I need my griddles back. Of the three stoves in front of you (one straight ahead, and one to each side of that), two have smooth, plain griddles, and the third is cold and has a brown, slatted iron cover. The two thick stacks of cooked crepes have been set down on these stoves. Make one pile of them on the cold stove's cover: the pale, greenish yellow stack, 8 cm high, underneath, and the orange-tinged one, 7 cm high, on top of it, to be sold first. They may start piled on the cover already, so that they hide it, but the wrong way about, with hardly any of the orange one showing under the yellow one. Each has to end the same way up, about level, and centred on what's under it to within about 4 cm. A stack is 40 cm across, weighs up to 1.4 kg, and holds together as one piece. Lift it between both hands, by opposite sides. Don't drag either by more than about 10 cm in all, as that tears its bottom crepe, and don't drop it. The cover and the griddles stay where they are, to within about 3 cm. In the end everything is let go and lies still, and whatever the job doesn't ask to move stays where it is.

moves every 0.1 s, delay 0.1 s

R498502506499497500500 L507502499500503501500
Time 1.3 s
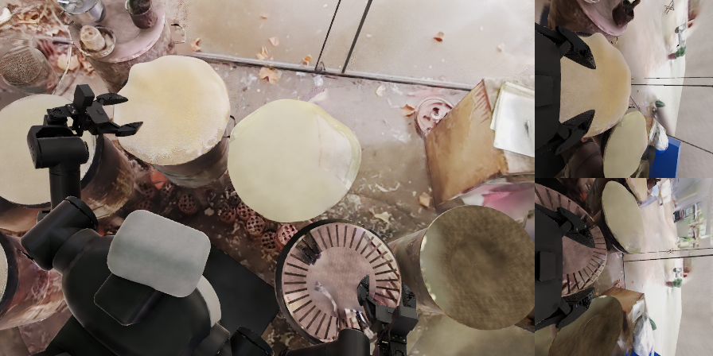C575 R582792262518558579597501477093e496784199 L400796387567560544557497418093e361781281

R495504511498495500500 L514503499500506503500
R490508525496489499500e515494483 L530507497499512506500
R486511535494484498500e524490479 L543509496499517509500
R480516542491479498500 L555512494499522511500
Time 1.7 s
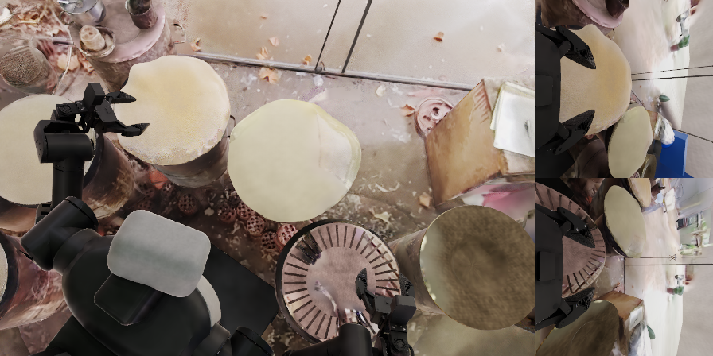C575 R579793269510561579599499488093e500783197 L407797387568564537548500412093e359780286

R479518547491478498500 L560513494499524511500
R479516550492477498500 L561514494499524512500
R480516549492477498500e545482506 L560514494499524512500
R480515549492478498500e548479511 L560514493499524512500
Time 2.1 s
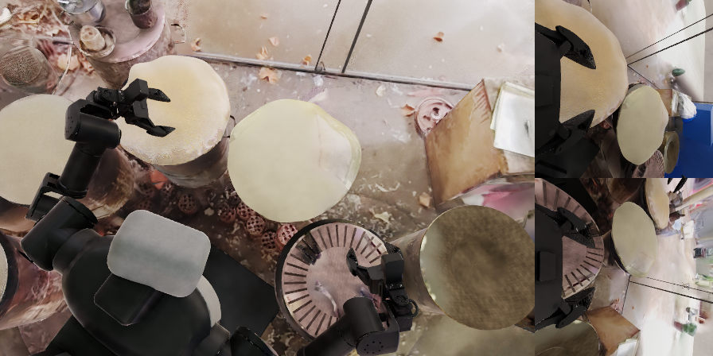C575 R571800287488570571598497519093e513778198 L431802385565575514518503402093e358774303

R481517547491478498500 L559514494500524512500e521477557
R480516549491477498500 L559513495500524513500e530475556
R481514549491477498500 L558513496500524513500
R483513546492480497500 L555512496499523512500
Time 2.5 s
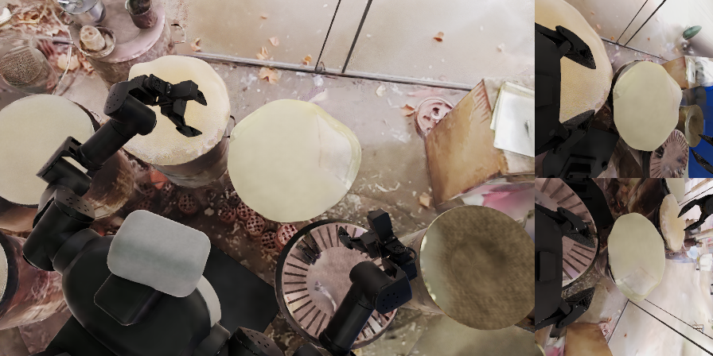C575 R563807306470578555587499550093e529771207 L454808382553585494484503401093e367766324

R486512542493482497500e525476544 L550511496499520511500
R489508530495487499500e519479532 L536508498500514507500
R496504518496492499500 L524505498500509504500
R499502508498496499500 L509503500500504503500e509490509
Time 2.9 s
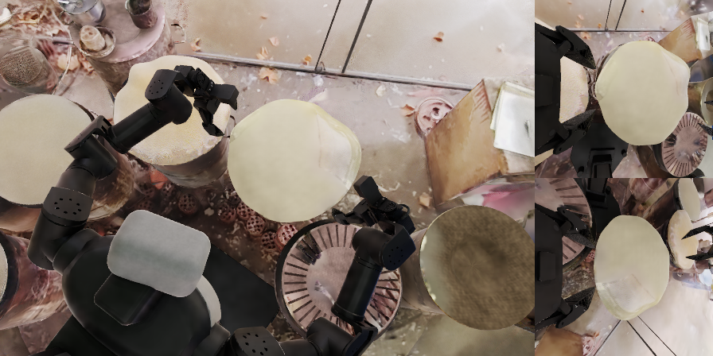C575 R557811321461583541574501568093e537764222 L471812381539590482460499408093e384760336

R499500504 L504501499e501492507
L499501502
hold
hold
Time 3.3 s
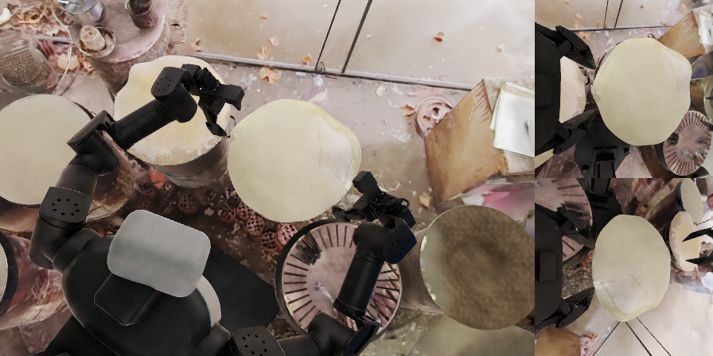C575 R557811322461583539572502569093e538762225 L473812381537591481458498409093e386758338

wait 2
R500507500 L499507500
R500513500 L499515500
R500524500 L499527499
R499531500 L499535499
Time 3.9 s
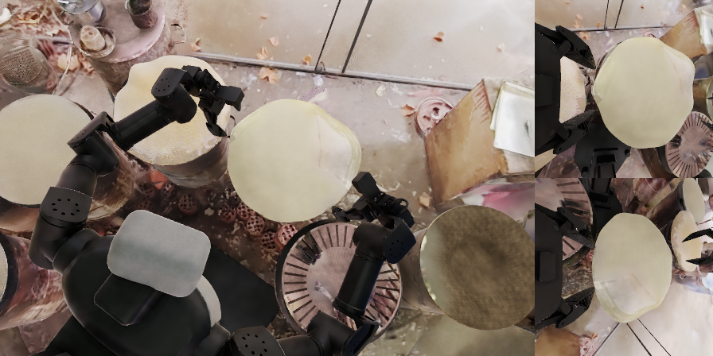C575 R557814322461583539572501570093e537763225 L473816382537591482458499409093e386759337

R497534500 L499538498
R496532501e497502502 L500537497498499500500
R493528504e497502504 L505531495
R492524506 L508526493
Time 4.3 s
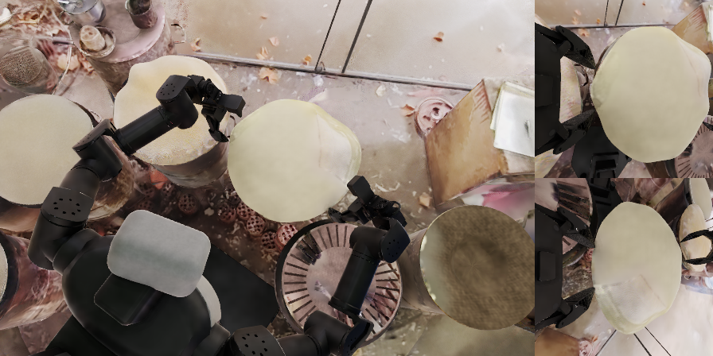C575 R556827323461583539572501569093e536764226 L473830382537591481458498409093e388762334

R490514509 L511516492499500499500
R490507509 L511509492498500498500
R491501508501500501500 L511502491498501498500
R490499508 L511499491499501498500
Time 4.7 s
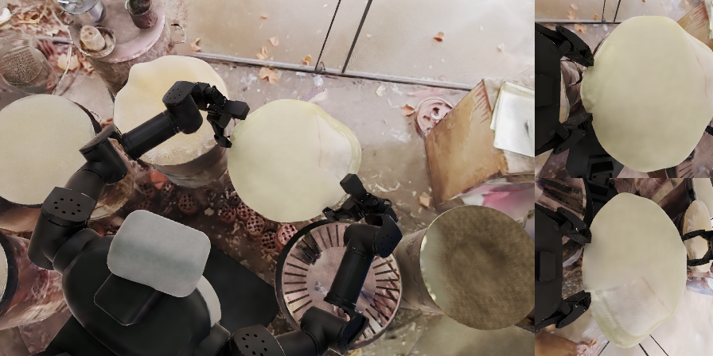C575 R552832326460583538572502570093e534765229 L477835379539590479458497409093e391763333

R489498507501499501500 L510498491499502498500
R488497507502498501500 L511497490499502498500
R489498506502498502500 L510497490
R490498505 L509497491
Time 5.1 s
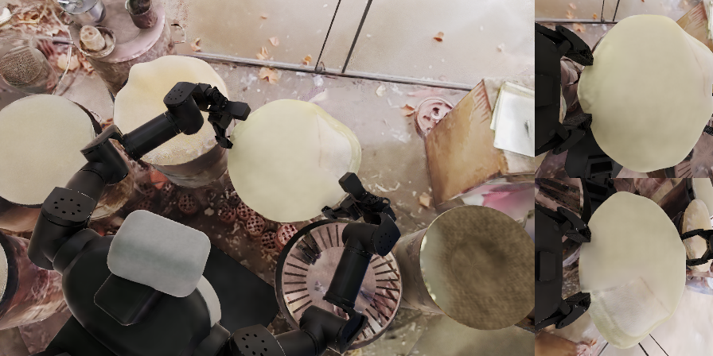C575 R552832327461583539572502569093e533766229 L478835379539590480458497409093e392764333

R490498505 L509497491499502498500
R490498505 L509497491499502498500
R491498505 L509497491498502498500
R491498505 L509498491498502498500
R491498505 L509498491
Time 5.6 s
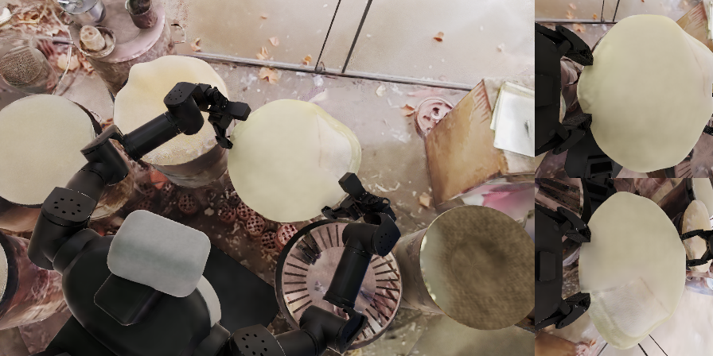C575 R552832327460583539572502570093e533766229 L478835378539590480458498409093e392764333

R491498505 L509497491
R489497506 L510497490499503498500
R488497507502497502500 L511496489499503498500
R485495509502495502500 L514494487498505497500
R483494510502493502500 L517493485498506497500
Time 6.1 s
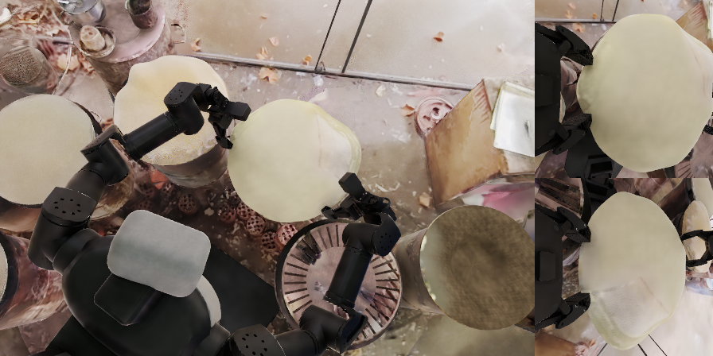C575 R551832327460583538571502570093e533765230 L478836378539590479457498410093e392764333

R483489512503494502500 L518489485498506497500
R482485513504495502500 L519485485498505496500
R483476513504495502500 L519476486499505495500
R484468513504496502500 L519467487499505495500
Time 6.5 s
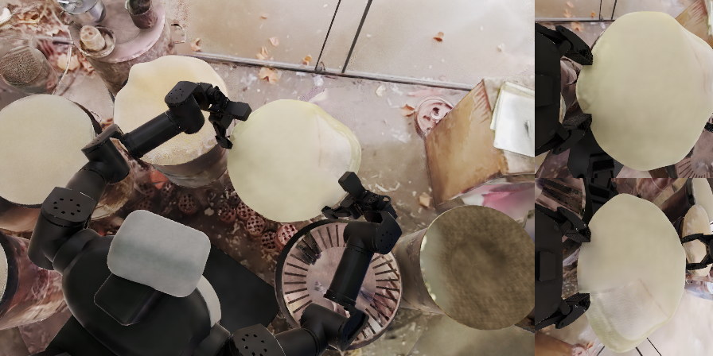C575 R551831327458583537569503572093e534765231 L478835378538590478456496410093e392763333

R485469512504496502500 L521467487499505495500
R485474512504496502500 L520472487499505495500
R484482511504496502500 L519480485499505496500
R484487511504496502500 L519484485499505496500
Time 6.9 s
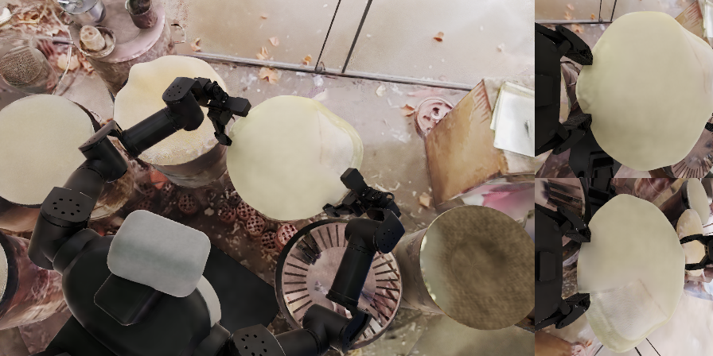C575 R551824328458583537569502573093e535764230 L478828378538590478456497410093e391762334

R484490510503496502500 L519487485499505496500
R484490509503496502500 L518489484498505495500
R484490509503496502500 L519489484498505495500
R483491509503496502500 L519489484498505496500
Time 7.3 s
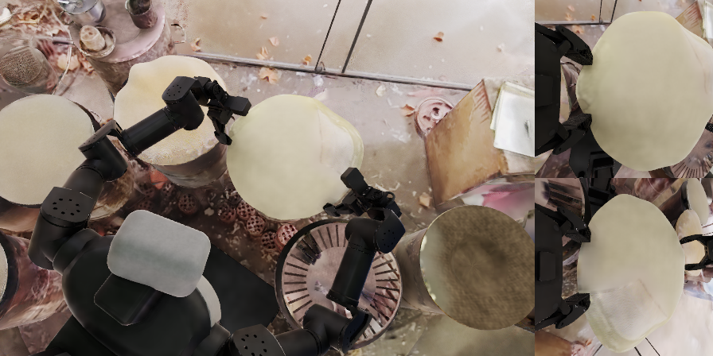C575 R551823328458583537569502573093e535764230 L478827379538590478456497410093e391762334

R483491510503496502500 L518489484499505496500
R484491510503496502500 L518489484499505496500
R484492509503496502500 L518489484498505495500
R483492509503496502500 L519489484498505495500
R483492509503496502500 L519489484498505496500
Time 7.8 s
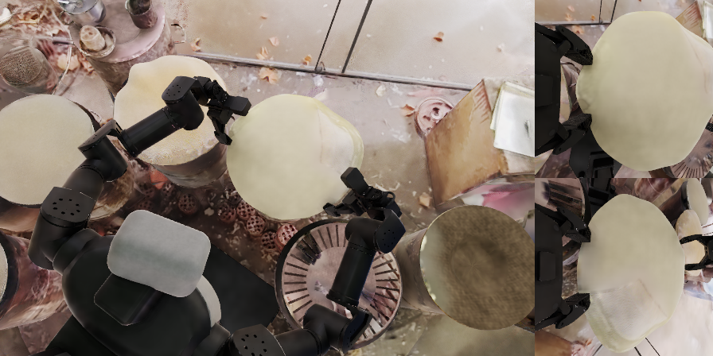C575 R551823328458583537569502573093e535763230 L478827379538590478456497410093e391762335

R483492509503496502500 L518490484498505496500
R484492509503496502500 L518490484498505496500
R484492509503496502500 L518490484498504496500
R483492509503496502500 L519490484498504495500
R485492503503497502500 L521490479498505495500
R487492497503498502500 L523490475498506495500
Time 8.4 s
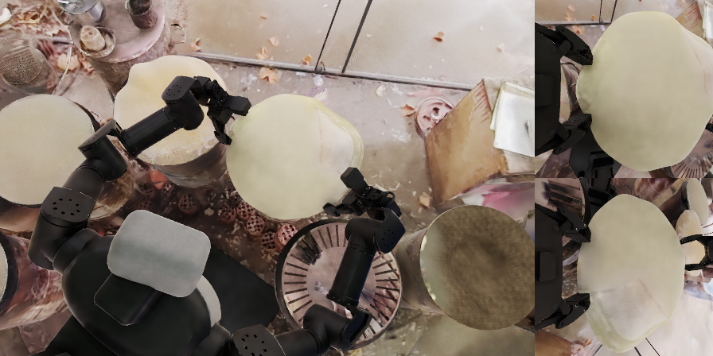C575 R551823328458583537569502573093e535764229 L478827378538590478456497410093e391762334

R491492483503499502500 L529489464498508495500
R494493472503500502500 L532490456498508494500
R497494460503502502500 L536491447498509494500
R498494454503503502500 L537491443498510494500
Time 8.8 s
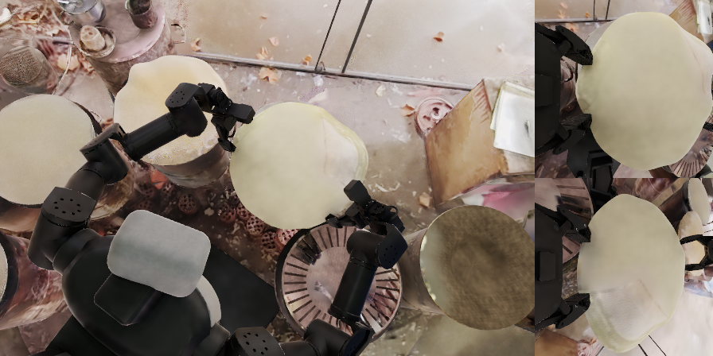C575 R553823317460583539571502570093e536765218 L483827370539589476452497412093e392764332

R500495451503503501500 L539491441497511493500
R501495451503503501500 L538490441497511493500
R501495451503503501500 L537491440497510494500
R502494451503503500500 L537490439498510494500
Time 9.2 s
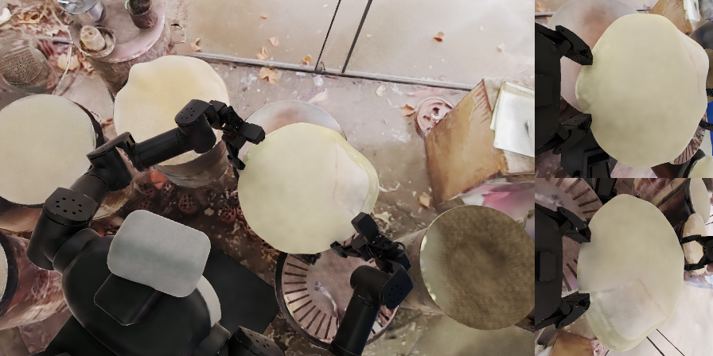C575 R558823295464583543577501564093e533765197 L493827354540587472445498416093e394768328

R502494452503503500500 L536490439497510494500
R502495452503503501500 L536490438497510494500
R503495452503503501500 L536490438497510494500
R503494452503503500500 L536489437497510494500
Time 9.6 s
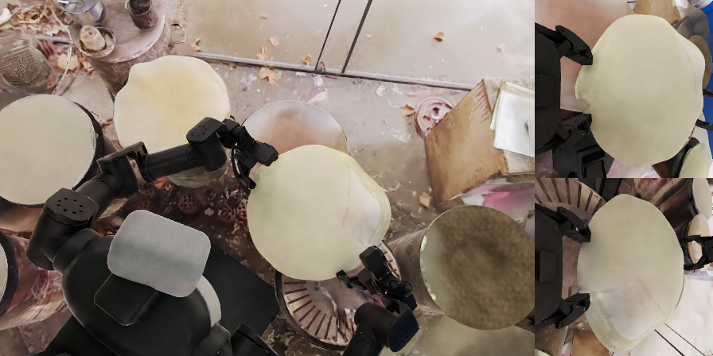C575 R563823273468583546582499558093e527762179 L503827337541585467439499421093e399771323

R503494453503503500500 L535488438497510494500
R503495454503503500500 L534488437496510495500
R504495455503503500500 L534488436496510495500
R504495455503504501500 L534488436496511494500
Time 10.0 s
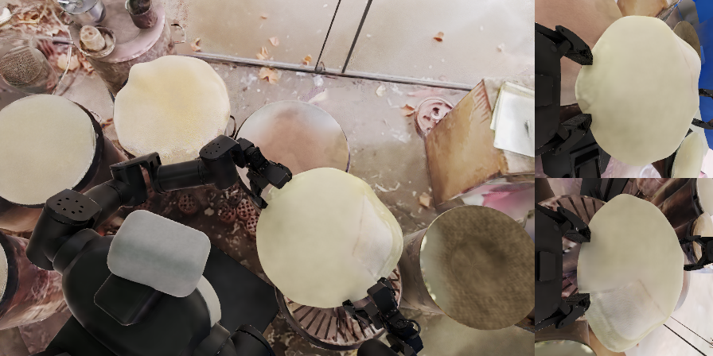C575 R568822252473583549586497551093e519759167 L513827319541583463433500426093e406773318

R505495455503504501500 L534488436496511494500
R505495455503504500500 L533487435496510495500e525496491
R505497460503503500500 L531488438496510495500e524494493
R505499465503503500500e491490487 L528490442497510495500
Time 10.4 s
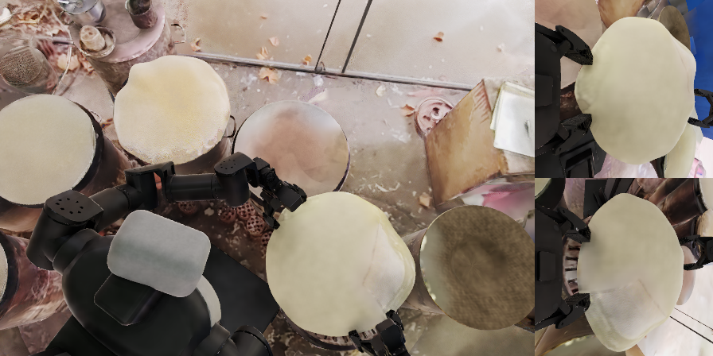C575 R573823231478583551590497544093e511757160 L523828302541581458427501431093e414773314

R503503477e496491491 L523496451497508495500
R501508486502500500500 L519499458496507496500
R498509499 L512502470497505497500e508496500
R497510505 L507503477497504497500e504495505
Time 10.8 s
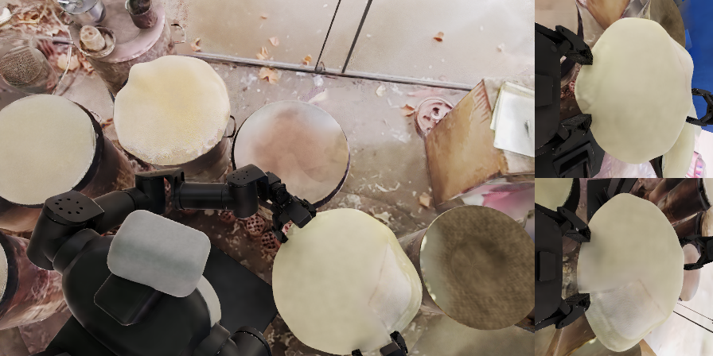C575 R575827218480583552592497540093e509755157 L529831292540580455424501435093e419773311

R496508508502498500500 L503501484498504498500
R497505507 L503499487498504498500
R498501506 L503496488498503498500
R499500505 L502495489498502498500
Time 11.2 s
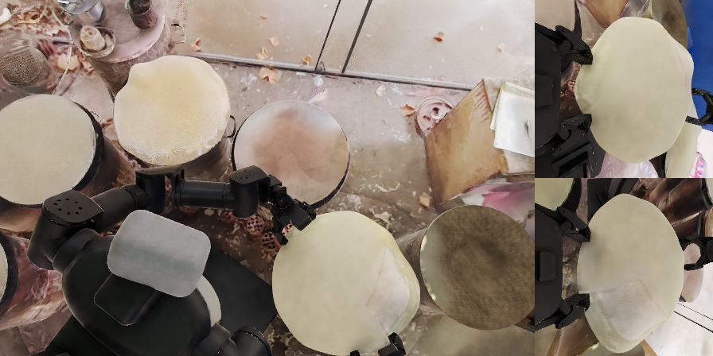C575 R575831218480583553592497540093e510756158 L529835291540580455424501436093e420772313

R499499505 L503494488498502499500e502495506
R498498505 L503494488498503499500e502495506
R498498505 L502494489499503499500
R498498505 L503494489499502498500
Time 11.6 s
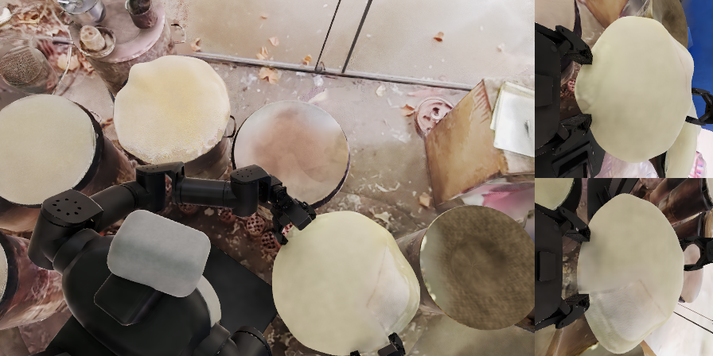C575 R575831218480583553591496540093e510756158 L529835291539580454423501436093e420771315

R498498505 L503494489499502498500
R498498505 L503494489499502498500
R498498505 L503494489499502498500
R498498505 L503494489498502499500
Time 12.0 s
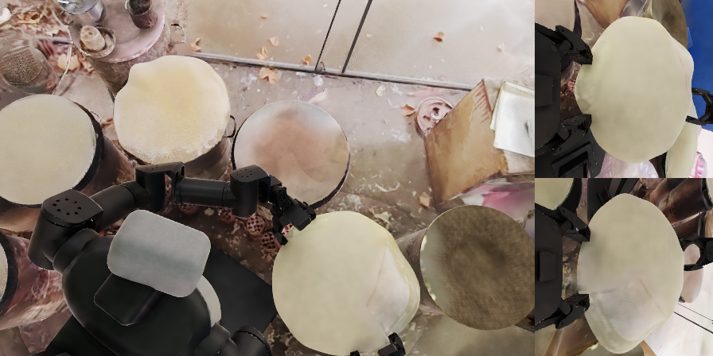C575 R575831218480582553591496540093e510756158 L529835291540580455424502436093e420771315

R498498505 L503493489498503499500
R498498505 L503494489498503499500
R498498505 L503494489498502498500
R498498505 L503493489
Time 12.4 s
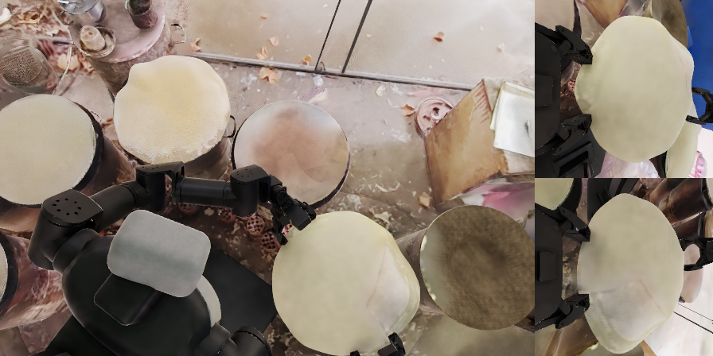C575 R575831218480582553591496540093e510756158 L529835291539580454423501436093e420771315

R498498505 L503493489
R498498505 L503493489
R498498505 L503493489
R499498504 L502494491
R499498502 L501495492
R501499499500500500500 L499496497499501499500
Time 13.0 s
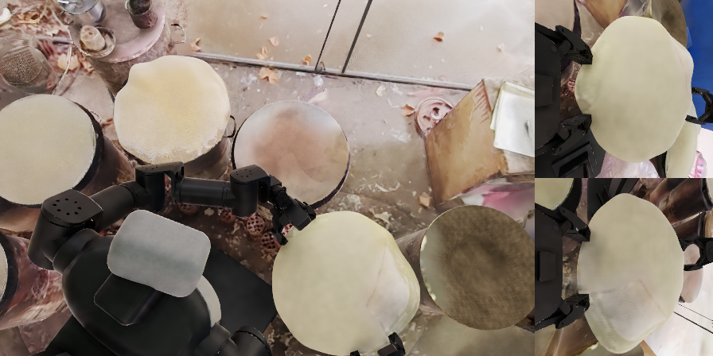C575 R575831218480582553591496541093e510756158 L529835291540579454423502436093e419771315

R502499495 L497497502500500500500
R504496491 L495496506e496494512
R506493488 L494495509e494493515
R507486486 L493491511501500500500
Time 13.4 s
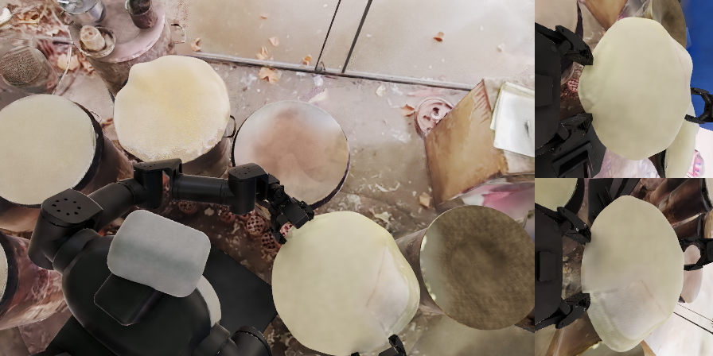C575 R575830216480582553591496541093e510755158 L528835292540579453423501436093e418770317

R506482486 L492489510
R506478488 L494481507
R505475491e502484489 L496475507
R504472494e502482488 L499466504
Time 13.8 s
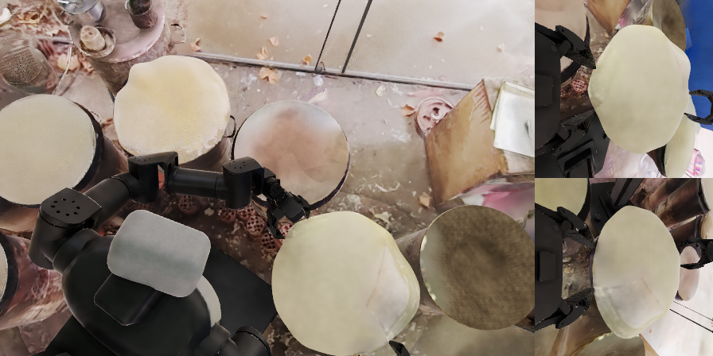C575 R577823211480582553591497540093e510752156 L525829296539580454423501436093e415768321

R502473496 L499461502e502487515
R496475504 L495461505501500500500e499486517
R492476512 L490466512502499501500
R480482526502498500500e490491491 L476478522503498502500
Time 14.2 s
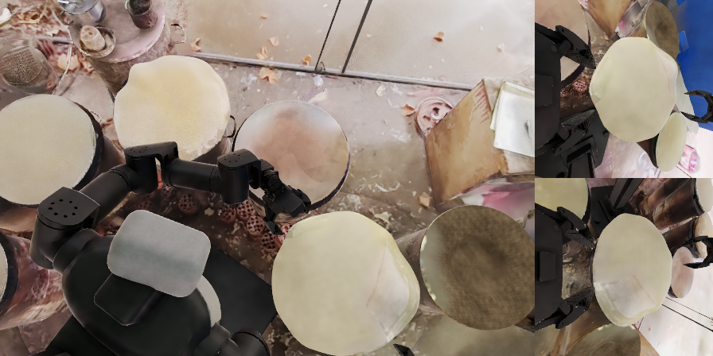C575 R577813211480582553592497540093e509748152 L522816297539580455424501435093e414764327

R471487537503498501500e488493491 L466486531503497502500
R462492545503497501500 L456495539504496503500
R458493550503497501500 L451498542505495504500
R456495553503497501500 L449500543505495505500
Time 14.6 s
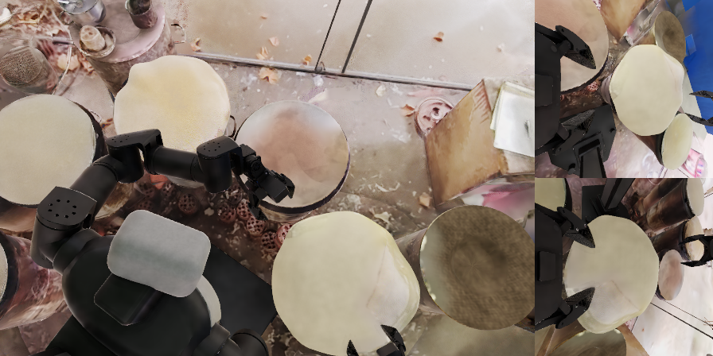C575 R566808226478580556591496542093e505746150 L508811310538584460427501432093e403761334

R457496553503496500500 L449500543505495505500
R456497553504496501500 L449501544505495504500
R457497553504497501500e497516510 L449501544505495504500
R457498553504497501500e500519512 L448501543504495505500
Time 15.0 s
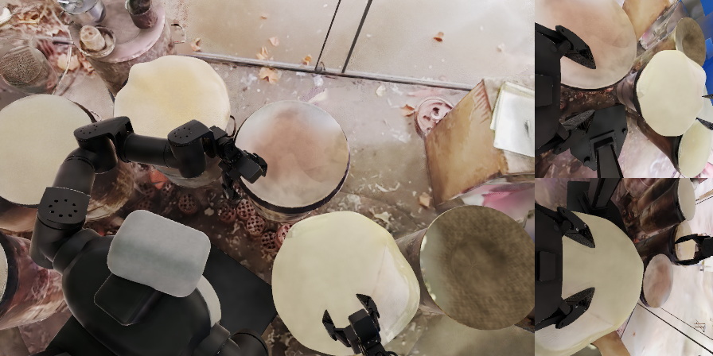C575 R549807247475578558590495544093e503749151 L488811328535589469431501427093e385756339

R457496555505497501500 L449500543504496505500
R457497554504496501500 L449500543505495505500e459487497
R457497554503496500500 L448501544505495504500e460487494
R457497555504496500500 L448501542504495504500
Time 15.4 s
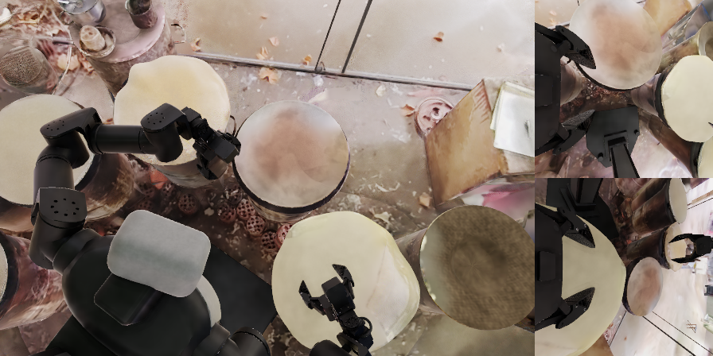C575 R533807268473575561588494546093e505756157 L467812345530592477436502424093e368749340

R455496555504496501500e517523529 L447501544505495505500
R456497553504496501500e516526535 L448501544505495505500
R456496555505496501500 L448502544505495505500
R456498554504496501500 L447501545505494505500
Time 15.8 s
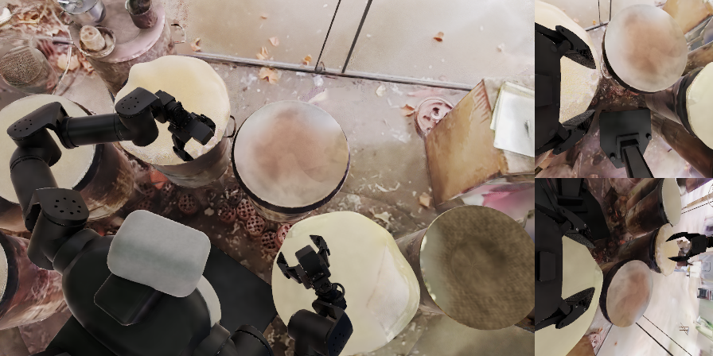C575 R517807289470572563587493549093e512765169 L447812362526595484440503420093e354741337

R455498555504496501500 L447501545505494505500
R456499555505497501500 L447501545505495505500e480485492
R456500554504497501500 L447501544505495505500e483487492
R456501553503497501500 L447502544504494505500
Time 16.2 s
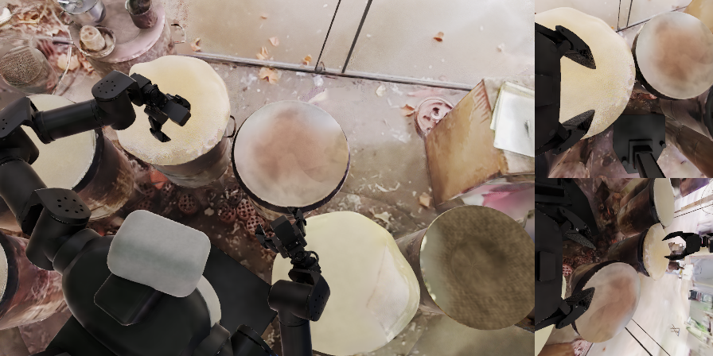C575 R500808310467568566585492551093e515774188 L426813379520598493445505417093e345733335

R457500554504497501500 L447501545505494505500
R457501553504497501500 L447501544505494505500
R458503552503497501500 L447501543505495505500
R459503552503497500500 L447502544505495505500
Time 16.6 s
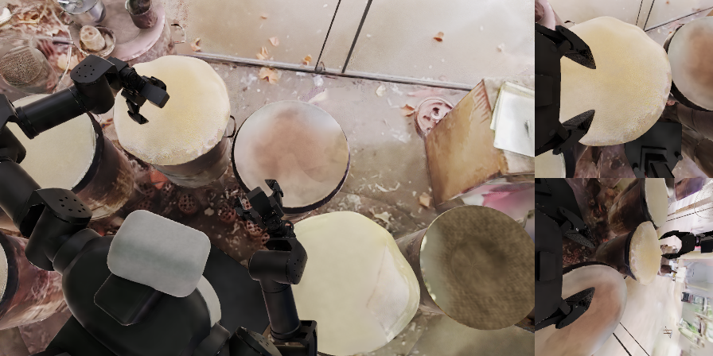C575 R483808331464564568584490554093e511781209 L405813397514599500450507413093e341728333

R459504552503497500500e476505548 L447502544505495505500
R458504552503497501500e476502546 L448502544505494505500
R458506551503498501500 L449503544505494504500
R463506547503498501500 L453504539504495504500
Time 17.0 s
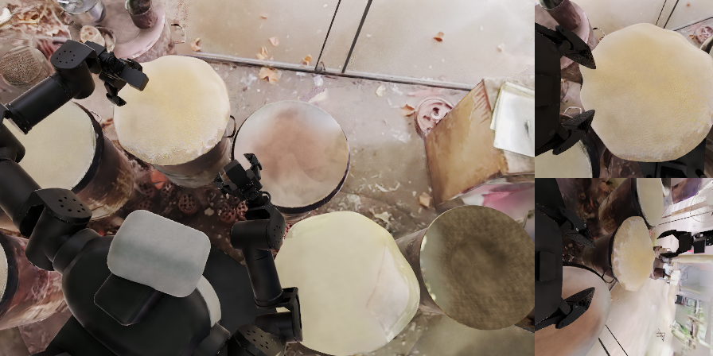C575 R467810353461560569582488556093e503782228 L384814414507599508455511411093e342728334

R466506543502498501500 L456504536503495504500e515516507
R477505530e498491528 L470503525502496502500e514514506
R484503519501499500500e506491520 L483502516502497500500
R496502509 L493500508
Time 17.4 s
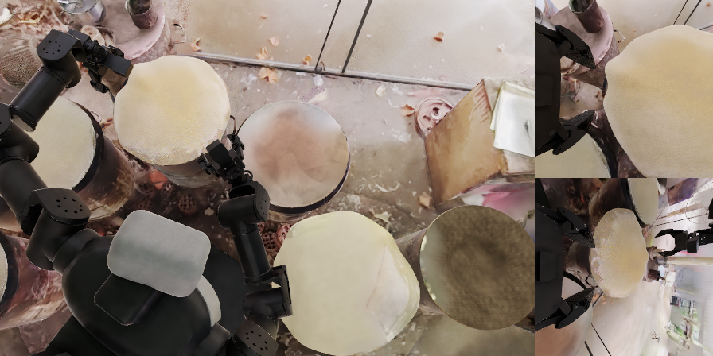C575 R454811368458558570581488558093e497780241 L369815427502599513460512409093e346732336

R500502502 L498500503
hold
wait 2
R500504500 L500507500
R500508500 L500514500
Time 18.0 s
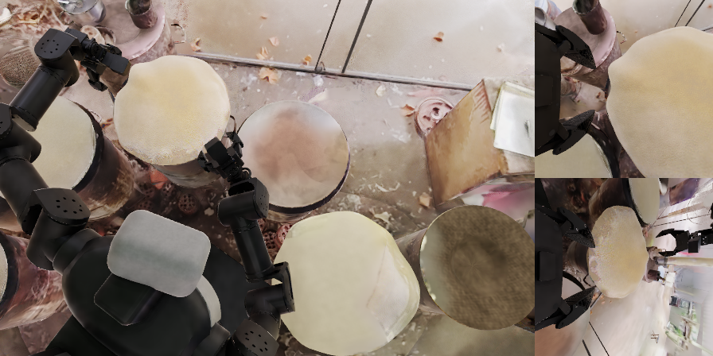C575 R454812369459558570580487558093e498779242 L368816428502599514460513409093e347733336

R500515499 L500525499
R499519498e511498499 L500533498
R500522498e514497500 L501535498
R503521500 L500534499
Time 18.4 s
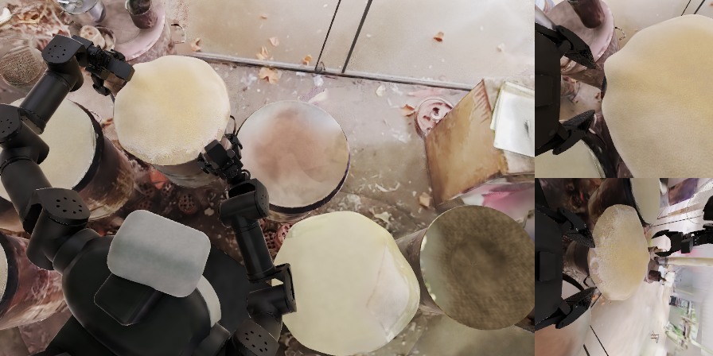C575 R453817369458557571580487558093e499779242 L368825428502599514460514409093e350737337

R499519504 L500526499
R495519507 L500518498
R492517513e501492516 L500508500
R491516516e502490520 L500503500
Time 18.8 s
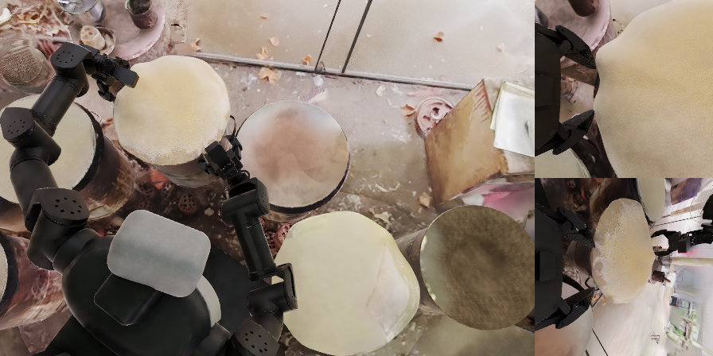C575 R451824371458557571580487558093e500778244 L368835428502599514460513409093e355741338

R493514517 L501500500499500500500
R490512516 L502500499
R491508512 L506500497498501497500
R493502510 L509500495497501495500
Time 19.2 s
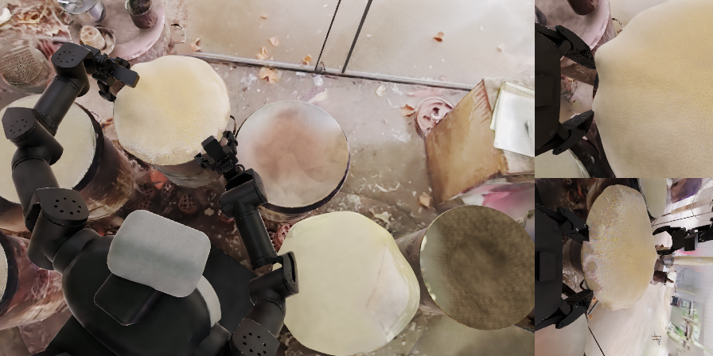C575 R448830377459558570581488558093e501773252 L369835428503599513460513409093e356742338

R490496507501499500500 L510500496498501495500
R487491506502498501500 L512500497499501496500
R487489505502498502500 L514501496499501497500
R486487505502498502500 L515501496
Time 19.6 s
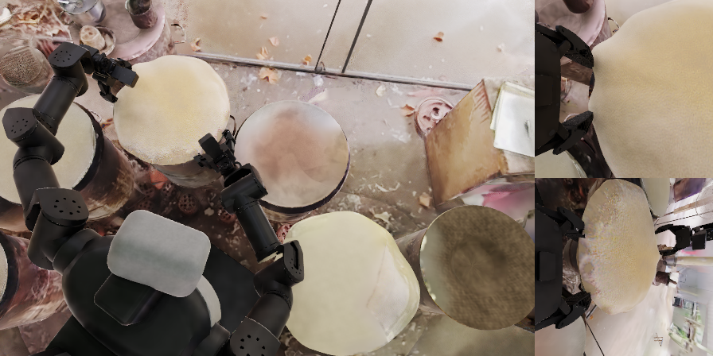C575 R446832379459559569581488558093e504768257 L371835427507599511460512409093e357742339

R488487504503499502500 L513500497
R489487504503498502500 L513500497499502497500
R489487504503498503500 L513500497499502497500
R489488503502498503500 L513500497499501497500
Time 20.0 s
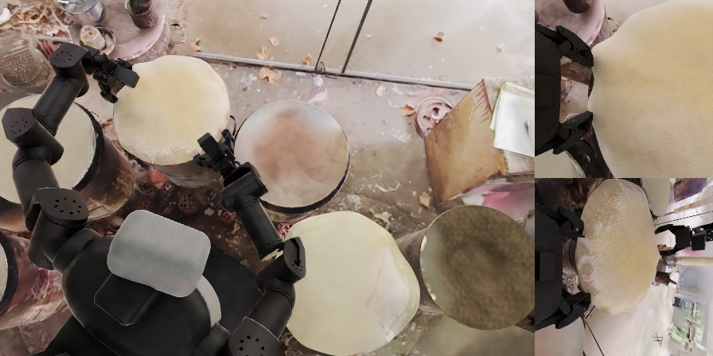C575 R446832379459559570580487558093e505767259 L371835426506599511460512409093e356742338

R489488503502499502500 L513500498
R489488503502499502500 L513500498499502498500
R489488503502499502500 L513500498499502498500
R489489503502499503500 L513500498499502497500
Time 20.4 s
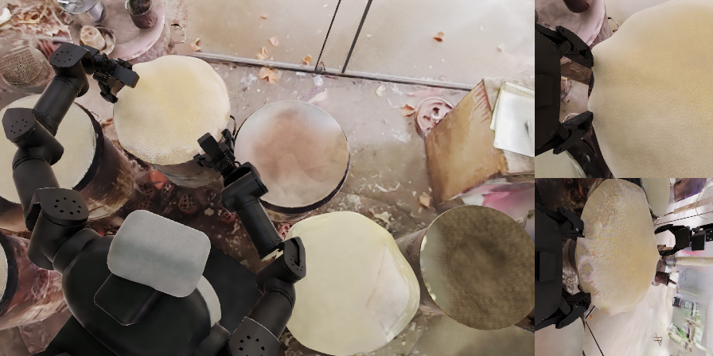C575 R446832379459559570580487558093e506767259 L371835426506599510460512409092e356742339

R488488503502498503500 L512500498499501497500
R486488503502497503500 L514501497499503497500
R485488503502497503500 L516501496499505497500
R481486503502495503500 L519501496499507497500
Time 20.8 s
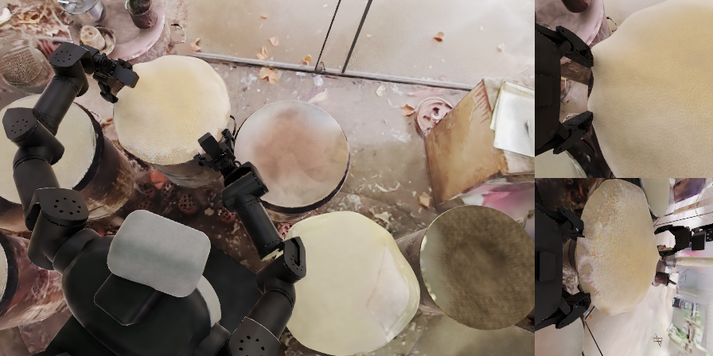C575 R446832379459559569580488559093e506767259 L371835426507599510458512410092e357742339

R477484503503494503500 L521501495499508497500
R480476505503495503500 L521495496499506496500
R481471505503496504500 L520489497500505496500
R483458504504497504500 L519476497500504496500
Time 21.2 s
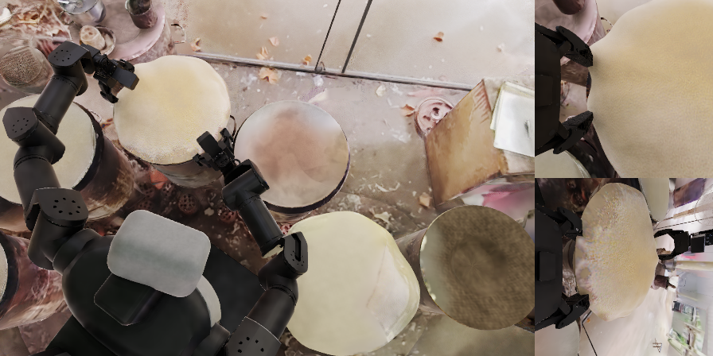C575 R444830379456559567578488562093e507764261 L372834425507599509453512412092e356741339

R483449504504497503500 L519465498500503496500
R484441504504497503500 L518457499500503496500
R485440503504497503500 L517455499500503496500
R485441503504498503500 L517456499500502496500
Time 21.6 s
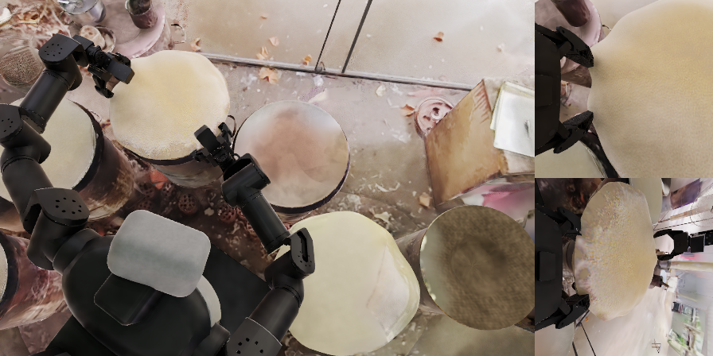C575 R444817379456559567578488562093e512761262 L373822425508599509452511413092e350736337

R485444502503498503500e510484509 L516458499500502497500
R485454502503497503500e509485509 L516468498500503497500
R486466501503497502500 L516476500501503496500
R485480499502497503500 L515486500500502496500
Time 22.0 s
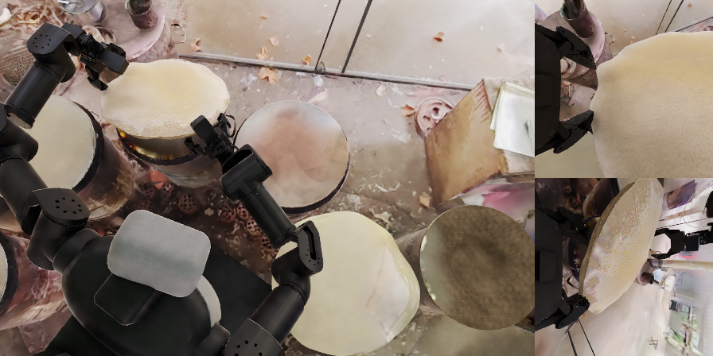C575 R444803380456558568578487561093e515757264 L373809424508599508452511413092e346731336

R484485498502497503500 L512493500500501497500
R496495500
R499494503
R498494502
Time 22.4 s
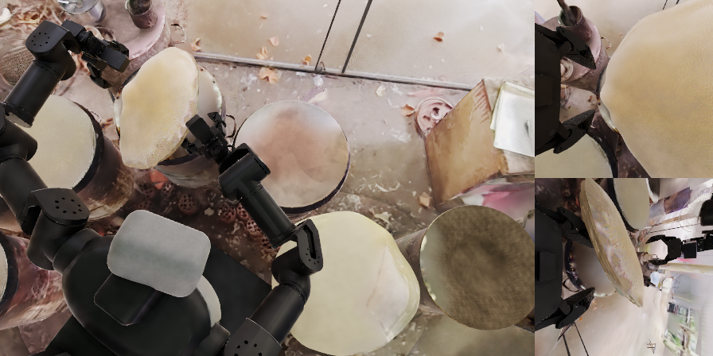C575 R440799379453557567577488563093e515756265 L377806424511599508451513414092e346730336

R498494501
R498495501
R499497501
hold
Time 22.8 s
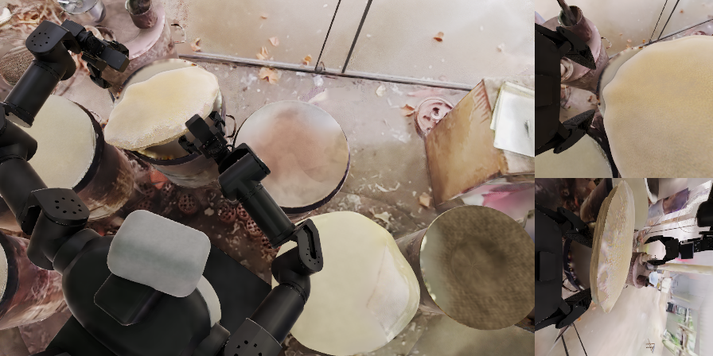C575 R440798379452556568577488563093e515756265 L377806424511599508451513414092e346730336

hold
hold
hold
hold
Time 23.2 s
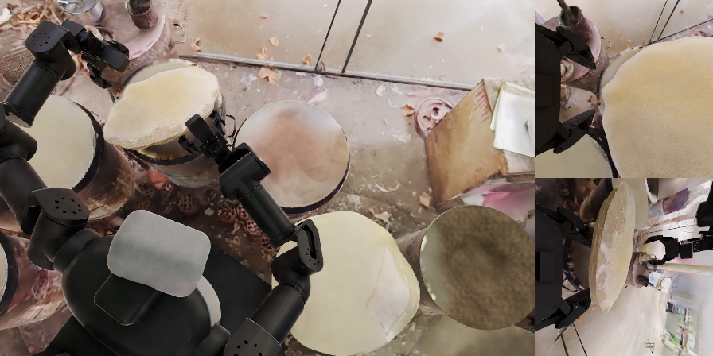C575 R440798379452556568577488563093e515756265 L377806424511599508451513414092e346730336

hold
hold
hold
hold
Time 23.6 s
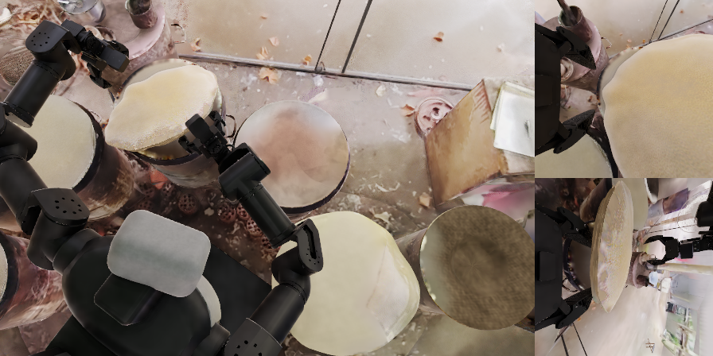C575 R440798379452556568577488563093e515756265 L377806424511599508451513414092e346730336

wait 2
R500503499 L500500499
R501506498 L499501498500500499500
R503513495 L498503496499499498500
R505520492 L496504494498498498500
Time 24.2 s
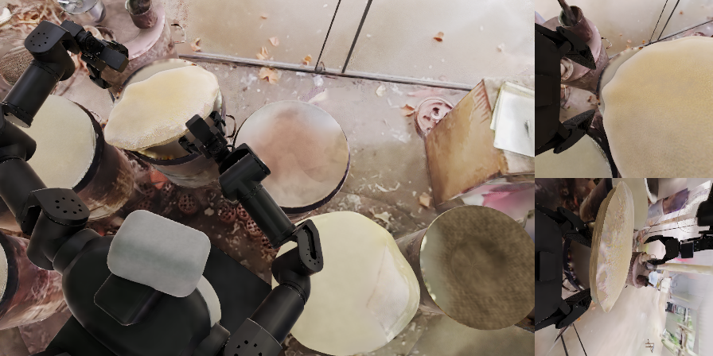C575 R440799379452556568577488563093e516756264 L377806424512599508451513414092e345730336

R505525490 L494505492498497497500
R504526490 L493506492499497497500
R505526489498499500500e505504492 L492506491499498498500
R505526489e505502494 L493506490498498497500
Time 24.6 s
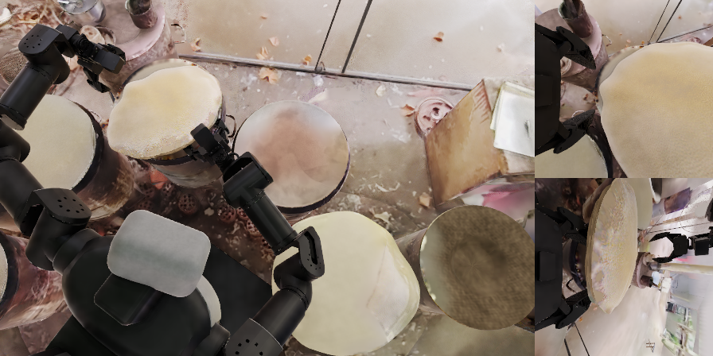C575 R442808376453556568577488563093e517759261 L375808421516598507455514412092e342728334

R505525489496499499500 L493506490498497497500
R505525489494498498500 L492507490498497497500
R504523488493497498500 L492507490498497497500
R504520489492497497500 L492507490498497497500
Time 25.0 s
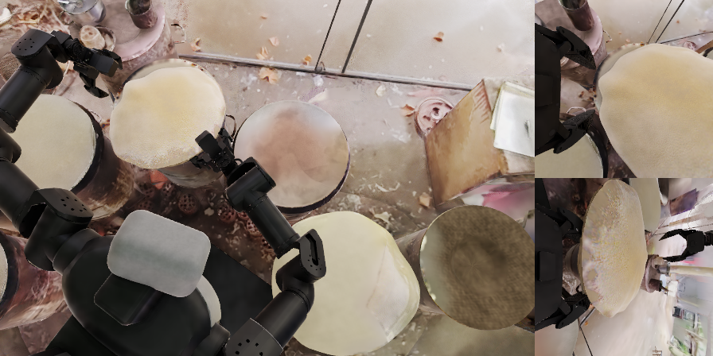C575 R444818371452561563575491566093e518760260 L373810418522598505460514409092e339725332

R503518490492497497500 L492506490498498498500
R502516491492497497500 L493506490498498498500
R502516492492497498500 L494507491498498498500
R501515493493497498500 L493507491498498498500
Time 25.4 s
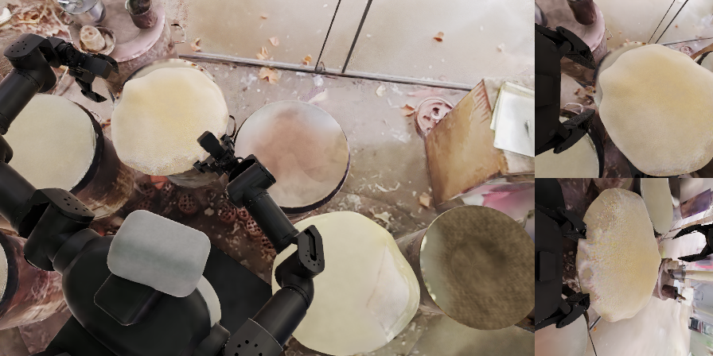C575 R446826367452570553572496569092e517758262 L370812414526597504464514408092e337722331

R502515494495498498500 L494507491499498498500
R502515495496499498500 L492506491499498498500
R503512495497499499500 L494506492
R504508495 L495505494498499499500
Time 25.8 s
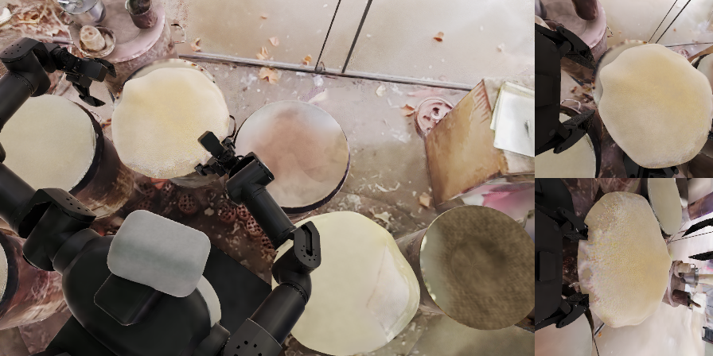C575 R446832365453575547570499571092e515757264 L369814412529596504467514407092e336720330

R506504495 L498503496
R508502494 L498502497
R506502494 L499502498
R506504495
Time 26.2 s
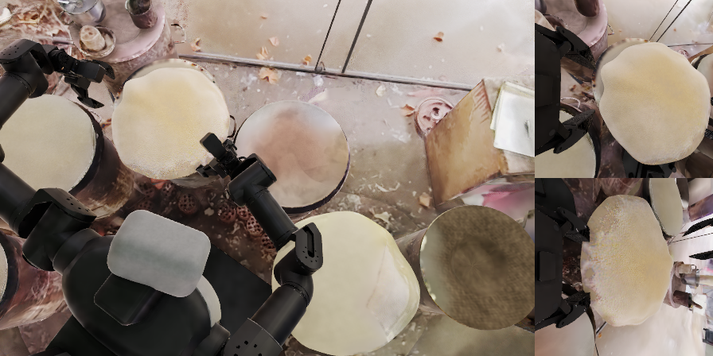C575 R448832364452574547570499572092e517757263 L368814411530595503468513406092e335720330

R504504496
R503504496
R502504496
R502504496
R502504497
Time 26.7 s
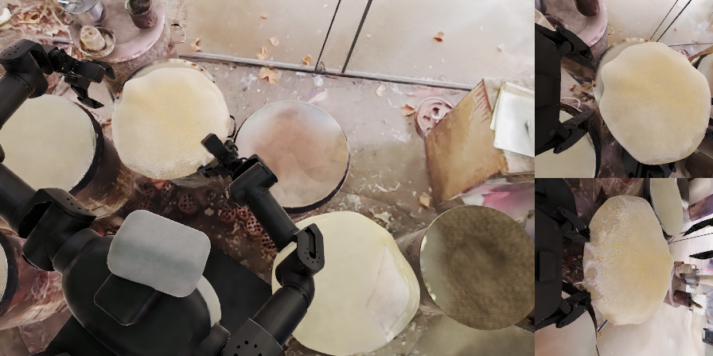C575 R448832363453574547570499572092e517757263 L367815411530595503468513406092e335720330

R501502498
R501502499
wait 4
L500507500
R499500500 L500513500
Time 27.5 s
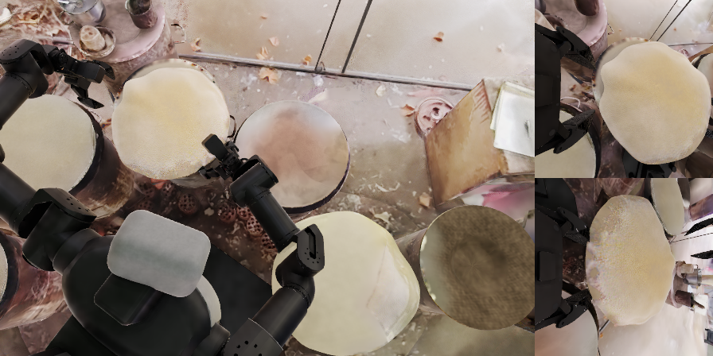C575 R449833363453575547570499572092e517757263 L367815411530595503468513406092e336721330

R499500501 L501523501
R498500502499500500500 L501530502
R498500502 L503533501500499500500
R498499503 L502532501
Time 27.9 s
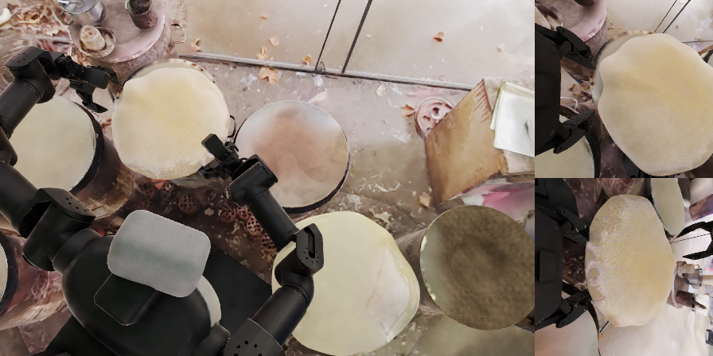C575 R448834363453575546570500572092e517757263 L367825411529596503468512406092e338728330

R498499504 L505526501
R497499504 L507521501499499498500
R495498505 L510511500499500496500
R493498507 L510504498498500494500
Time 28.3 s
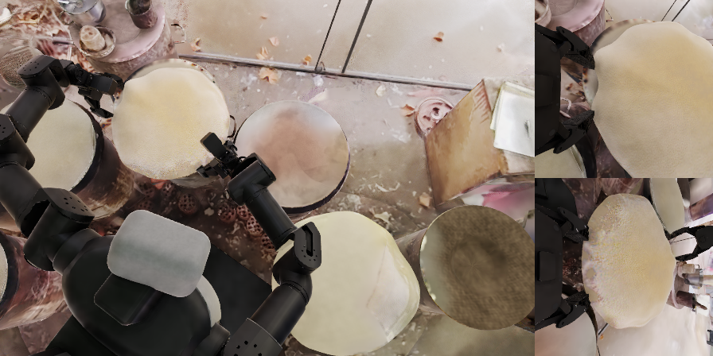C575 R447834364453575546570501572092e515757264 L370835410530595502468512406092e343737331

R490496506 L510500497499500495500
R488494505501499500500 L511499498499500497500
R487491505502498501500 L512499497
R487490505502498502500 L513499497
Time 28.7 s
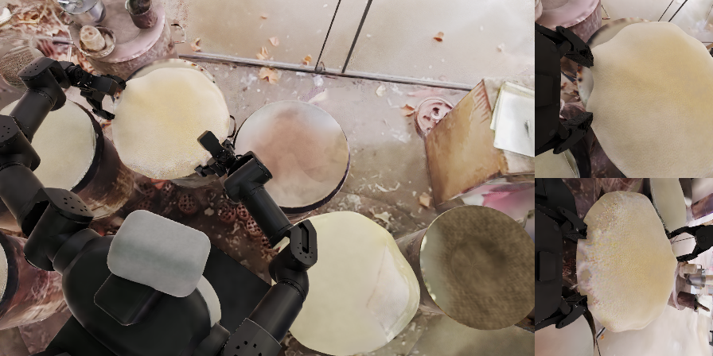C575 R446834365454576545570500571093e513756266 L372836409534594500468512406092e344739332

R488491504502498502500 L512499498500501497500
R489491504502499502500e500495504 L512499498500501497500
R489491503e500495504 L511499498500501497500
R490491503502498502500 L511499498500501497500
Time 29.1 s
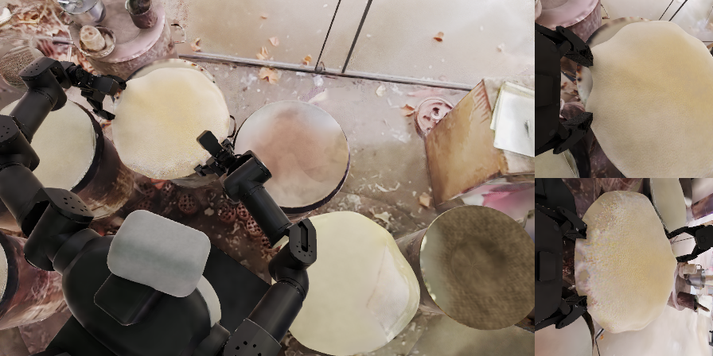C575 R445835365454576545570500572093e513756266 L372836409534594500468511406092e344738332

R490491503502498502500 L511499498500501497500
R490491503 L511499498500501497500
R490491503 L511499498500501497500
R490491503 L511499498500501497500
R488490503501498502500 L513499498500503497500
R486489503501497503500 L515499497500505497500
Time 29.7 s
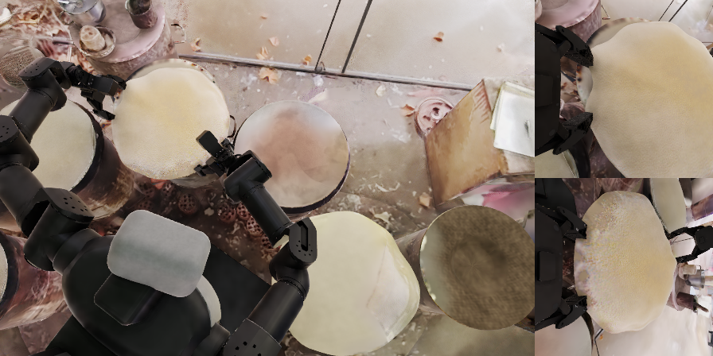C575 R445834365453576545569500572093e513755267 L372836409534594500468512406093e344739332

R482487504502496503500 L517498497500507496500
R478485504503495503500 L519497497500508496500
R476480505503496504500 L518492499500506496500
R476474506503496504500 L519488500500504496500
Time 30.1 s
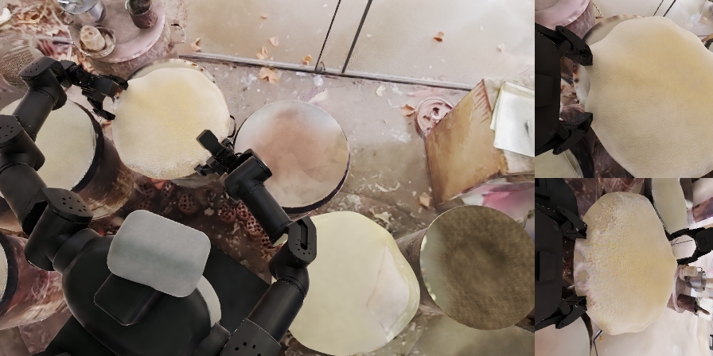C575 R445834365453577543568500573093e513754268 L373835409534594498461512409093e346739333

R477464506503496504500 L518478500500503495500
R478455506504497504500 L519468501501502495500
R478457505504497504500 L519470501501502495500
R480465503504497504500 L520477499501503495500
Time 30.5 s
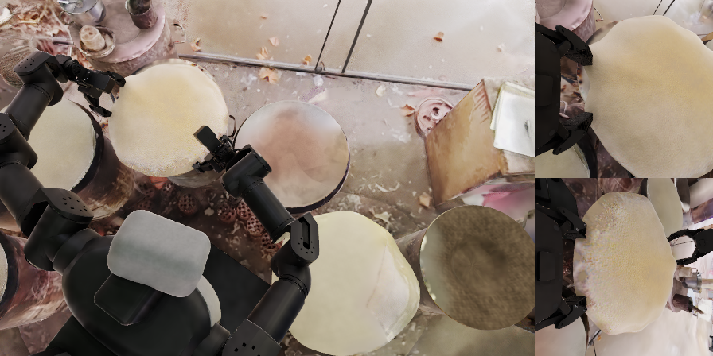C575 R444827366452577543568500574093e514752269 L372829409534594497461511409093e344736332

R480475502503497504500 L520486498500503495500
R480481503503497504500 L520491498500503495500
R480484503503497504500 L520494499501502495500
R480484503503497504500 L520494499501502495500
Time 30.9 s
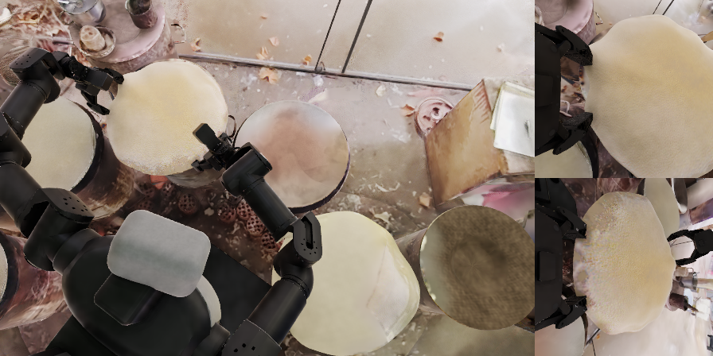C575 R444824366452576544568500574093e516751269 L372825409534594497460511409093e342733332

R480484503503497504500 L520494499501503495500
R480484503503497504500 L521494499500503495500
R480484503503497504500 L520494499500502495500
R480484503503497504500 L520494499501502495500
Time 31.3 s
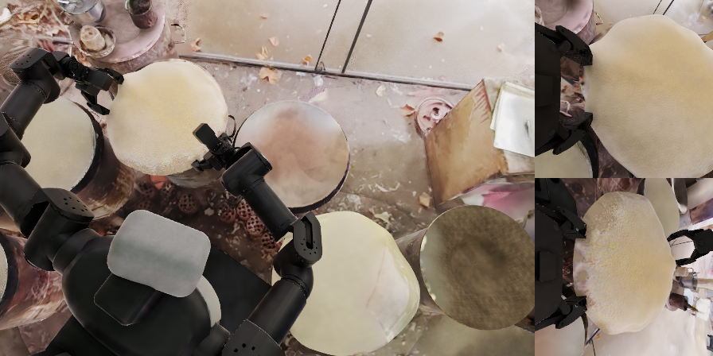C575 R444824366452576544567500574093e516751269 L372825409533594497460511409093e341733332

R480484503503497504500 L520494499501502495500
R480484503503497504500 L521494499501503495500
R480484503503497504500 L521494499500503494500
R480484503503497504500 L521494499500502494500
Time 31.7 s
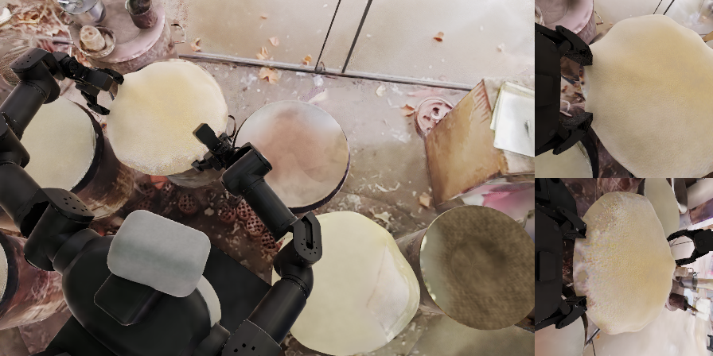C575 R444824366452576544567500574093e516751269 L372825409533594497461511409093e341733332

R480484503503497504500 L520494500501502495500
R480484503503497504500 L520494499501502495500
R480484503503497504500 L521494499501503495500
R480484503503497504500 L521494500500503495500
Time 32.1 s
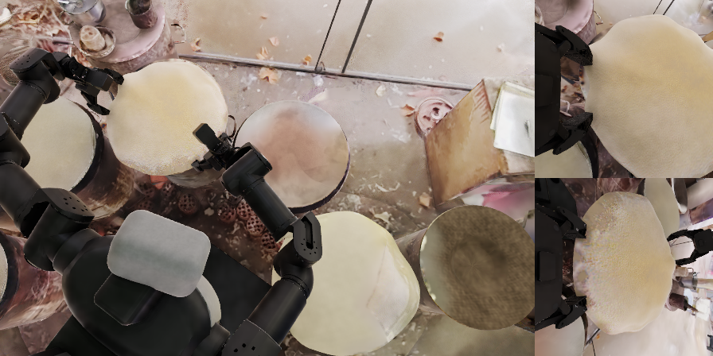C575 R444824366452576544567500574093e516751269 L372826408534594497461511409093e341733332

R480484503503497504500 L521494500500503495500
R480484503503497504500 L520494499501502495500
R480484503503497504500 L520494499501502495500
R480484503503497504500 L520494499501502495500
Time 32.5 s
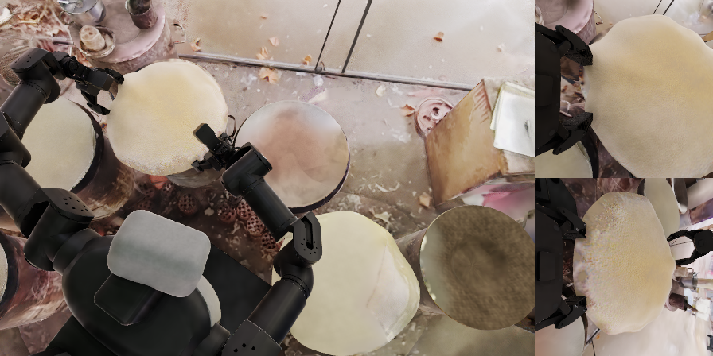C575 R444824366452576544567500574093e516751269 L372826409533594497461511409093e342733332

R480484503503497504500 L521494499501503494500
R480484503503497504500 L521493499500503494500
R480484503503497504500 L521493499500502495500
R481484503503497504500 L521494500501502495500
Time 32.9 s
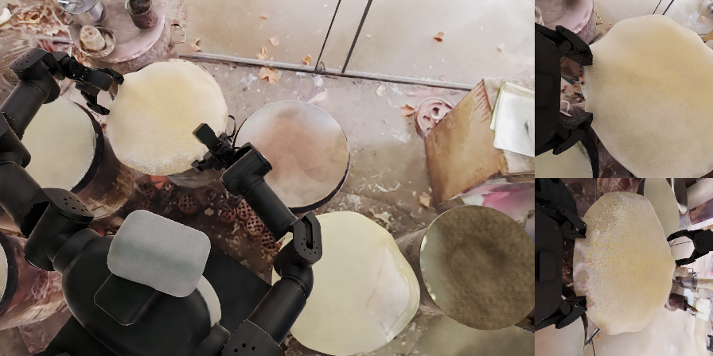C575 R444824366452576544567500574093e516751269 L372826409534594497461511409093e342733332

R481484503503497504500 L521494499501503495500
R480484503503497504500 L521494499501503494500
R480484503503497504500 L520494499501503494500
R480484503503497504500 L520494499501502495500
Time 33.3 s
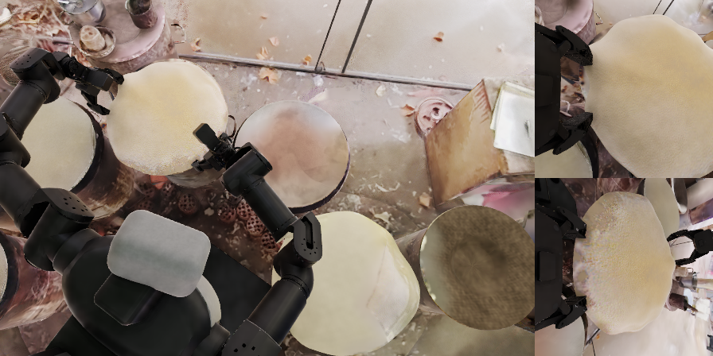C575 R444824366452576544567500574093e516751269 L372825409533594497460511409093e341733332

R480484503503497504500 L520494499500502495500
R480484503503497504500 L521493499500502495500
R480484503503497504500 L521494500501502495500
R480484503503497504500 L521494500501503495500
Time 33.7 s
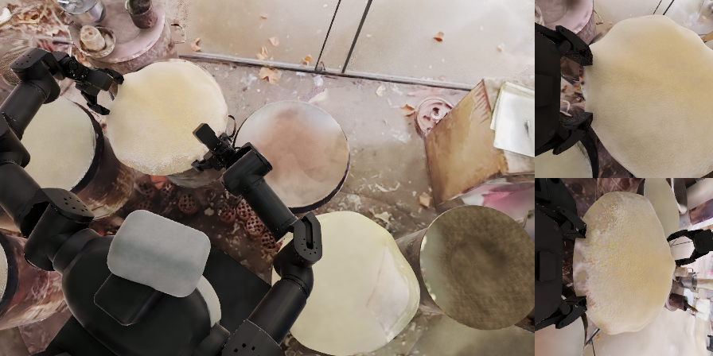C575 R444824366452576544567500574093e516751269 L372825408533594497461511409093e341733332

R480484503503497504500 L520494499501503494500
R480484503503497504500 L520494499501503494500
R480484503503497504500 L520494499500502495500
R480484503503497504500 L520494500500502495500
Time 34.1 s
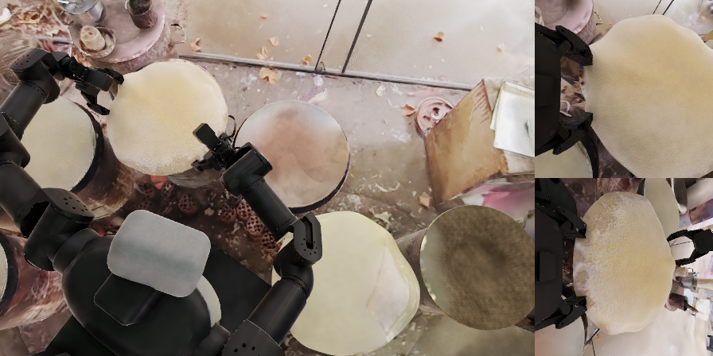C575 R444824366452576544567500574093e516751269 L372825409534594497460511409093e341733332

R480484503503497504500 L521494500500502495500
R481484503503497504500 L520495499501502495500
R481484503503497504500 L520494499501503495500
R480484503503497504500 L520494499501503495500
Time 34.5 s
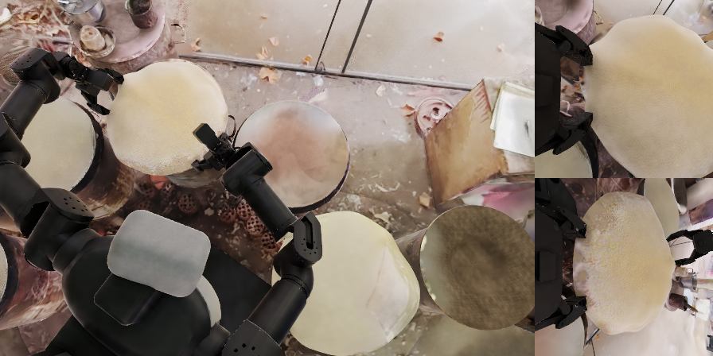C575 R444824366452576544567500574093e516751269 L372826409533594497461511409093e341733332

R480484503503497503500 L520494499501502495500
R480484503503497503500 L520494499500502495500
R480484503503497504500 L520493499500503495500
R480484502502497504500 L520494500501503495500
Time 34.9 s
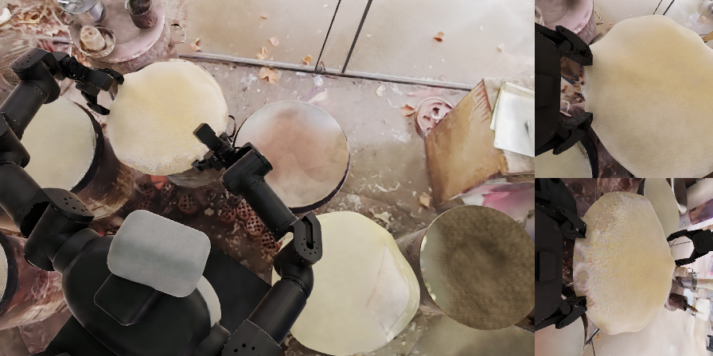C575 R444824366452576544567500574093e516751269 L372825409533594497461511409093e341733332

R480484502502497504500 L520495499501502495500
R480484503503497504500 L520495499501502495500
R480485502503498504500 L520494499500503495500
R480485502503498504500 L520493500500503495500
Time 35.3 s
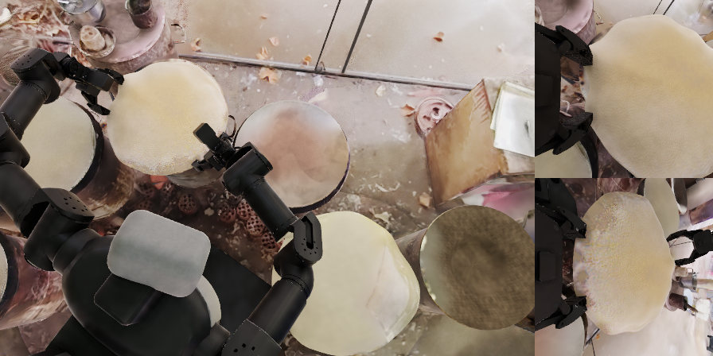C575 R444823366452576544567500574093e516751269 L372826409533594497461511409093e341733332

R480484502503497504500 L520494499501502495500
R480484503502497503500 L520494499501502495500
R480484502502497503500 L520494499500503495500
R480485502503497504500 L520494499500503494500
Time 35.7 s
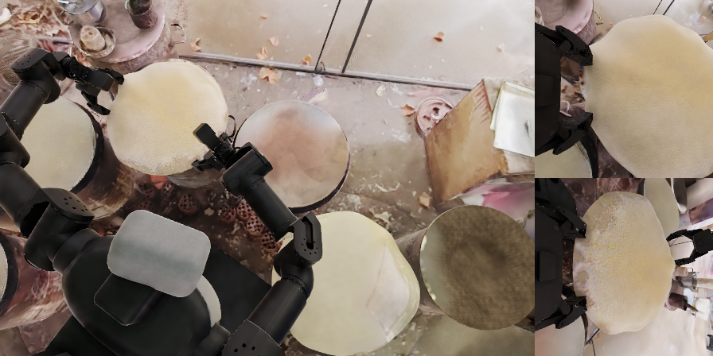C575 R444824366452576544568500574093e516751269 L372825409533594497461511409093e341733332

R480485503503497504500 L520494499501502494500
R480484503503497504500 L519494499501502495500
R480484503503497504500 L520494499501502495500
R480484503503497504500 L520494500501503495500
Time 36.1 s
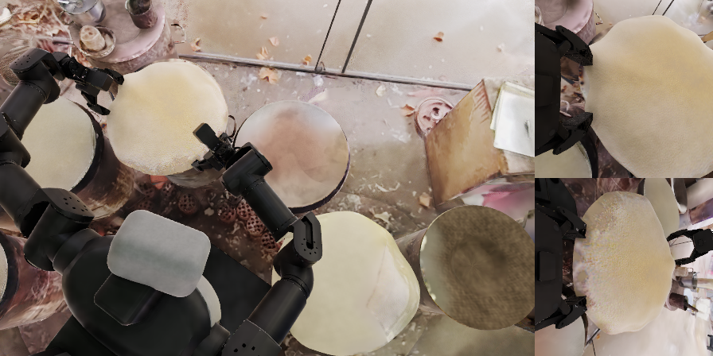C575 R444824366452576544568500574093e516751269 L372826408534594497461511409093e341733332

R480484503503497504500 L520493500501503495500
R480484503503497504500 L520493500501502495500
R480484503503497504500 L520494499500502495500
R480484503503497504500 L520494499500502495500
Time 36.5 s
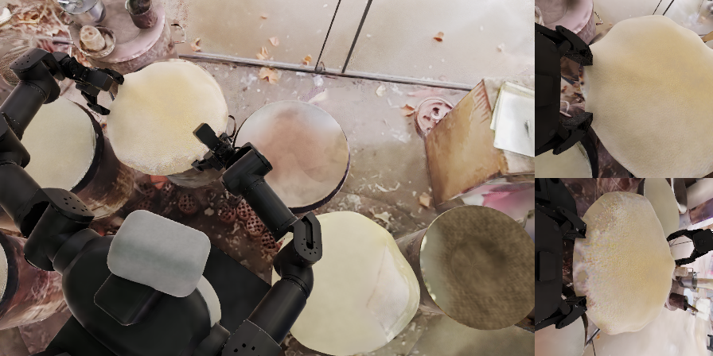C575 R444824366452576544568500574093e516751269 L372826409534594497461511409093e341733332

R480484503503497504500 L520494500501503495500
R480484503503497504500 L520494500501503495500
R480484503503497504500 L520494499501502495500
R485483501503497503500 L525492498500503495500
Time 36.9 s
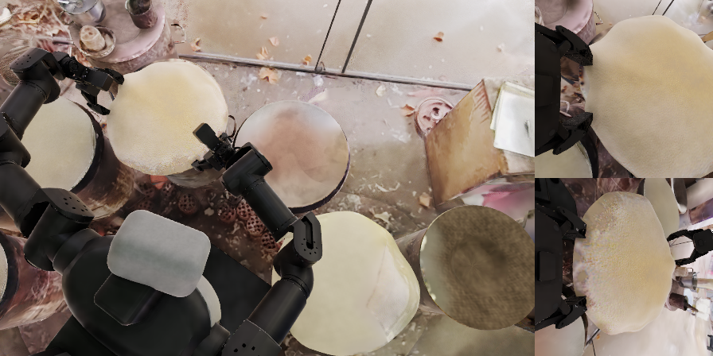C575 R444824366452576544568500574093e516751268 L372826409534594497460511409093e341733332

R490481499503498503500 L531490496500503494500
R503477494503499503500 L545486493500504493500
R512473491503499504500 L555482489500505493500
R522470488503500503500 L566478486500506493500
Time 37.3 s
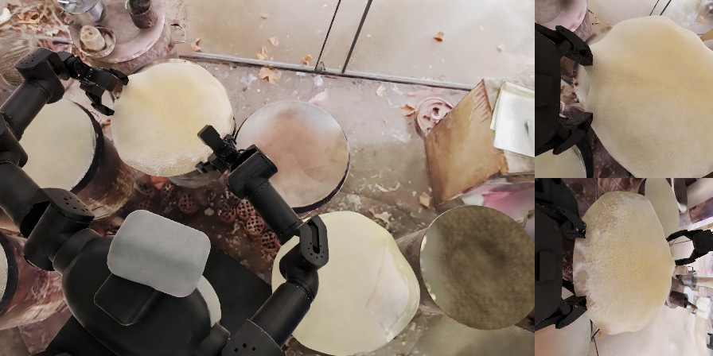C575 R450822363453576544568500573093e521750265 L379824407534594496460511409093e340732331

R526468485503500503500 L571476483499507493500
R529468484503500503500 L574475482499507492500
R529468484503500503500 L574474481499507492500
R528470482503501503500 L572476478499507493500
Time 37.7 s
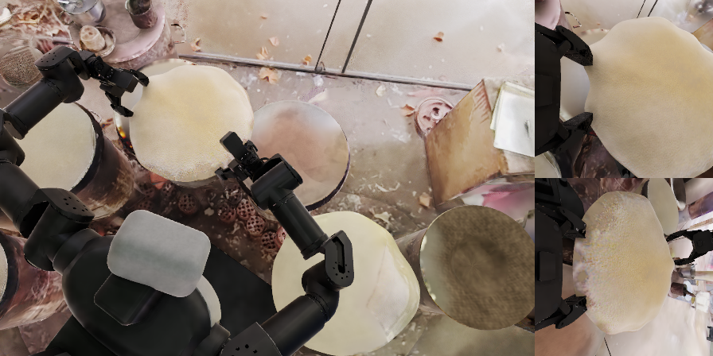C575 R467815356455576546571500570093e534748255 L398818402537593493456511411093e340730332

R526471481503501502500e522497470 L570476476499507493500
R525473480503500502500e520498469 L568477473499507493500
R524474479503500503500 L567479471499507493500e513518503
R524476477503500503500 L567480469498508493500e516522504
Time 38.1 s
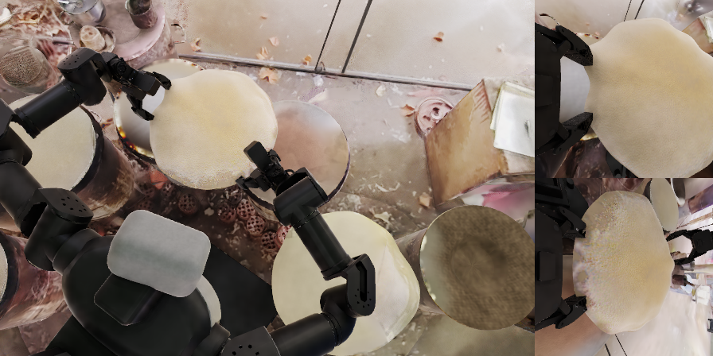C575 R485809347458577549575499566093e544745242 L418812396538592491452511413093e343733333

R524476477503500502500 L566480469498508493500
R522478477503500502500 L564481468498508493500
R521480475503500503500 L562484465498507493500
R519485473503500503500e508496460 L560489462498507494500
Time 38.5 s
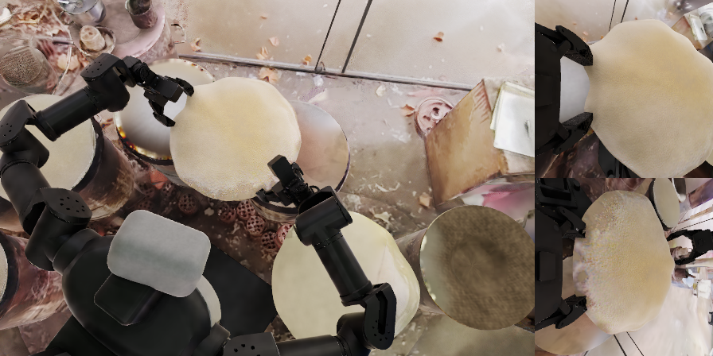C575 R501805336461577550578498563093e552740227 L437808388541590487448512415093e350740335

R519488472503500502500e505496459 L559490460498508494500
R517489471503500502500 L557491459498508494500
R517489471503499503500 L557491458498508494500
R517490471503499503500 L556491456498508494500e529523500
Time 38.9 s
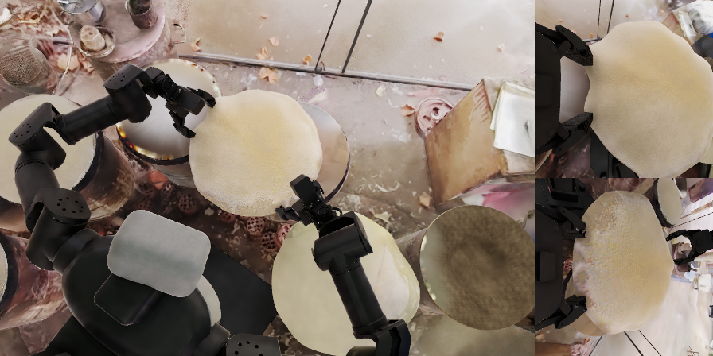C575 R516804323463577552581498559093e555736210 L455808377543589484445512417093e357746337

R516491469502500502500 L555491455498508494500e530523499
R515491467 L553491452497508494500
R513490467503499502500 L551491451498508495500
R513491466503500502500 L550490450498508495500
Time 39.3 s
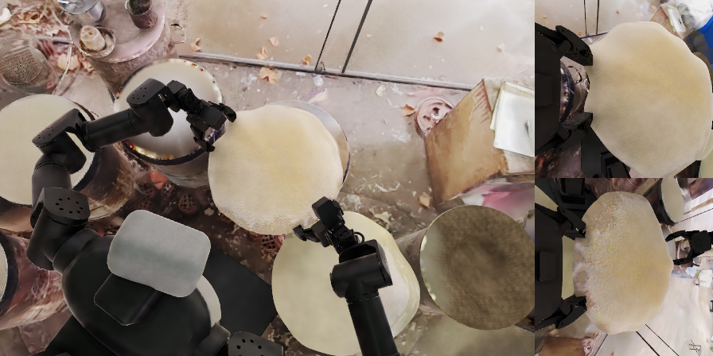C575 R529803308466577554583498556093e555727193 L471808365544588481441512420093e368754337

R512491466502500502500 L549490448498508495500
R511492466502500503500 L548491447497508495500
R511492465503500503500 L547490446497509494500
R510493463503500503500 L546490443498509494500e533517491
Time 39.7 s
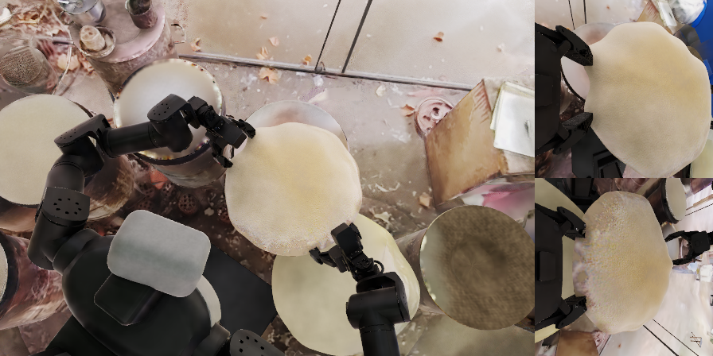C575 R541803292469577555585497552093e551715179 L486809351545586477438512423093e378758336

R510494462502500502500 L544489441498508495500e534517489
R510495460502500502500 L543490438497508495500
R509494461502500503500e489466489 L542489438497509495500
R509494461502501503500e490467494 L542488438497509494500
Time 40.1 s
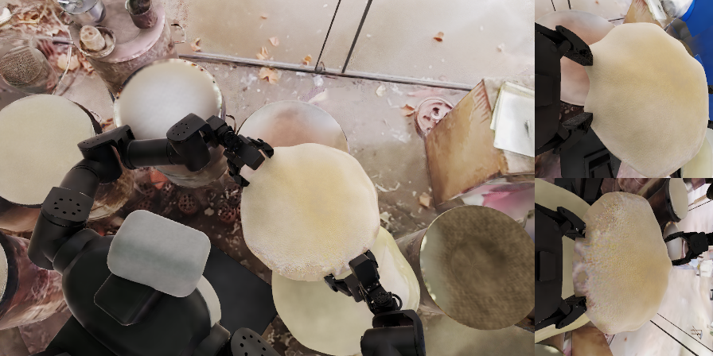C575 R552803273471577557587497549093e546703170 L499809335546585474434512426093e390764333

R509495461502501502500 L541488437497508494500
R508496459503500502500 L538489435497508495500
R508496459503500502500 L537489433497508495500
R507496458503500502500 L536489431497508495500
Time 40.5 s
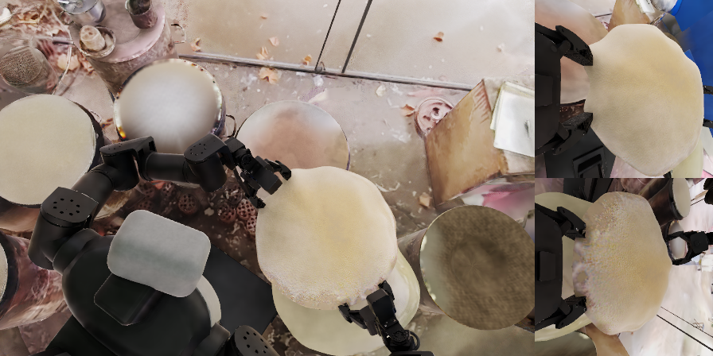C575 R562803253474577558590496544093e541692167 L512808317547583470431513429093e401767328

R507495457503500502500 L534489430497509495500
R506498461503500502500 L532489433497508495500
R505500465503500502500 L530491437498508495500
R500504478503499502500 L523496448498507496500
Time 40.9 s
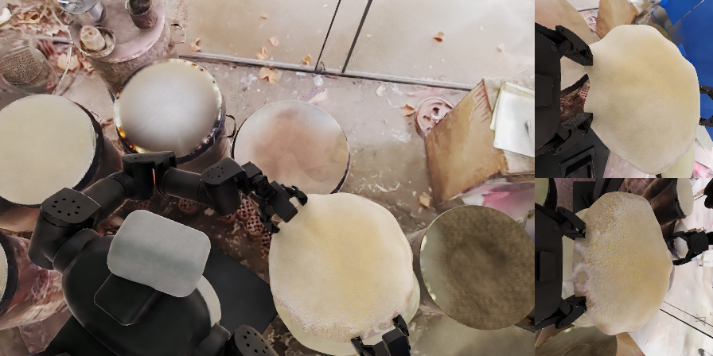C575 R570803232477578559591496540093e539689165 L523809298547582467428514432093e412769321

R496509489503498502500 L518500457497506496500
R492511503504498502500 L511504471497505497500
R490512509504497502500 L506505479498504497500
R490508512504497502500 L503502484498503498500e500498503
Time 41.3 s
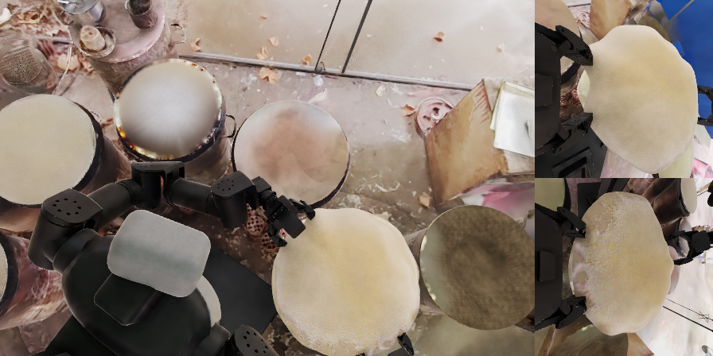C575 R573808223479578559592496538093e540692165 L527813290547581465427514433093e417771317

R491504510503497501500 L502500487499503498500e500496506
R491500511503497501500 L502496490499503498500
R492499510503498501500 L502496491499503498500
R492498511503498501500 L502496491499503498500
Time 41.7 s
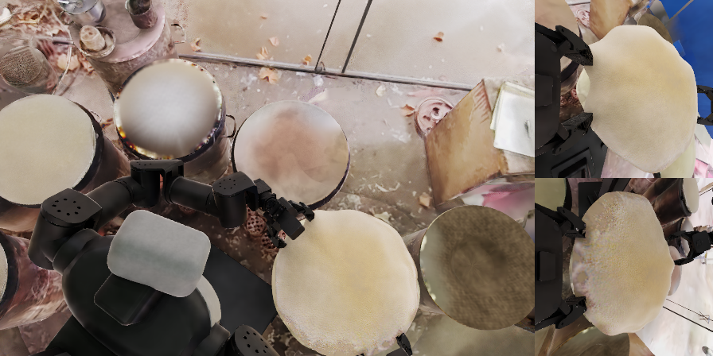C575 R573811222478578558592496539093e541694165 L527816289547581465427514434093e416770318

R491498511503498501500 L503495490
R492498511503498501500 L502495490
R492497511503498502500 L502495490
R492497511503498502500 L502495490
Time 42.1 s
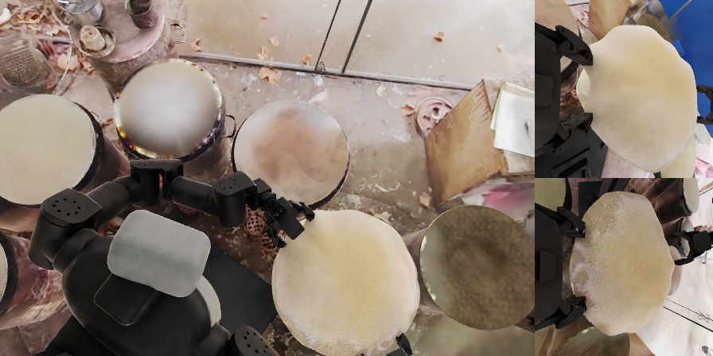C575 R573811222479578559592496538093e541695165 L527816289548581465426514434093e416770318

R492497511503497501500 L502495490
R492498511503497501500 L502495490
R492498511503498501500 L502495490
R492497511503498501500 L502495490
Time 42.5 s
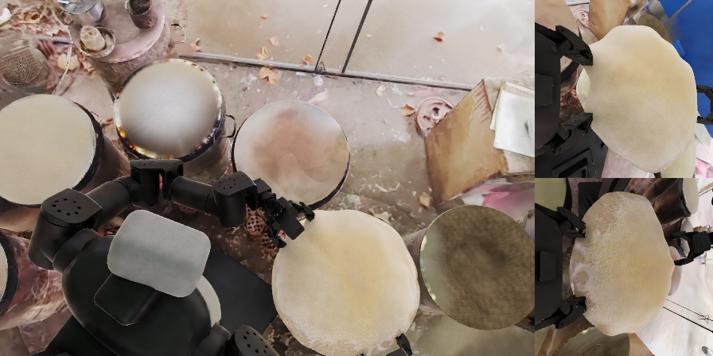C575 R573811222478578559592497539093e541695165 L527816289548581465426515434093e416770318

R492497511503498501500 L502495490
R493497510503498501500 L501496491
R494497508502498501500 L501496493
R497498503 L499497497499501499500
R500499499501499501500 L497498501
R504497493 L495497504500500500500e496495509
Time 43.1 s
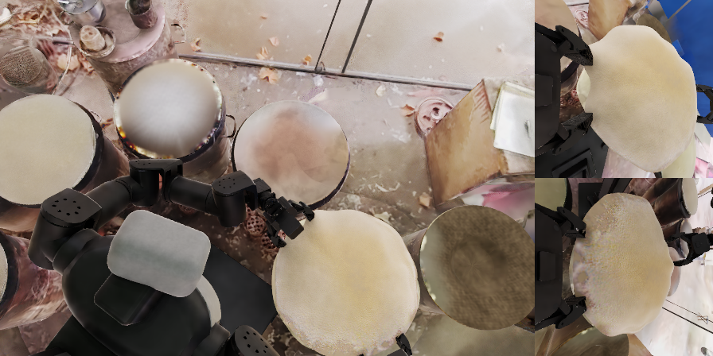C575 R572811222477578559592497540093e541695165 L527816289548580464426515434093e415770319

R507494488499501499500 L493497507e496494511
R508489485 L494494509
R507484485 L493493509
R506482484 L493488507
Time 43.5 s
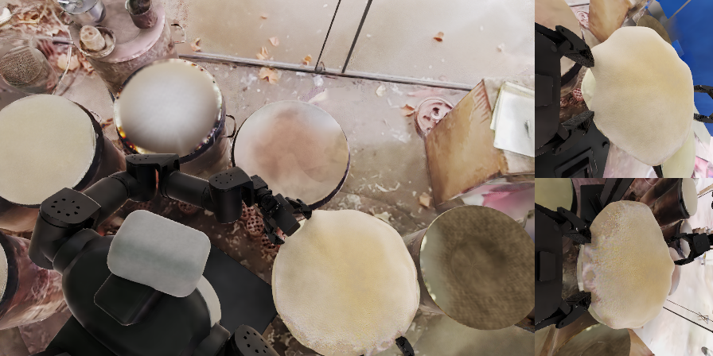C575 R574808217478578559592497539093e540693165 L525814291548580464426515435093e413769322

R506480485 L494485506
R505479489 L496477504
R505480493 L497470503
R502480496 L498462503
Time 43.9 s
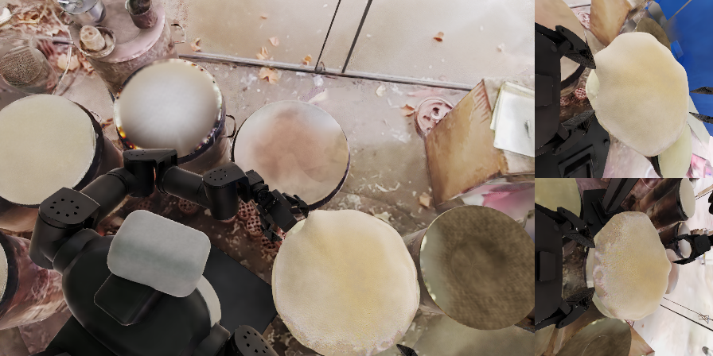C575 R576800212478578558592497539093e537689164 L522807293547581464426514435093e413766325

R501480498 L498459502
R500480489 L492463499
R499480480 L486468497
R499483469 L479477496e494489513
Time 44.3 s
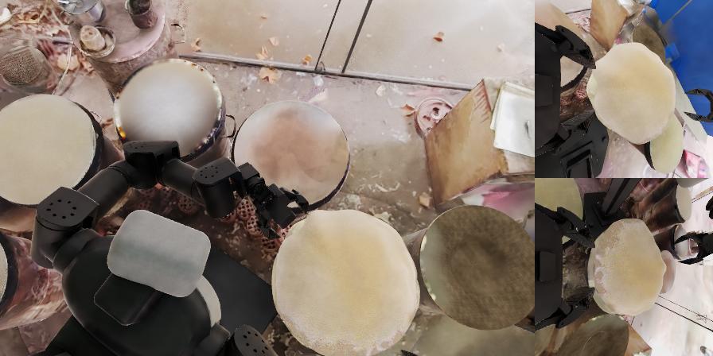C575 R575792208477578558592497540093e535685163 L519793293547580464426515434093e415761329

R499485465 L476481497e491492512
R500490472 L481488499
R501493481 L488493499
R501496492 L494496501
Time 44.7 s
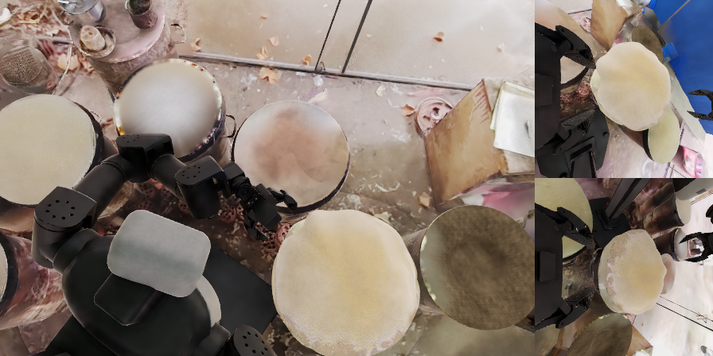C575 R575787196478578558592497539093e532683161 L511786291547580464426515435093e412759333

R501498497 L498498501
hold
hold
hold
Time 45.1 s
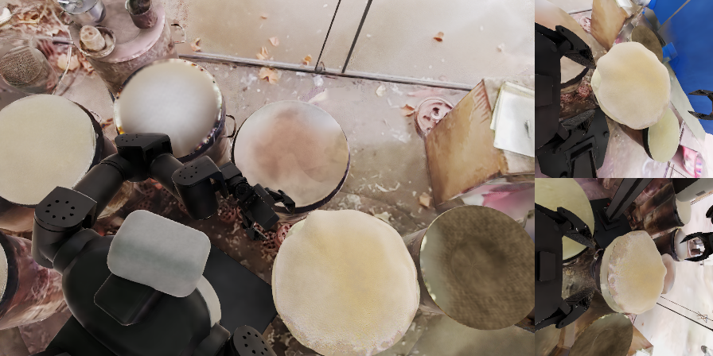C575 R575787195478578558592497539093e532684161 L511786291548580464426515435093e412759333

hold
hold
hold
hold
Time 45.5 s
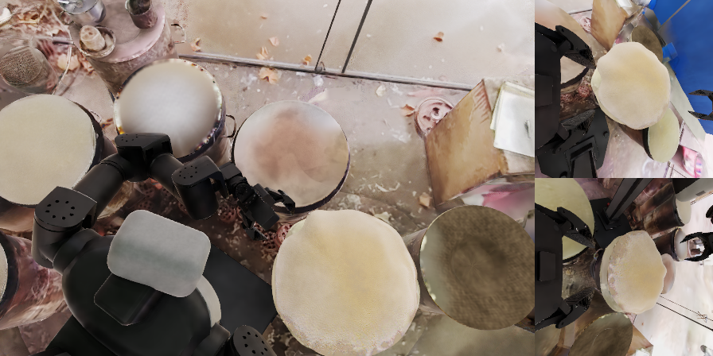C575 R575786195478578558592497539093e532683161 L510786291548580464426515435093e412759333

hold
hold
hold
hold
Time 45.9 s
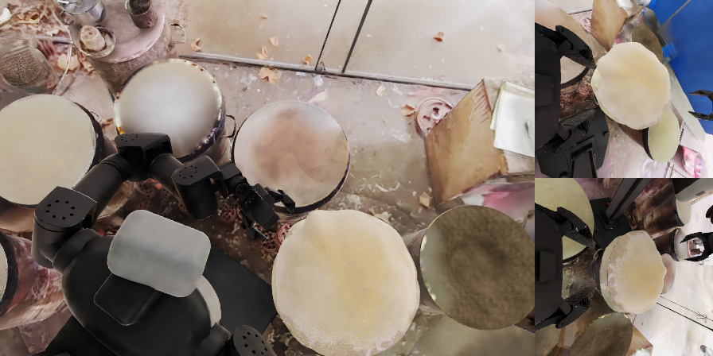C575 R575786195478578558592497539093e532683161 L510786291548580464426515435093e412759333

hold
hold
hold
hold
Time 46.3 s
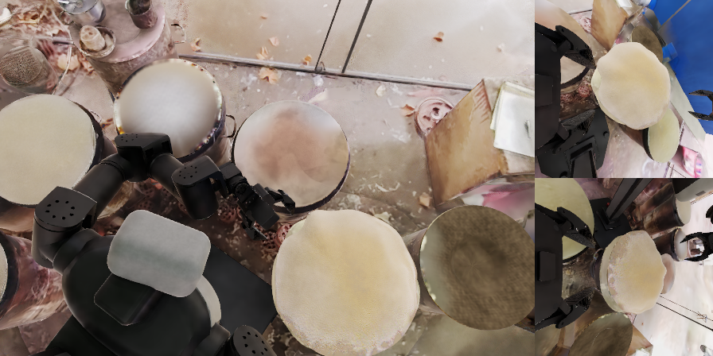C575 R575786195478578558592497539093e532683161 L510786291548580464426515435093e412759333

done
